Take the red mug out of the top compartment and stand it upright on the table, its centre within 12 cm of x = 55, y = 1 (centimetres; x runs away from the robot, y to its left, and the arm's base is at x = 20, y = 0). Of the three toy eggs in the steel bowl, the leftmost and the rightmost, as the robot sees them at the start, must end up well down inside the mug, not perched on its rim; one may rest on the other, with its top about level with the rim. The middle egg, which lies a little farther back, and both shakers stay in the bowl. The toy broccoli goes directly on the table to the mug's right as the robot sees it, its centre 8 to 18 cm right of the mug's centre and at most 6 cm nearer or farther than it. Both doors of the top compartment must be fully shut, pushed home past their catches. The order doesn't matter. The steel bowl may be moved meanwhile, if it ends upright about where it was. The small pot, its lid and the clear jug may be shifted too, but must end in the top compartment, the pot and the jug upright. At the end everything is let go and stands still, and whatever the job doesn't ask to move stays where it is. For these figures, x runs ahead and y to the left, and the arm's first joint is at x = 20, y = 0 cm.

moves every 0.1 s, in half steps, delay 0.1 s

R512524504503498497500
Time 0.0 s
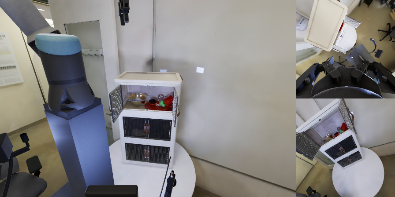C522 R472475433501600501534501406085

R521546508506498494500
R539584515510496491500
R546604519513494487500
R556624522514492485500
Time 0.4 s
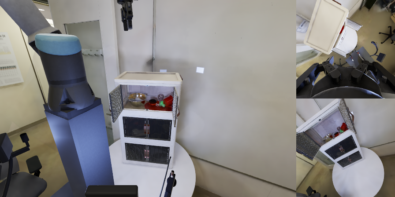C522 R478487435507600506537503407085

R558630523516492484500
R558634523516494486500
R556634524516494486500
R556634522516494484500
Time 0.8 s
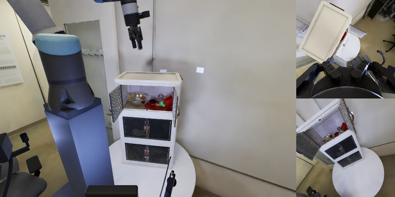C522 R490510439518597517541509409085

R556634522516492484500
R553634520518494484500
R551632521518494484500
R547628520518494484500
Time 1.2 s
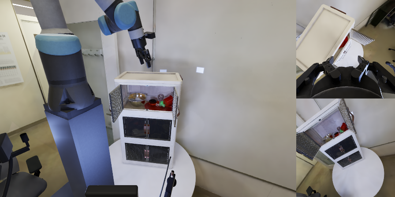C522 R501533444528592528546513412085

R544626519518494484500
R537620515520494483500
R533616512519496481500
R529614511523496480500
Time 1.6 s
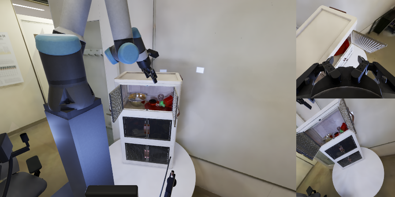C522 R509555447538584540551517416085

R528616514524496477500
R529624524529496474500
R533628536530498469500
R534624558532500468500
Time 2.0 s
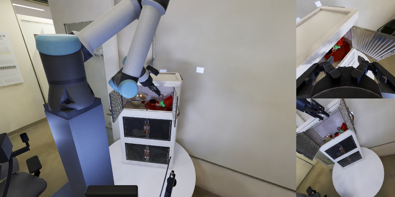C522 R517579452552565555556523420085

R535614575532504470500
R536596596529506472500
R536586602525508475500
R532564603517510480500
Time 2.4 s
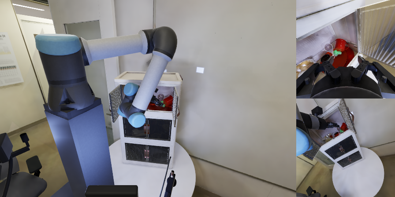C522 R523594467563546563558526423085

R529550596513510483500
R522528579507510489500
R519518563504508492500
R506508532
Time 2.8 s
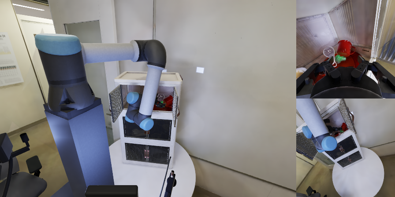C522 R528601483570536562556526421085

R504504511
R497504497
R499504498
R499504496
R499504496
R499504498
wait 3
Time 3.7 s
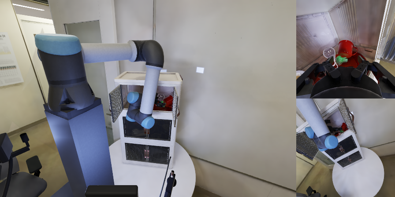C522 R528601484571536561555526421085

hold
R517504513497500505500
R537508528495500510500
R552508542494500513500
R553504546494500513500
R549506545498500507500
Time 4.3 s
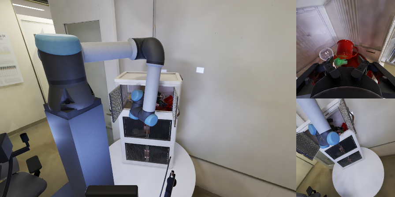C522 R535604489568543559553526419085

R546510544
R540516539
R537518534
R528514527
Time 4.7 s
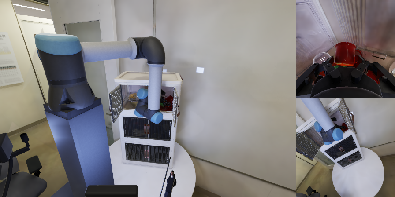C522 R543607496568544559552527419085

R521510520
R516508516
R513510515
R508506512
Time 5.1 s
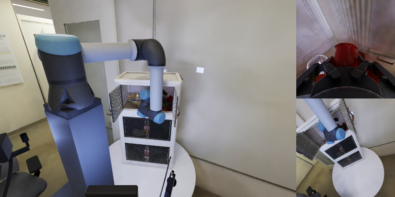C522 R547609499568544559552527419085

R504504507
hold
hold
hold
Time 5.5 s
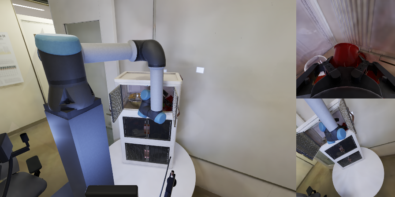C522 R547609500568544559552527419085

hold
R501500502500500500460
R501500502500500500460
R501500502500500500460
R500500500500500500460
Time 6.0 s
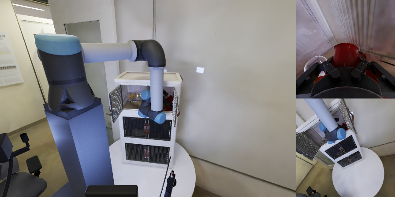C522 R547609500568544559552527419079

R500500500500500500460
R500500500500500500460
R500482500504500494490
R500464500511500488490
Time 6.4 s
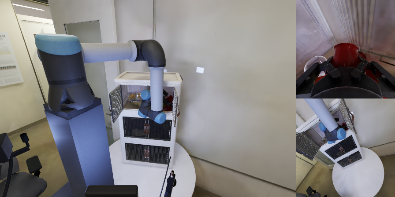C522 R547609500568543559553527419079

R497454499514498485490
R494456496512498486490
R486458484512498486490
R480458473514500485490
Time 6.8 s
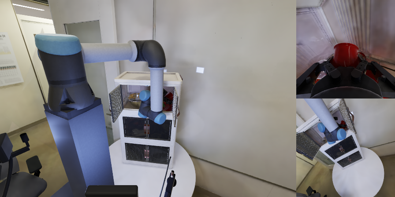C522 R546600498572530563556529422079

R467462456515500482490
R457468447515500482490
R445476436512500486490
R442480433509500489490
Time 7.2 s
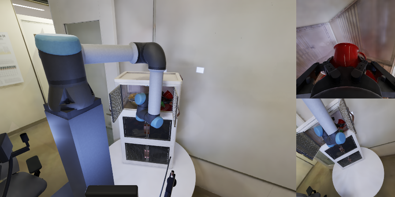C522 R540594490574518564558529424079

R437480418502500493490
R437476405497500497490
R444466386488500502490
R451456377484500503490
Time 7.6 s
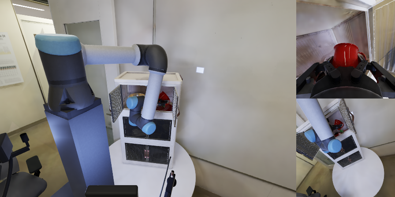C522 R528591473575517564559527424079

R463442375480498504490
R469434382479496507490
R481418403479494507490
R486408420478494505490
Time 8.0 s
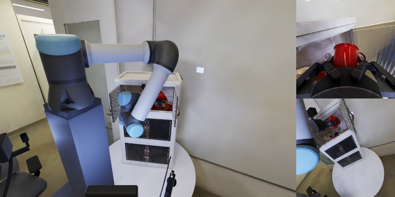C522 R522580451573529562559520421079

R494386451478494505490
R496372468478492505490
R502356499480490502490
R505354515480488502490
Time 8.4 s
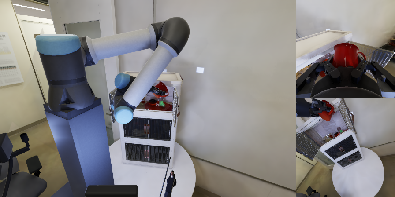C522 R521556445568541560562510423079

R511366545484486501490
R512382557485486501490
R517406589491486497490
R519416608491484497490
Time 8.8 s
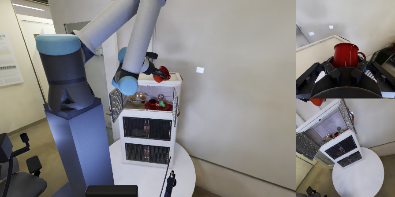C522 R523538454563547562568505427079

R522436630495484497490
R521448634495482497490
R520476639497484497490
R519494635498484494490
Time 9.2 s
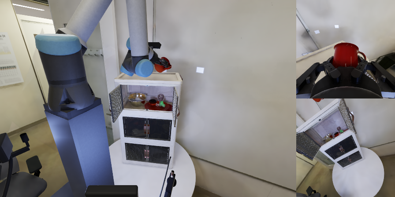C522 R527530479556548567576502435079

R515528603499488496490
R511552572499492496490
R506558532
R502548514
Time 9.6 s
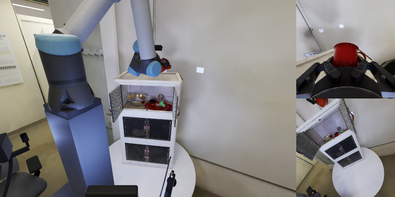C522 R529538494553548570580500440079

R502534499
R502528499
R502516499498500501490
R501510497495500504490
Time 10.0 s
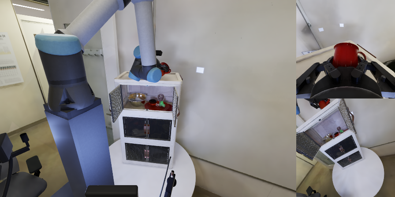C522 R529542494553547570580500440079

R499510496485500511490
R499512496477500518490
R496512495461500530490
R496512493453500537490
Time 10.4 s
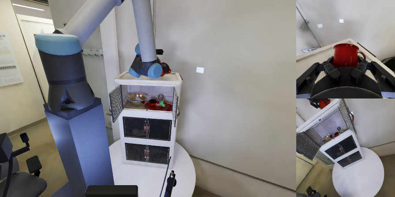C522 R529543494548560564580500440079

R493510492447500538490
R493508492447500538490
R493506492447500538460
R493504492447500538460
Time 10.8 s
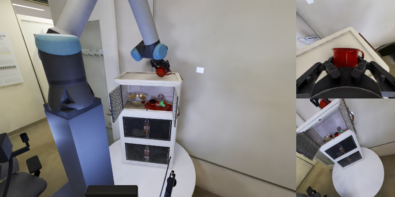C522 R528544493529587539580501440076

R493504492449500538460
R492504490451500535490
R492504490459500530490
R492506490466500524490
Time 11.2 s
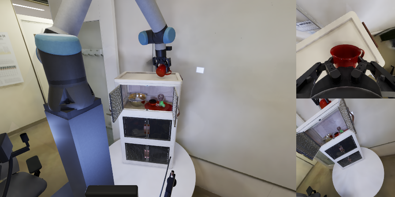C522 R528544493508599512580500440076

R496508493480500515490
R496508495490500508490
R496508495
R496508493
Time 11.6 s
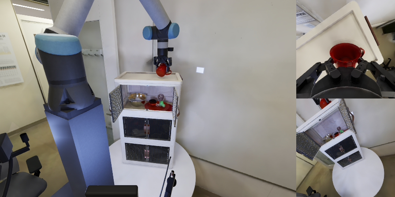C522 R528544492502600504580501440076

R496508493
R496508495
R496508495
R496508495
R497494499503500497490
R499478503508500493490
R501474502520500485490
R501478502527500480490
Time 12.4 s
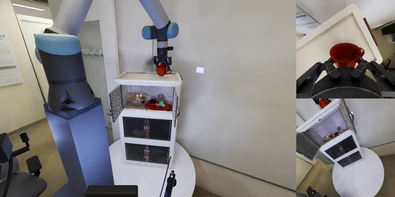C522 R528541493507599509580500440076

R501488502536500474490
R501492504539498470490
R501494504544498467490
R501494504547498463490
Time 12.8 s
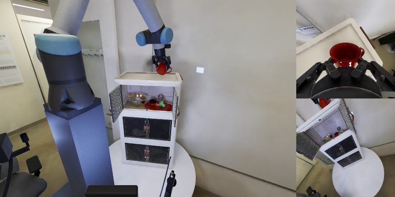C522 R528541493524592532580500440076

R501498504549500463490
R503504503549500463490
R503508503545500464490
R503510501546498466490
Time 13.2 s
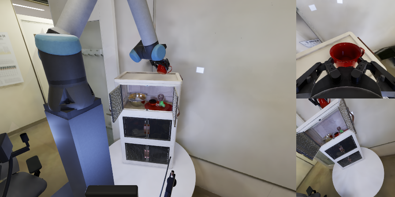C522 R529541494544570556580499440076

R501512502541498470490
R500514500537498473490
R498516501529500478490
R500518500525500481490
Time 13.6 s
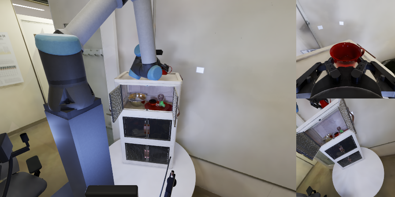C522 R529543494554546570580498440076

R501520502513500489490
R501522502507500496490
R500512500
R500504500
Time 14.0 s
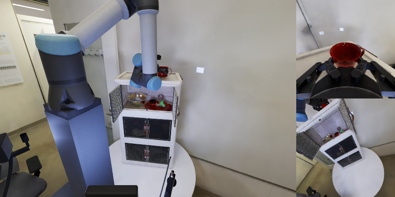C522 R529547494556539573580498439076

hold
hold
R500498500500498500514
R500498500500498500509
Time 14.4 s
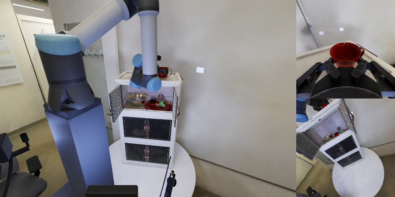C522 R529547494556539573580499440076

R500498500500500500509
hold
hold
hold
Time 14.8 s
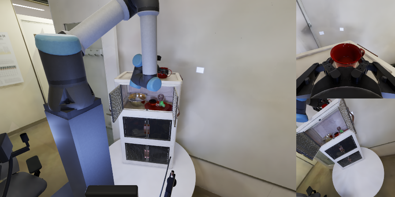C522 R529547494556539573580499440085

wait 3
R486488484
R474478464
R463468451
R463468453
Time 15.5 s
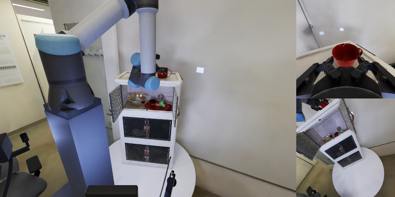C522 R526544489556539573580499439085

R455468439498492494500
R445470423497486491500
R436486403492470482460
R437500397488458477460
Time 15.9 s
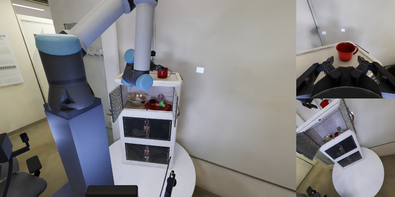C522 R515539474550538578586490449074

R445524404484448470460
R452536419483448468464
R461556439483450468480
R465564451485450467490
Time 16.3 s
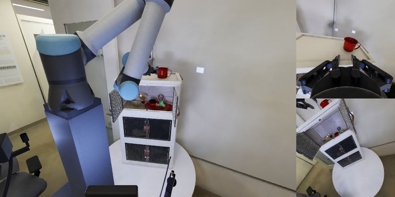C522 R508544460534538586593471477030

R468576468486452469500
R468582479485452467500
R466590492484454465500
R465596497486454463500
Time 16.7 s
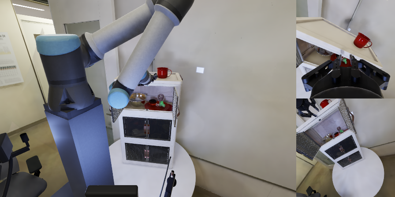C522 R502560456514542590585448512030

R461600511487454460500
R460600519489456459500
R457598535488456458500
R456598540488458456500
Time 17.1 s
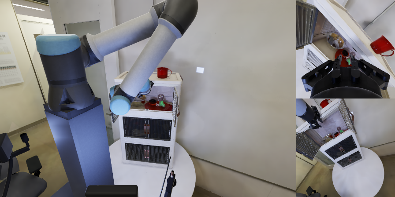C522 R496576459502546589565432534030

R454594551487458454500
R455590555487460454500
R455578561485460454500
R455570563483460455500
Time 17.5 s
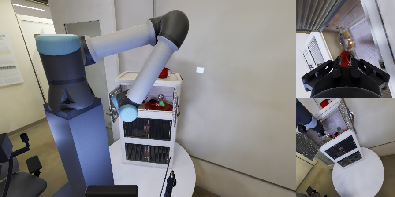C522 R488591469494554584531421553030

R459548562481462460500
R465532560481466462500
R473510553482474470500
R479502545485478473500
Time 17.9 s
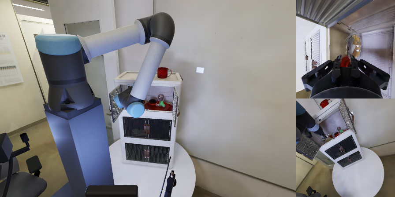C522 R481597480490565576499424565030

R489496525489488487500
R497500509496494493500
hold
hold
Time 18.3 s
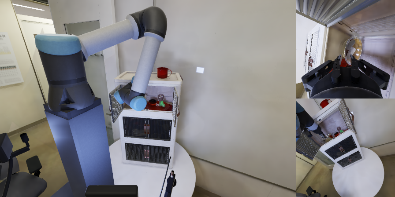C522 R480597483490568572491427568030

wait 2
R502518512
R502532527
R503544535
R502544533500502500500
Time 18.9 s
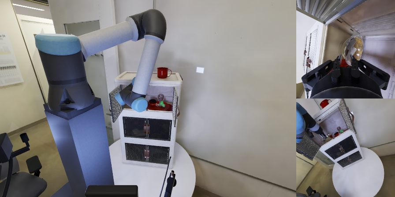C522 R480601487491568572491427568030

R501536527
R497528522
R497520516
R496520514
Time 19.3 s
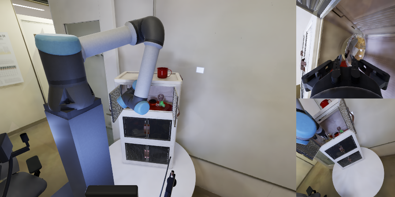C522 R480606491491568573491427568030

R499512509
R497508503
R497504499
R497504499
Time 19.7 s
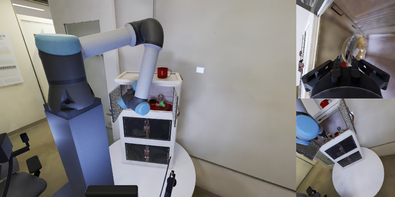C522 R480607493491568573491427568030

R498504501498502501470
R498504501498502501470
R498504501500500500472
R500502500500500500488
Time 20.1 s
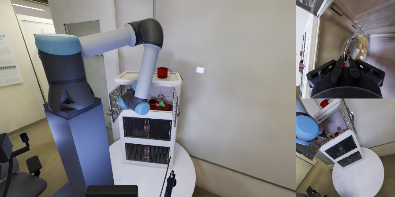C522 R480607493492569572492427568011

R500500500500500500489
R499500498500500500489
hold
hold
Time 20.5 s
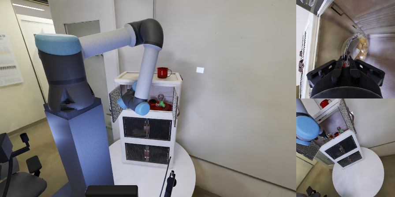C522 R480607493492568573491427568011

hold
hold
R497492499
R497482497
R498476486501498502490
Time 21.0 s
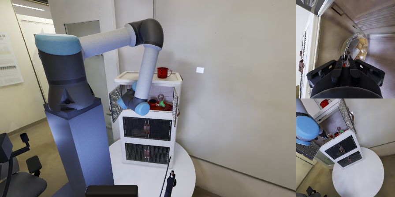C522 R480607492492569572492427568011

R501476479
R508472453503494501490
R510466436502492499490
R518454414502490499490
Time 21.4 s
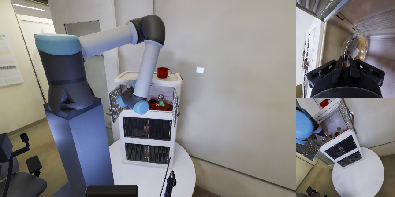C522 R481603484489569572491427568011

R522448406502488499490
R524442401502488499490
R525442403502486499490
R524444401502484499490
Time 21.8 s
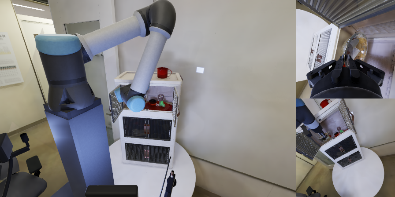C522 R484595466484569570486428568011

R524448400504484499490
R518452395503482497490
R514454396503482497490
R509454394501480497490
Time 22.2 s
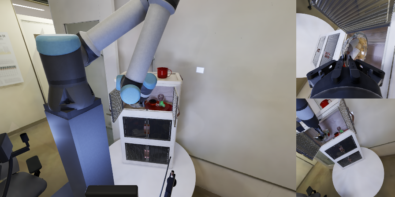C522 R487587447476568569479427565011

R507454394501480497490
R504448398501480497490
R503442400501480497490
R502430422499484498490
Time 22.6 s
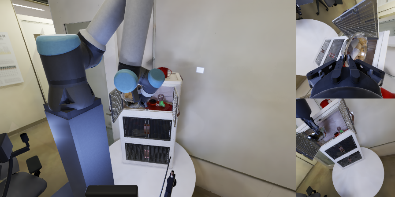C522 R487578429467568566471426561011

R501422441499488498490
R499404471499494498490
R498394486
R495386510499502498490
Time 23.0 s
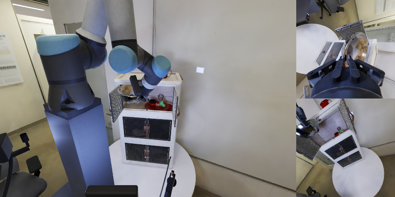C522 R487561421464568564468427560011

R495388523499506498490
R495392542499510498490
R496396552501512497490
R498406570501514497490
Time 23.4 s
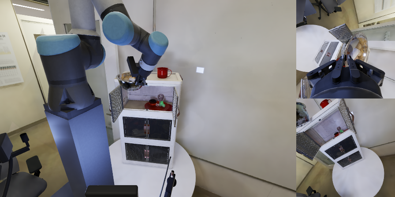C522 R485542427467568565470427562011

R499414580501516497490
R500430597502520499490
R500440603502520499490
R501454611502520499490
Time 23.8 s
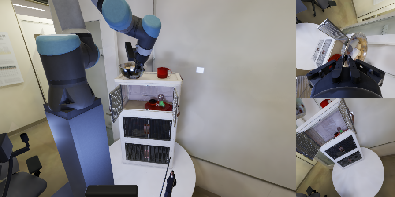C522 R484530443475569568477427565011

R500462614502520499490
R499478618502520499490
R500486620502520499490
R500508614502518499490
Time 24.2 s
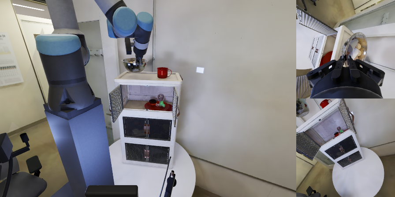C522 R484525463484569571485427567011

R501524605502518499490
R500542576500514500490
R500548552500510500490
R501546523
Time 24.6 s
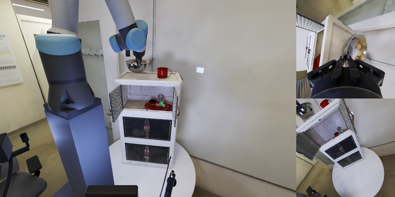C522 R484533479490569572492427568011

R502542512
R503530501
R503524501
R502510499
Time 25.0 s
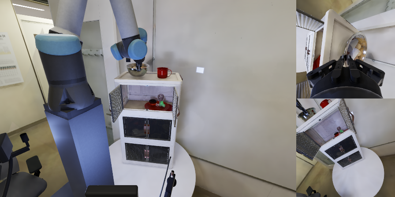C522 R484538479491569572492427568011

R503504501
R503498501501500497515
R503498501501500497515
R501498502500500500515
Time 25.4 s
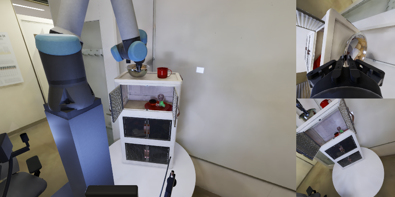C522 R484539479491568572492427568021

R500500500500500500506
hold
hold
hold
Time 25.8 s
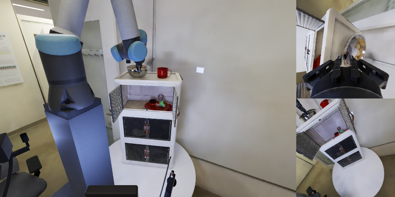C522 R484539479491568572492427568026

hold
R501484485
R505470469
R508450461494496496509
R510444465489494491509
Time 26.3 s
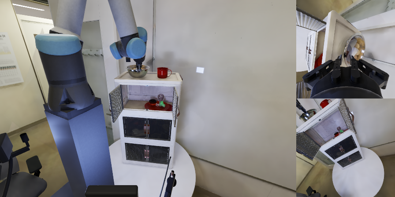C522 R485535475491569572492428569028

R513450496477488482508
R516462522472484478500
R517478558463480470500
R515484571460478467500
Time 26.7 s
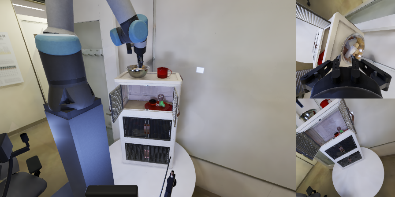C522 R487528477494581558477442578036

R515492585457476466500
R517496589458476468500
R514500586460478469500
R512502580463480470500
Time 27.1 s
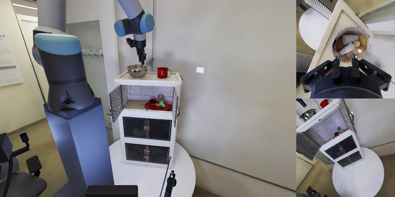C522 R490527493506594535455471585036

R511502564470484478500
R509502554475488483500
R505502528487494492500
R500502513494498496500
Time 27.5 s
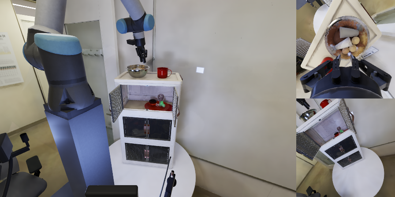C522 R492527503515597520446491584036

hold
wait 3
R506500498506508504500
R512500498512516511500
R518500496521526518500
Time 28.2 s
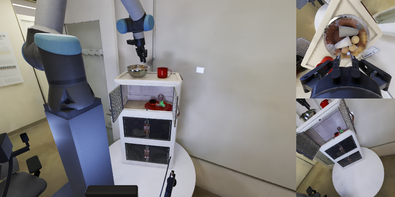C522 R493527503513596523452486587036

R518500498525532523500
R515514499527532525500
R511528503525530523500
R500544506515518514500
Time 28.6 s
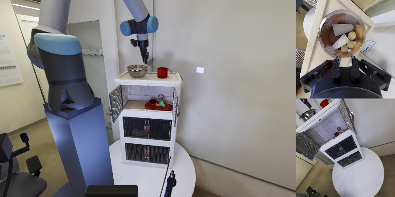C522 R496529502506594535470469590036

R494548508507510508500
R490544508
R491536505
R491526505
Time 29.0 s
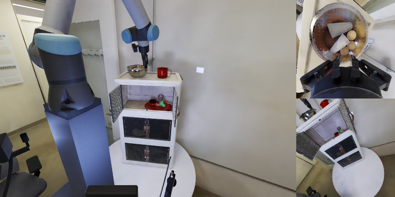C522 R495537504505593537475465590036

R491522505
R492520503
R492520503
R494518502
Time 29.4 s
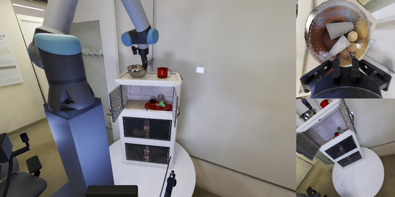C522 R494540504505593537475465590036

R494516502
R496512501
R496508499
R496504499
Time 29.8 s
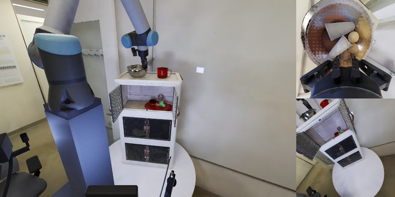C522 R494542505505593537475465590036

hold
hold
hold
R498502501500500500464
R498502501500500500464
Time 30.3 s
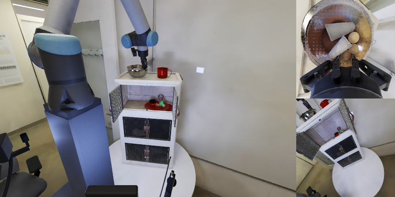C522 R494542505505593537475465590033

R498502501500500500466
R500502500500500500467
R500502500500500500467
hold
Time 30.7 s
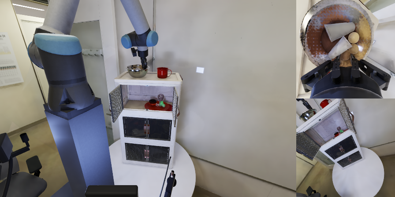C522 R494542505505593537475465590033

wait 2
R499482498
R499464496
R501432496
R504412494
R537404486492500501490
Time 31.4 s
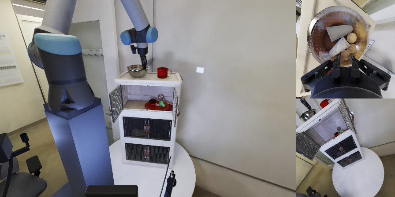C522 R493532503504593536475466591033

R566412476482500502490
R610444468469502502490
R627472463463502502490
R629498464461502502490
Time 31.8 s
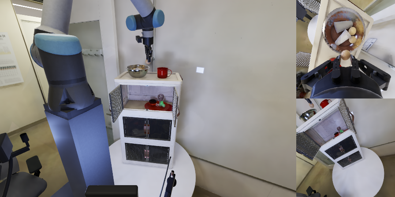C522 R508524498502598520477481595033

R617506466465502503490
R592508474473502502490
R575508479480502502490
R542502488489500499490
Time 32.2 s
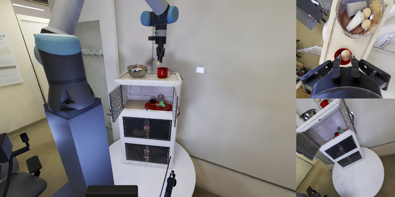C522 R525526493499600502478498598033

R522498495
R506496498
R506494500
R506494498
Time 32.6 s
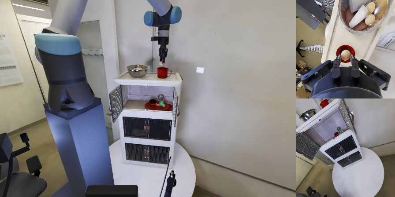C522 R528526492500600500478500598033

R504494499
R504496499
R503496501
R503496501
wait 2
R503524501
R505550503500502500490
R505562503
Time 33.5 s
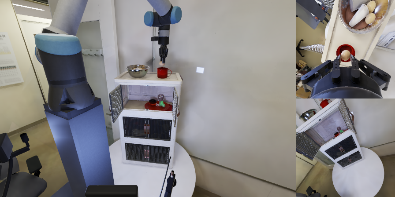C522 R528529493500600500478500598033

R504556501
R502544499
R499538498
R497524497
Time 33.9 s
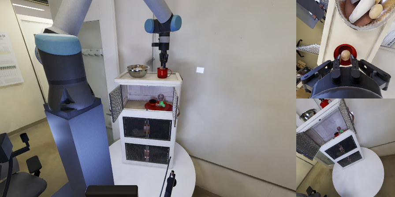C522 R529536493501600500479500598033

R497518497
R497512497499500503514
R497510497499500503507
R497508497499500503507
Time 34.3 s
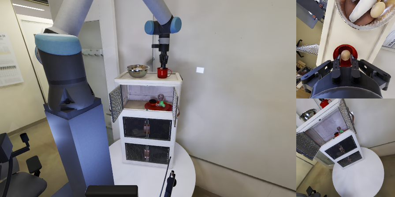C522 R529538493500600500478500598039

R497508499
R498506501
hold
hold
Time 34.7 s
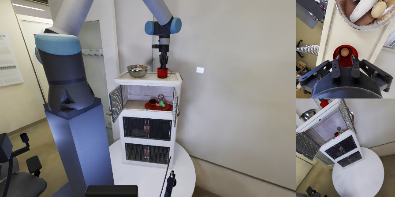C522 R529539493500600500479500598040

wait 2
R500472500
R500444500
R472420511501504502493
R442418521501508502493
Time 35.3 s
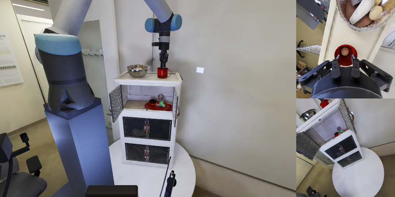C522 R528532493499600499479501598039

R399440538501514504494
R376464545499516504500
R363492549500518506500
R362502548500516506500
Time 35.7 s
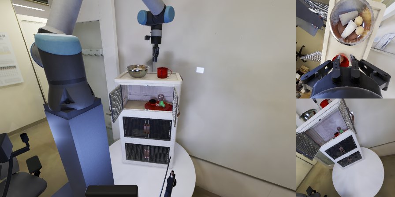C522 R508525500496600499488501599033

R377508541502514506500
R392508536502512506500
R418506527501510504500
R432504523501508504500
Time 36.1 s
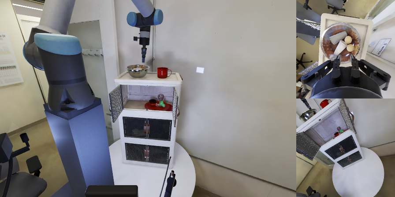C522 R488527507492600499497500600033

R460502513
R480500504
hold
hold
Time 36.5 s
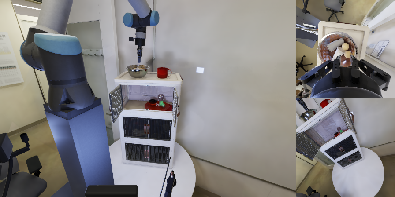C522 R483527508491600500498500600033

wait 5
R499496503499510509500
R497492503497518516500
R494488506495530529500
R494486506493536536500
R492490507492542540500
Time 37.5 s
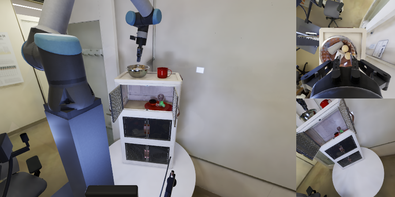C522 R482525509476597500514504599033

R492496507494540540500
R487516504494538538500
R484530503495534535500
R483546499495524523500
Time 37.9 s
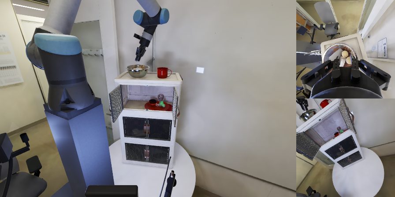C522 R479526510454589505535513593033

R482552497497512511500
R486552496
R488546496
R492536496
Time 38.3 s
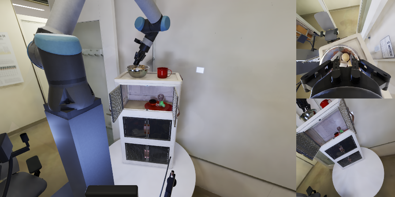C522 R476534509450587507539515591033

R493528498
R493524498
R493522498
R493522498
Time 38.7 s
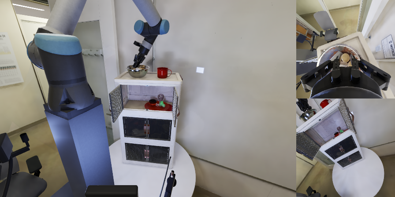C522 R475538509450587507539515591033

R494520500
R496516499
R497512499
R499508498
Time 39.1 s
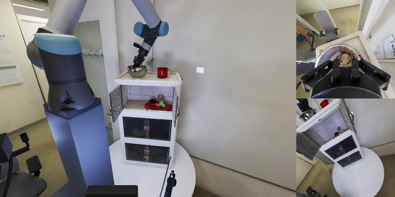C522 R475539509450587507539515591033

R499508498
R499508498
R497508499
R499506498498500501467
R500504500500500500467
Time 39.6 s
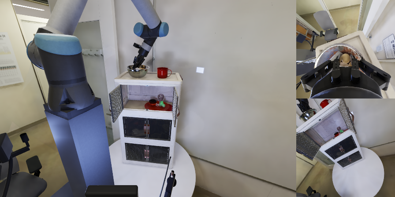C522 R474540509450586506539516591032

R500502500500500500469
R500500500500500500469
R500500500500500500469
hold
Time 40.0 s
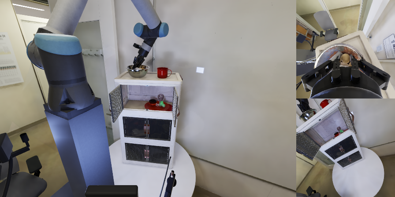C522 R474541509450586506539516591031

hold
hold
hold
R502480499
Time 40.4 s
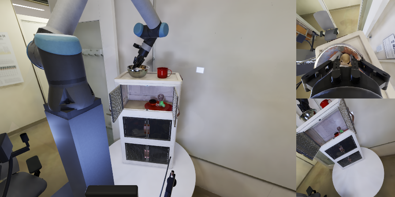C522 R474541509450586506539516591031

R504462499
R510428499
R516406499
R555400488499502485490
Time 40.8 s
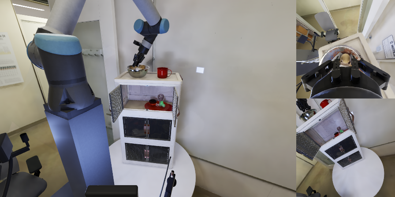C522 R475531508449586506539517591031

R589412477498502475490
R627448464494502464490
R640474458495502460490
R649502455494504456490
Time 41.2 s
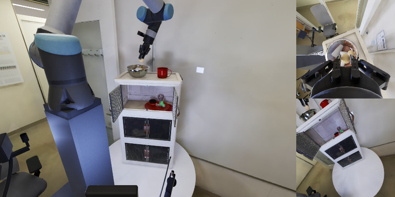C522 R494521503465594504543512590031

R649510455494504456490
R636516459493504460490
R623520459494502464490
R596518466495502472490
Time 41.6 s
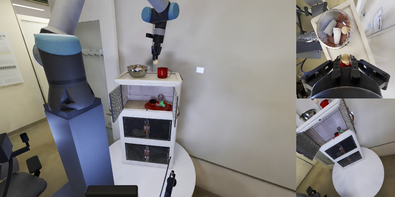C522 R519524496490599502547503588031

R577516472497502478490
R541508484498502488490
R520504491498500494490
R503502497
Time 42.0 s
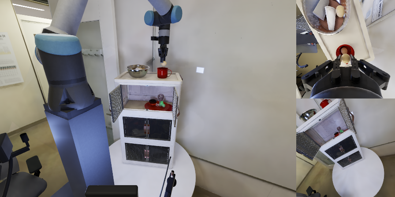C522 R528526493499600501548500588031

R503500497
hold
R503500497
hold
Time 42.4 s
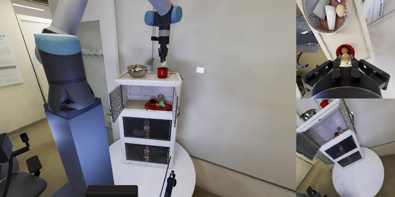C522 R528526493499600500548500588031

hold
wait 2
R497522499
R497546499
R497554499
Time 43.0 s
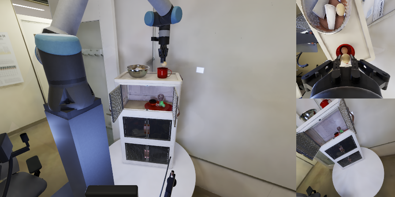C522 R528529493500600500547500588031

R498544501
R498532501
R498528501
R497518499
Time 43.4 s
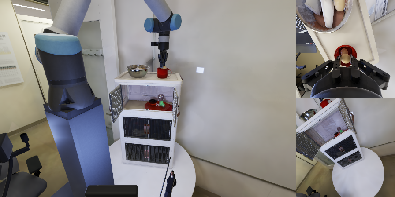C522 R528535493500600500547500588030

R497510499
R498504501499500498514
R498502501499500498510
R498504501500500500510
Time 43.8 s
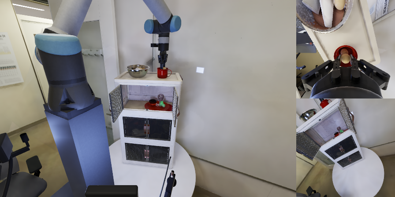C522 R528536493501600500547500588037

hold
hold
hold
hold
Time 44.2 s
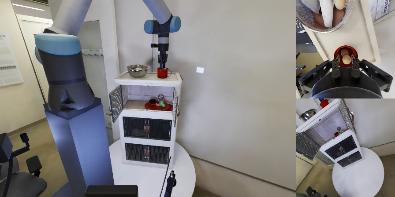C522 R528537493500600500547500588040

R500470500500500500490
R498442501502500499490
R480418492511492496492
R463416485523484494500
R436442471540472493500
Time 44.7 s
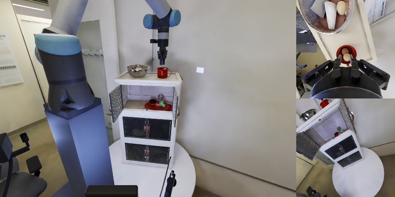C522 R525526491502600505544495590031

R420468463548468493500
R406500457554462491500
R406510457555462488500
R403522456555462488500
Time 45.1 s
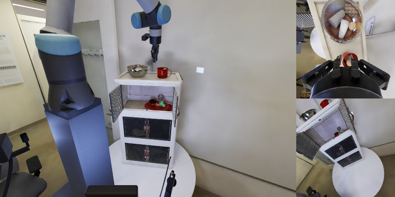C522 R507525483502592540519460590031

R403524454554464491500
R408526457550464492500
R413526459547466491500
R431520468539474491500
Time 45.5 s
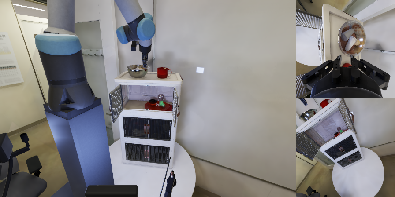C522 R490531475495575566498434575031

R445516474532480494500
R473508488516488497500
R490502495506494500500
hold
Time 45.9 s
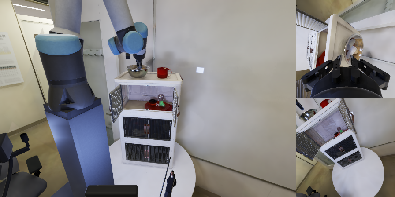C522 R485532472491568572492427568031

hold
hold
hold
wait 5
R496514512
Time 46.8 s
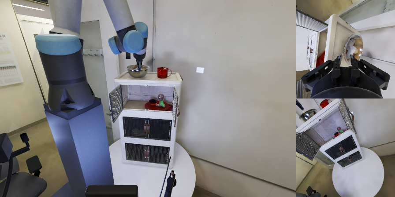C522 R485532472491568573492427568031

R492530526501500497500
R491536530
R495532525
R497524516
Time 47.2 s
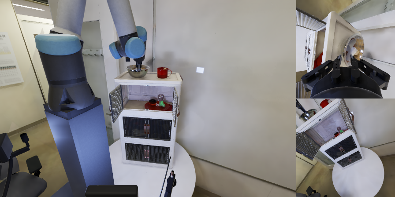C522 R484536477491567573491426567031

R498522513
R498514507
R501510504
R500506500
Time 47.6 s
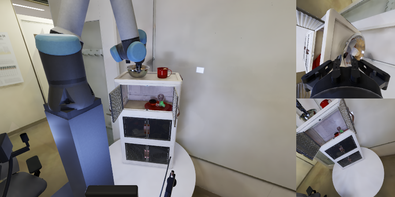C522 R484538479491567574491426567031

R502506499
R499506498498500501469
R501508497498500501469
R499506498498500501472
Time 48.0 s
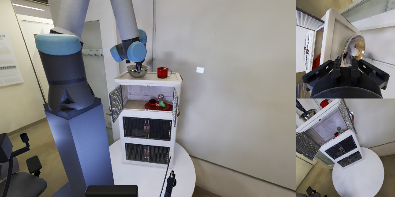C522 R484539479491567573491426567012

R502504499498502501488
R500502500500502500490
R500502500500500500490
R499502498500500500490
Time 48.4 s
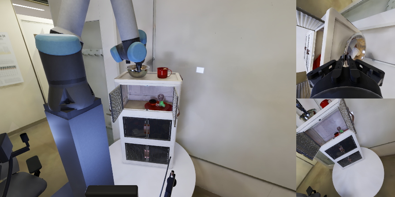C522 R484539479492568573492426567010

hold
hold
hold
hold
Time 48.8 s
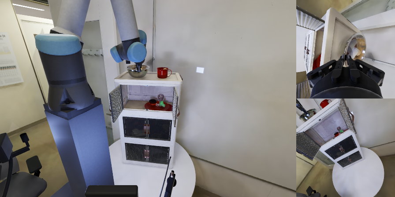C522 R484539479492568573492426567011

R497486499
R498472501
R498458494500498500490
R501454489
R503444463499492498490
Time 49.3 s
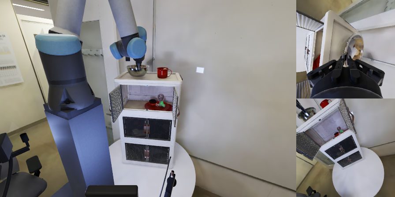C522 R484533477491568572492427568010

R501438441500490500490
R502452409500482500490
R501470394502480499490
R502494384503478497490
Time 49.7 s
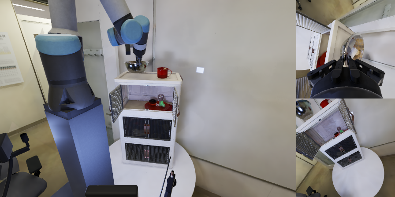C522 R484526463484569570486428568010

R502504384504480499490
R502522386502480499490
R505530389502480499490
R508550396501480497490
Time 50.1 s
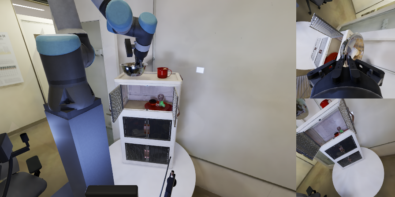C522 R484530442475569568477427565010

R508564403501480497490
R507584418501482497490
R508594430500484500490
R508606449500488500490
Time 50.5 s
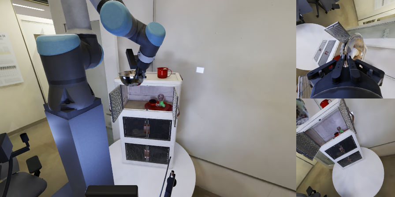C522 R486543427468568565470427561010

R510612459500490500490
R507616477500494500490
R507618489
R504606518500504500490
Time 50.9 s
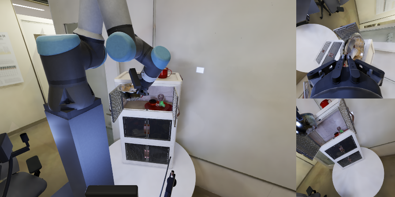C522 R487564421464568564467427560010

R504594537500508500490
R502574571502516499490
R501566592502520499491
R499552612502522499491
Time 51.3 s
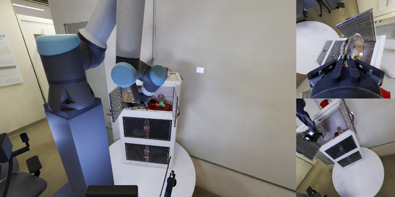C522 R488580431470569566472427562010

R498544614500522500491
R496538617500522500491
R493536618502522499491
R486538618503520501491
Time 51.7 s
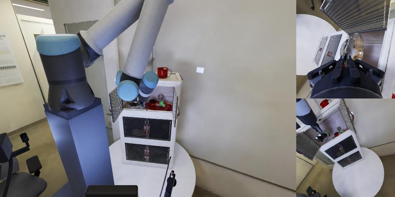C522 R487588452480570569480428567009

R481540616503520501491
R478544612503518501491
R477548609502516499491
R476544600502512499491
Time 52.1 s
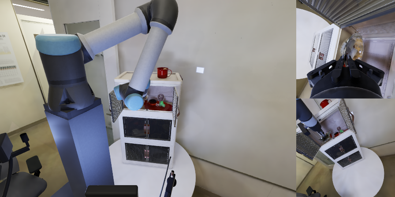C522 R483597474488569572489427568009

R478538594502510499491
R485530581501506502491
R488526571
R493522551
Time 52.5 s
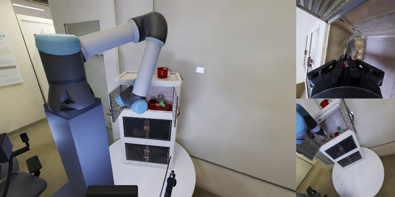C522 R480603488490568572492427568009

R495520537
R498520520
R497520511
R499514503
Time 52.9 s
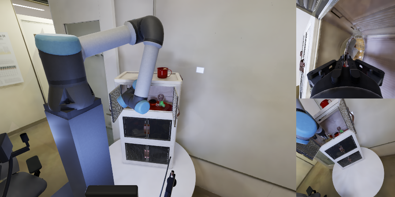C522 R480606492490568572492427568010

R498508501
R500504500499502498518
R500504500499502498518
R500504500500502500518
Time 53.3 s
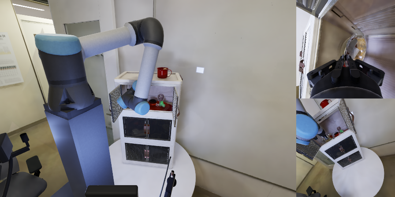C522 R480606492491568572491427568021

R498504501500500500507
hold
hold
hold
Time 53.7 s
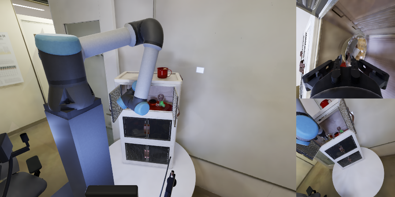C522 R480607492491568572491427568028

hold
R503484482
R504468467
R509458451501504504540
R513460451504506507540
R519472456509516516540
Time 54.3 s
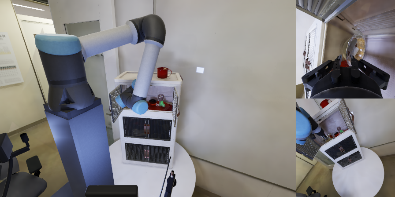C522 R481602485492568573495427568043

R522480465513522521528
R529492478516532530515
R530494484516536535500
R533500491518540541500
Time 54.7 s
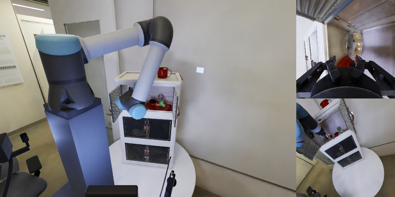C522 R486600480495561579518422560070

R534500495518542541500
R536502501518544542500
R537502505518544542500
R536504507519544544500
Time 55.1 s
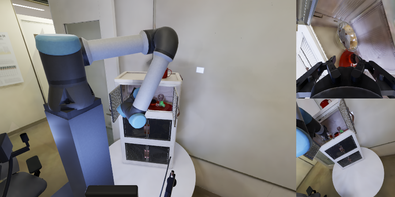C522 R493601479503552586553426542070

R536504507518542542500
R536504507518542542500
R538506506516544543500
R540508508516544543500
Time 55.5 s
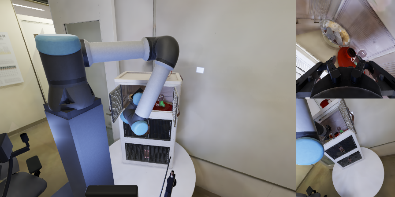C522 R499602480514544589579441517070

R539508508516544543500
R541508510516544543500
R539508508516546543500
R541508510516544543500
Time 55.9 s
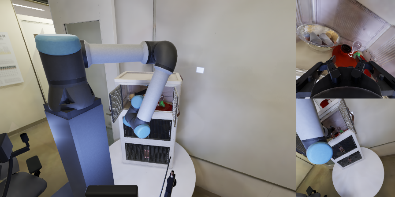C522 R507603482527541587593465487070

R539508508516544543500
R539508510516544543500
R539508508516544541500
R541506510518544541500
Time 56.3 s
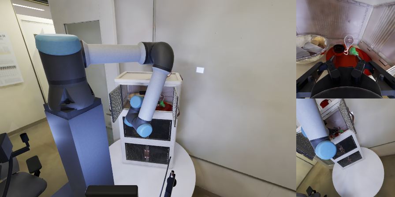C522 R513605484540541582591493459070

R541504510518544541500
R539504510517542539500
R537502511514538535500
R530500509511530528500
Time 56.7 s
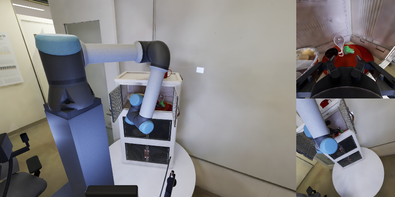C522 R520607485550545574576519437070

R526498508509524522500
R515496506506514511500
R509494503504506505500
R503492503
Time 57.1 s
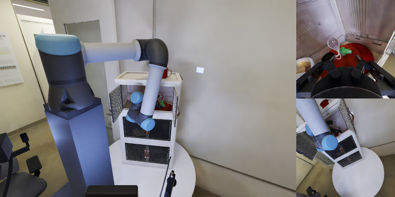C522 R522608486553547570566529431070

R505492503
R503492503
R503492503
R501494502
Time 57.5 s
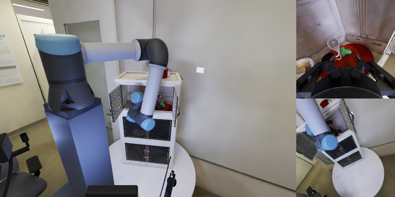C522 R523607486553547571566529431070

hold
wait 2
R516506511503488501500
R531514524506478504500
R540522537506476504500
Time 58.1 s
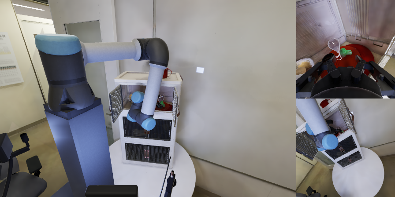C522 R526607488548546574570531435070

R533528542504484505500
R523530539501492502500
R515528533
R506524525
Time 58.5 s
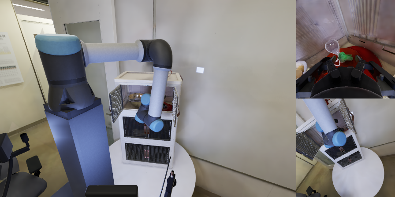C522 R531611495542546578574533441070

R504520520
R501516508
R499512503
R497510499
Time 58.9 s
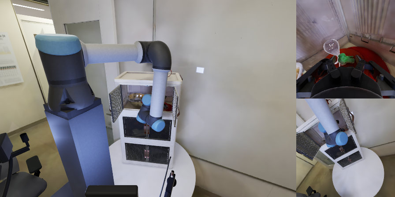C522 R532613497542545579574533442070

R497508499
R499510498
R499510498
R499506498500500500460
R499502498500500500460
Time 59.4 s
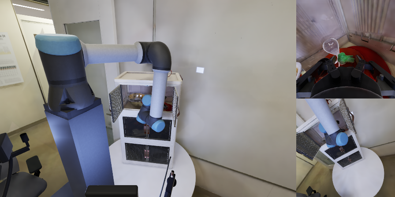C522 R532614497542546578574533441068

R500502500500500500460
R498502501500500500460
R498502501500500500460
R499502498501500502460
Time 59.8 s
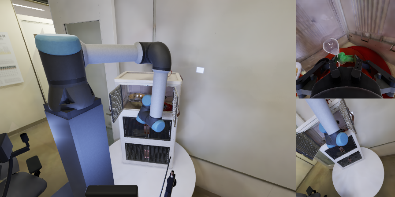C522 R532613498542545579574533441058

hold
hold
hold
hold
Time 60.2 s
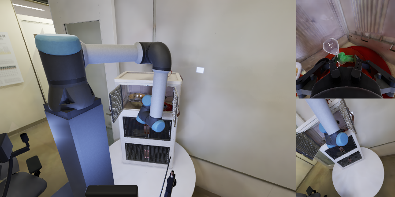C522 R532614497542545579574533441058

R493486492
R488470483
R481452460
R478444446
R471444411
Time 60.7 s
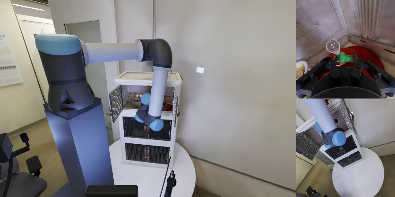C522 R529608491542546578573534441058

R466450389501496502490
R463464369495494504490
R463474367489494506490
R466496378485496505490
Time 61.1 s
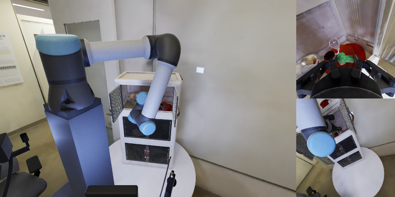C522 R522602469539550577574534441058

R469510394484496508490
R472546416481496506490
R472570427479496507490
R472606442477498506490
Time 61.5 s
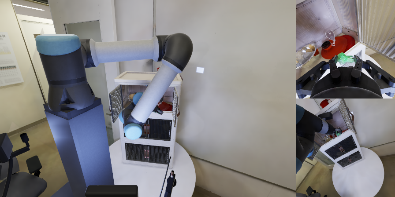C522 R517609452535561571573529439058

R474622447475498508490
R477636457475498508490
R479638461475498506490
R481640466477500506490
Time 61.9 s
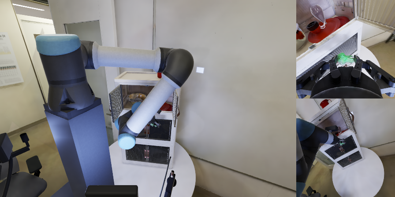C522 R512636442531574560572522435058

R481642468477500506490
R482642472477500506490
R482642472477498506490
R482642472477498506490
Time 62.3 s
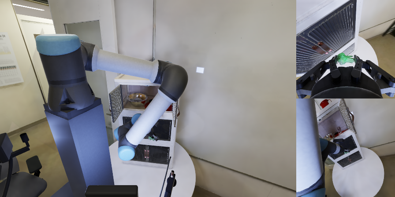C522 R508661437527583548572515432058

R484642471478498505490
R485642473478498505490
R485642473481498506490
R485642473481498506490
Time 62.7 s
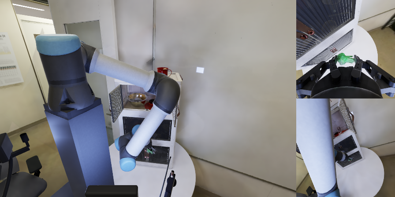C522 R506684433524589538572510431058

R484642471481498506490
R485644473480498504490
R486644475482498504490
R486644477484498503490
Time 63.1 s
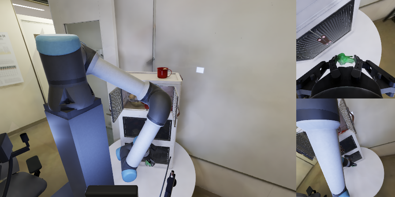C522 R503714427520594526572504431058

R489642478485498505490
R490634482487498504490
R493628485491498503490
R495602491
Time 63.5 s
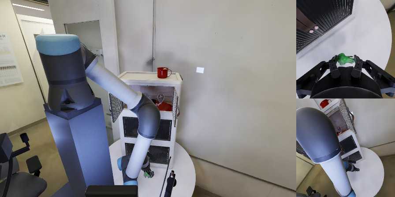C522 R501735424518596520573501432058

R499584496
R502556499
R502548499
R502530499
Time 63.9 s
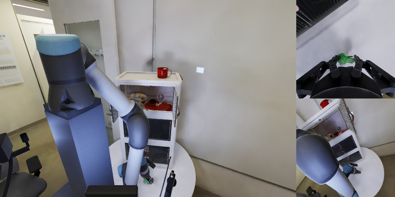C522 R500748424517597519573501432058

R503524501
R504510501
R504506501
R500500500
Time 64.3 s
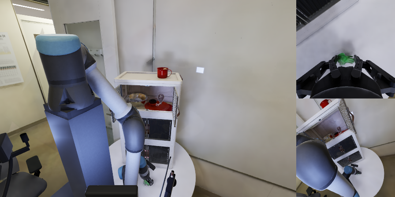C522 R500751424517597519573501432058

R500500500
R494494500
R497496499
R507496502
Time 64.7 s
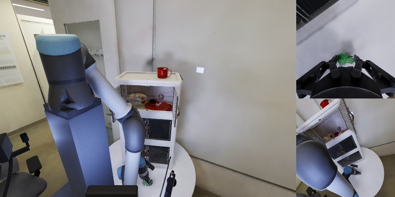C522 R499751424517597519573501432058

R507496502
R507496502
R507498502
R507498502
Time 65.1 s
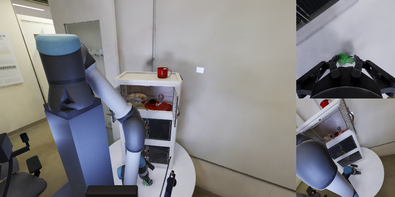C522 R499751424517597519573501432058

R504498501
hold
hold
hold
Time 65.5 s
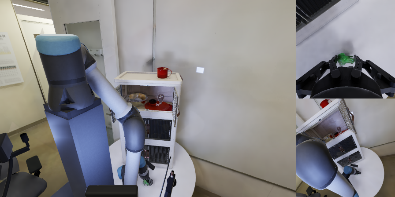C522 R500751424517597519573501432058

R500500500501500502519
R500500500501500502519
R500500500500500500519
R501500502500500500512
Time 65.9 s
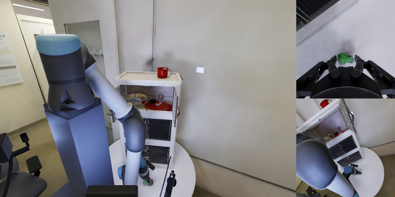C522 R500751424517597519573501432076

hold
hold
hold
hold
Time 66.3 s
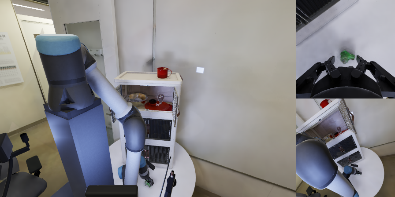C522 R500750424517597519573501432077

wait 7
R498472501
R498444501
R498412501500500500460
R503400501500502500460
R499376503501504502460
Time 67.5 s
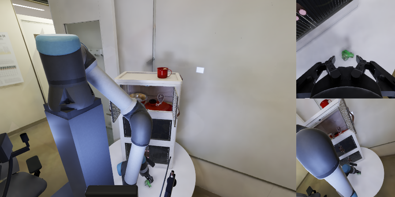C522 R499738424516597519573501432058

R497362505503506501460
R494352506503508501460
R492352507503510503468
R489352506501512504483
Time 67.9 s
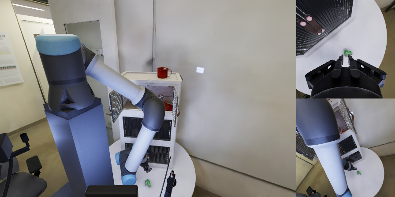C522 R497713424516597520569503428002

R489352506502512506500
R488352508501512504500
R487350506502514506500
R485352507501514504499
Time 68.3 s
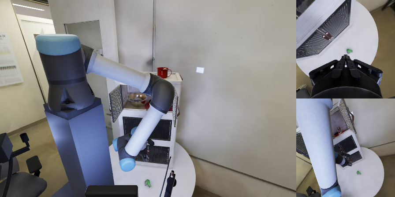C522 R495686425514597520563507423002

R487352506501514504499
R488352508501514504499
R488352508501514504499
R486352509499516504499
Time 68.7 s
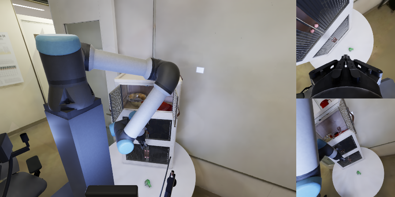C522 R492659427512597520555510417002

R484352509499514504499
R484352509499516504499
R484354509499516503499
R484354514497516503499
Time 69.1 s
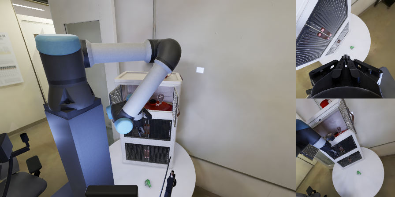C522 R488633429511598519547512412002

R482354516494516502499
R481354519492516503499
R479356520490518501499
R476356523490518501499
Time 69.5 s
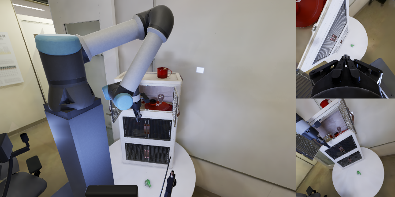C522 R484607432510598514537509408002

R474356523489518499499
R470356525489518499499
R468358523489518497499
R456360521491518497499
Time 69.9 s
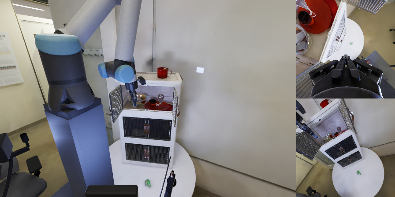C522 R478581437510599507526504404002

R449362519492516496499
R432372516496516495499
R421380516498514494499
R399410514501510496499
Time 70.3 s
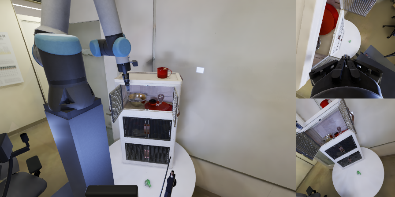C522 R466558441512599502516500401002

R387432516499506496499
R391468515
R405484512
R427512509
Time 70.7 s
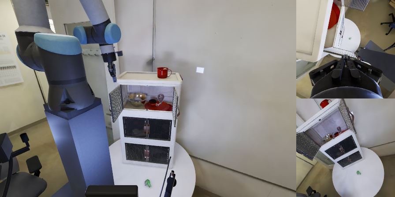C522 R446549443513599502514500401002

R439526507
R462550506
R475564502
R494572500
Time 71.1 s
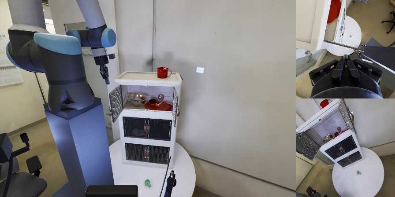C522 R437557445513599502514500401002

R501570497
R506544498
R505520496
R505500496
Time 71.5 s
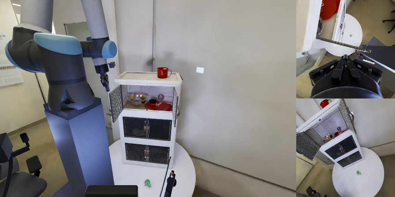C522 R437566445513599502514500401002

R506500498
R504498499
R504498499
hold
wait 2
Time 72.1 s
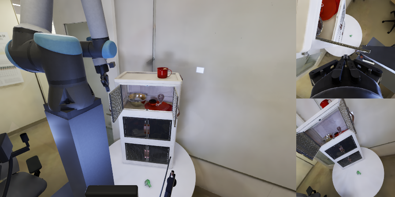C522 R437566444514599502514500401002

hold
R529508493500498500499
R558516485503496501499
R587514476501486502499
R591508474501476502499
R596502483500470500499
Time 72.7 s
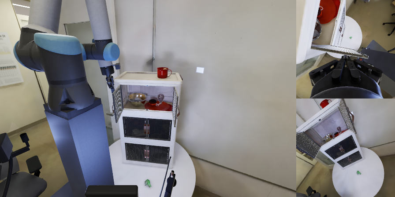C522 R450567441514599503521500402002

R597502493501470502499
R597502512504470494499
R597502525508470487499
R593502545516470472499
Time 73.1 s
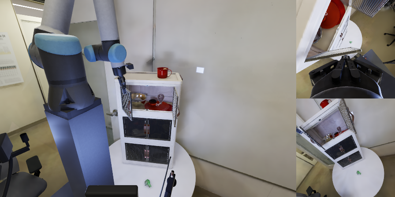C522 R468567441517598508540500408002

R590502555519472462499
R579502567522472459499
R569502570524474463499
R550502563520478470499
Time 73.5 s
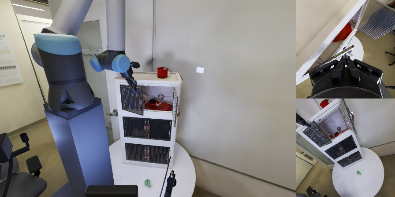C522 R484567452537590525555500417002

R537502555518482477499
R518502541511490488499
R508502531504494494499
R501502523
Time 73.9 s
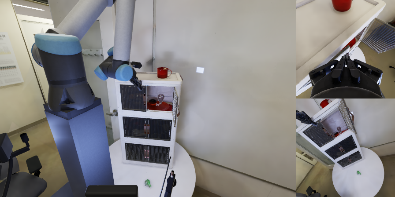C522 R488568460544583534561500421002

R501502523
R501500516
R501500510
hold
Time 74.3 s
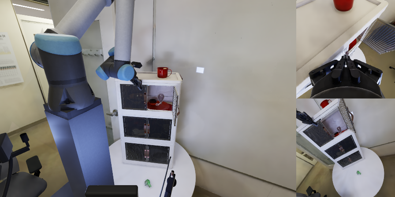C522 R489568462544583534562500421002

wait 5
R498492482
R495486460
R500480448497498503499
R508480453493494504499
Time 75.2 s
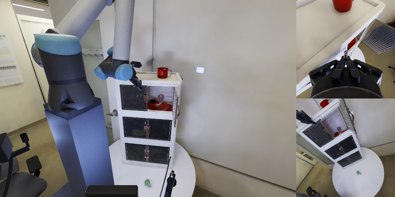C522 R488566456544583533562499421002

R538472448482480510499
R560468438471468516499
R584460430468454519499
R588460429471448520499
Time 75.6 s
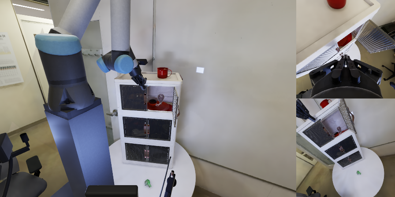C522 R497561445531592525574493433002

R596458426477442520499
R598458426479442520499
R609460428483442518499
R619462432484444516499
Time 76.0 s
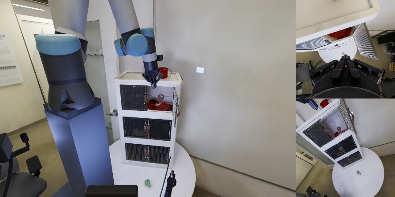C522 R515555430511598518594496465002

R632466446489456512499
R637470457492468509499
R627480475497486505499
R611488485
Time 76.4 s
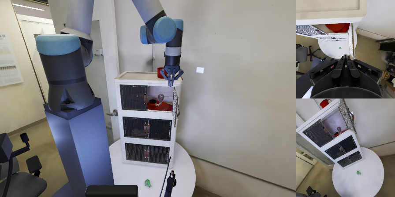C522 R539549422501599514599501487002

R584510493
R572528495
R548554499
R534566499
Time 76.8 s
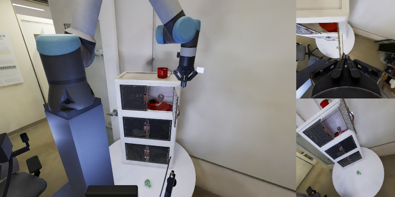C522 R552553420501599514599501487002

R513574502
R503572501
R499546503
R499522503
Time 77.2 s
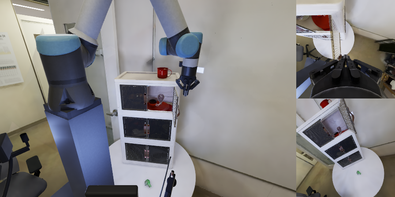C522 R554565420501599514599501487002

hold
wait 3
R472508505
R443514506501498497499
R415512509
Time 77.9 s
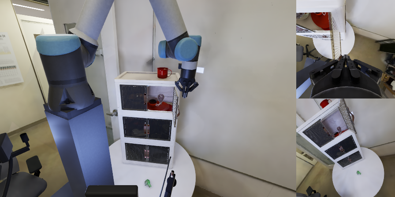C522 R549567420501599514599501487002

R407506512
R404498521
R404498529
R409496543
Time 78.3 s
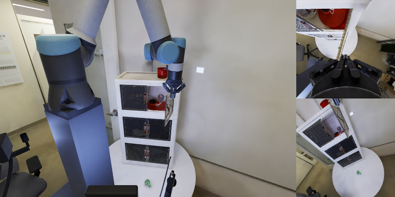C522 R532568424502599514599500488002

R413498550
R421496562512500498499
R428496568524500496499
R438496579537500496499
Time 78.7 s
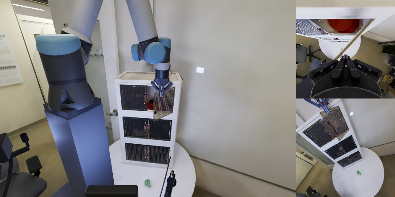C522 R518568434502598521599500488002

R442498586540500495499
R456500590542500494499
R464500588540500495499
R479500576535500497499
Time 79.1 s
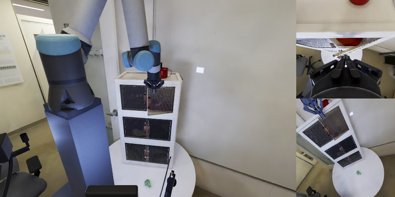C522 R510568449506589545599499488002

R484500566529500499499
R494500544516500499499
R496500533508500499499
R499500521
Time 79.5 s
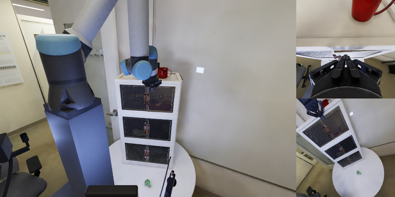C522 R508568459507583556599500488002

R501500521
R500500513
R500500506
hold
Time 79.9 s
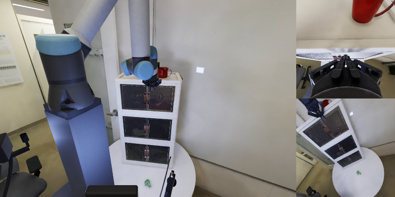C522 R509568461507583556599500488002

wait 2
R498494480
R494488458
R493476447498500501521
R495468453496500501521
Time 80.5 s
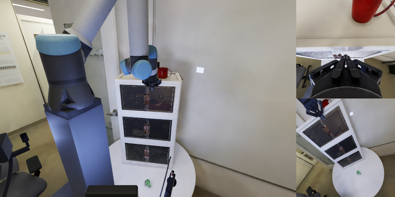C522 R508565454507583555599500488009

R500448475488500502520
R504436488482500502507
R516416529472500503500
R522408554465500503500
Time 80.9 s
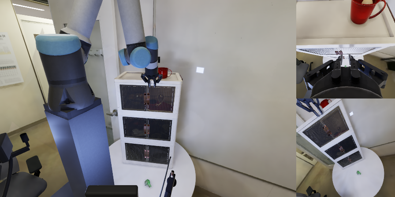C522 R508556453505588547599501488023

R529404589461500502500
R529410600459500503500
R531418612460500505500
R531422612461500504500
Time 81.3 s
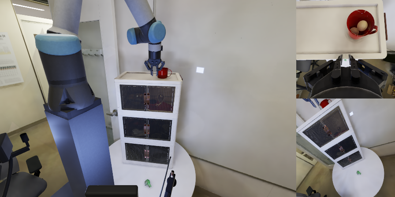C522 R513540470502597523599501488023

R527438601467500502500
R523448589471500501500
R516462568477500501500
R514468556482500502500
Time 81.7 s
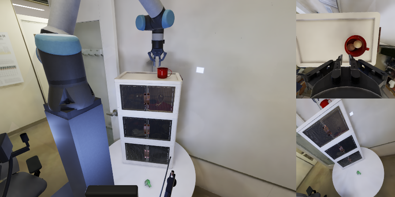C522 R518530487500600504599501488023

R507484529490500501500
R504492513
hold
hold
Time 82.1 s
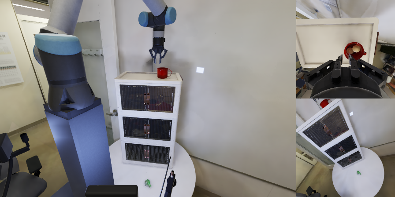C522 R519528491499600500599501488023

hold
R502522506497500497500
R504542511
R504552511
R503542508
R501536502
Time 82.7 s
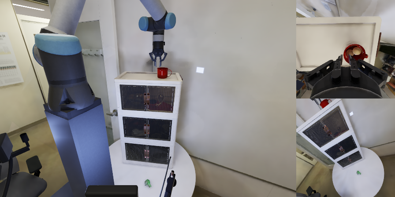C522 R519535493500600499599500488023

R500536500
R499534498
R499534498
R499522498
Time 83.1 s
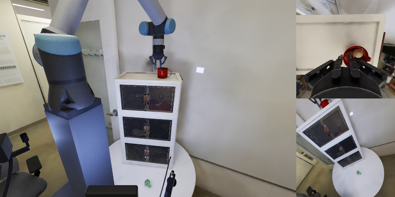C522 R519541493500600499599500488023

R499512496
R499504496
R499504498
R499502498500500500478
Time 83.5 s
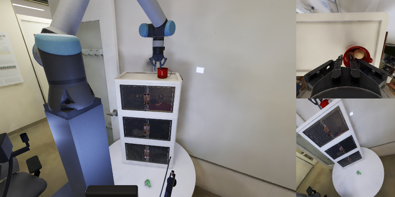C522 R519542493500600499599500488022

R499502498500500500478
R499502498500500500480
R500498500500500500495
hold
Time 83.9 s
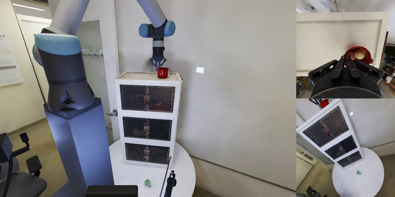C522 R519542493500600499599500488005

hold
R500482500
R500464500
R497444491
R496434480502502499496
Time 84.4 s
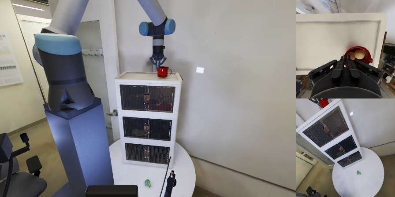C522 R519536492500600499599500488004

R484436440502504499496
R475444405502506499496
R464472373502508499496
R464492366502508499496
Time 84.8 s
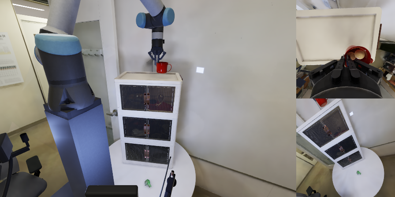C522 R515529478500600499599500484004

R462524365502508499496
R461538370502508499496
R460568385502506499496
R462586397
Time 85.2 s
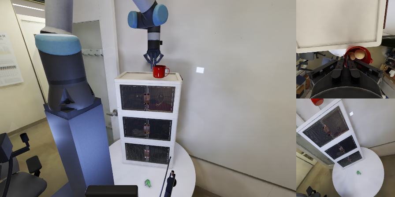C522 R508536453500600499598500479004

R466612421
R469624437
R470636455
R472638461
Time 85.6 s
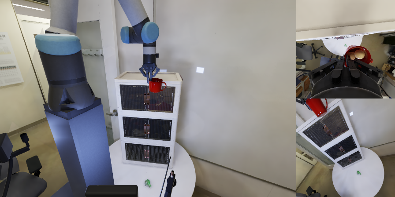C522 R502557441501600500598499479004

R472642467
R474642471
R473644475
R475644477
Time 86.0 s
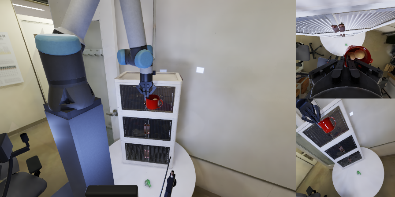C522 R498583435501600500598499479004

R474646477501498502496
R474646479
R475646481
R477646482502498499496
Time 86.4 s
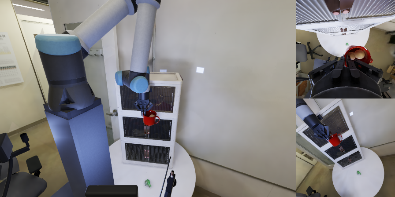C522 R493610431500600499598500480004

R478646484502496499496
R476646485
R476644485
R476644485501498502496
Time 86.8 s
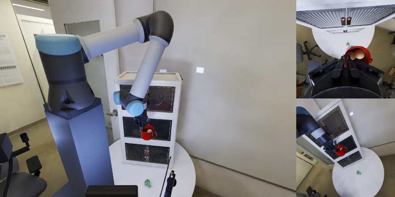C522 R489636428501600500598499482004

R477646487
R477646487
R475646487502498499496
R475644487502496499496
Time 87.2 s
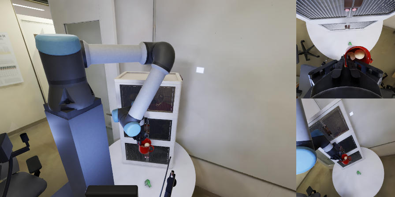C522 R485662425500600499598499483004

R472646490
R472646492
R469646495501498502496
R466644499
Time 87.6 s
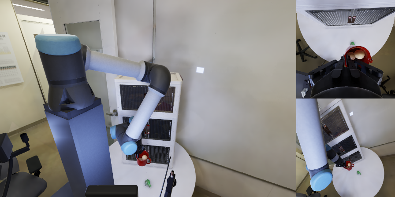C522 R480689423501600500599499484004

R460642507501496502496
R456640514
R447630532
R442622547503498501496
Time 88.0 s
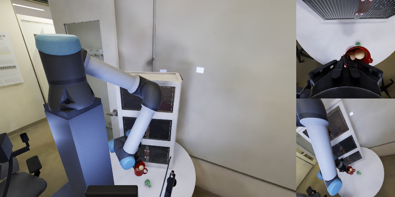C522 R473714424500600499599500486004

R443594559
R450574561500498500496
R465556547
R479556532
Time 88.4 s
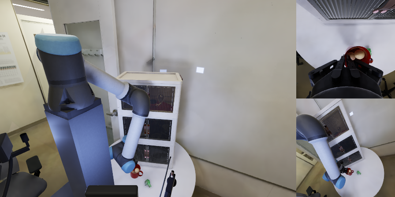C522 R464729435501600499599499487004

R492552513
R496552506
R498544501
R498538501
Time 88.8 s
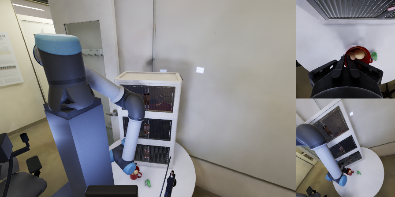C522 R463739436501600499599499487004

R499526503
R499520503
R498514501
R498514501
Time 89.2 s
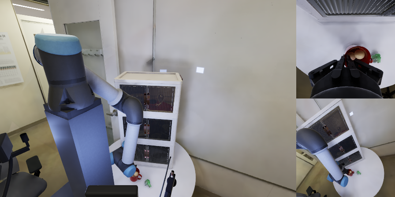C522 R463742436501600499599499487004

R498508501
R501504502
R501502502500500500519
R501502504500500500519
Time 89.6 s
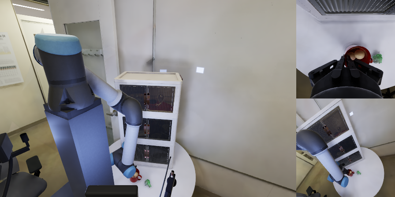C522 R463744436500600499599499487005

R501500502500500500518
R500500500500500500506
hold
hold
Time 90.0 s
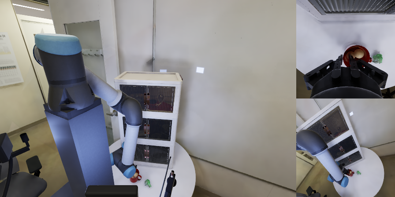C522 R463744436501600499599499487023

hold
hold
R501468502
R501438502
R501406502
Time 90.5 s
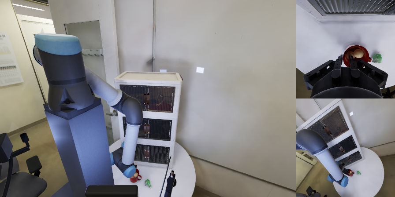C522 R463739436500600499599499487023

R503398501
R501406502
R503418503
R503454503
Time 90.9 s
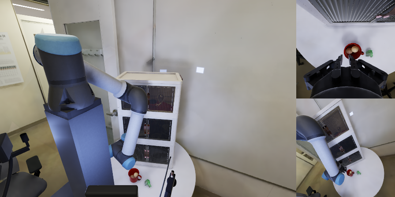C522 R462723436500600499599499487023

R503478501
hold
hold
hold
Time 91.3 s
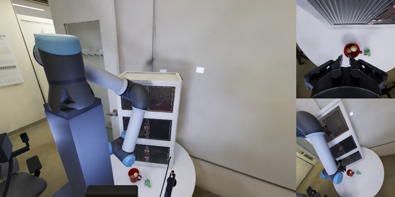C522 R463720436501600499599499487023

hold
hold
hold
hold
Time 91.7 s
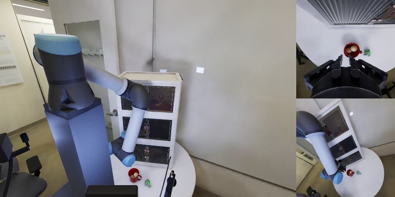C522 R463720436501600499599499487023

hold
hold
hold
hold
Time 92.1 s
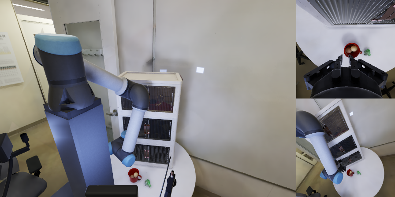C522 R463720436501600499599499487023

hold
hold
hold
hold
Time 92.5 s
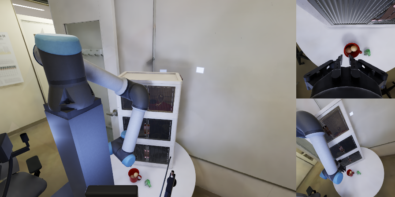C522 R463720436501600499599499487023

done
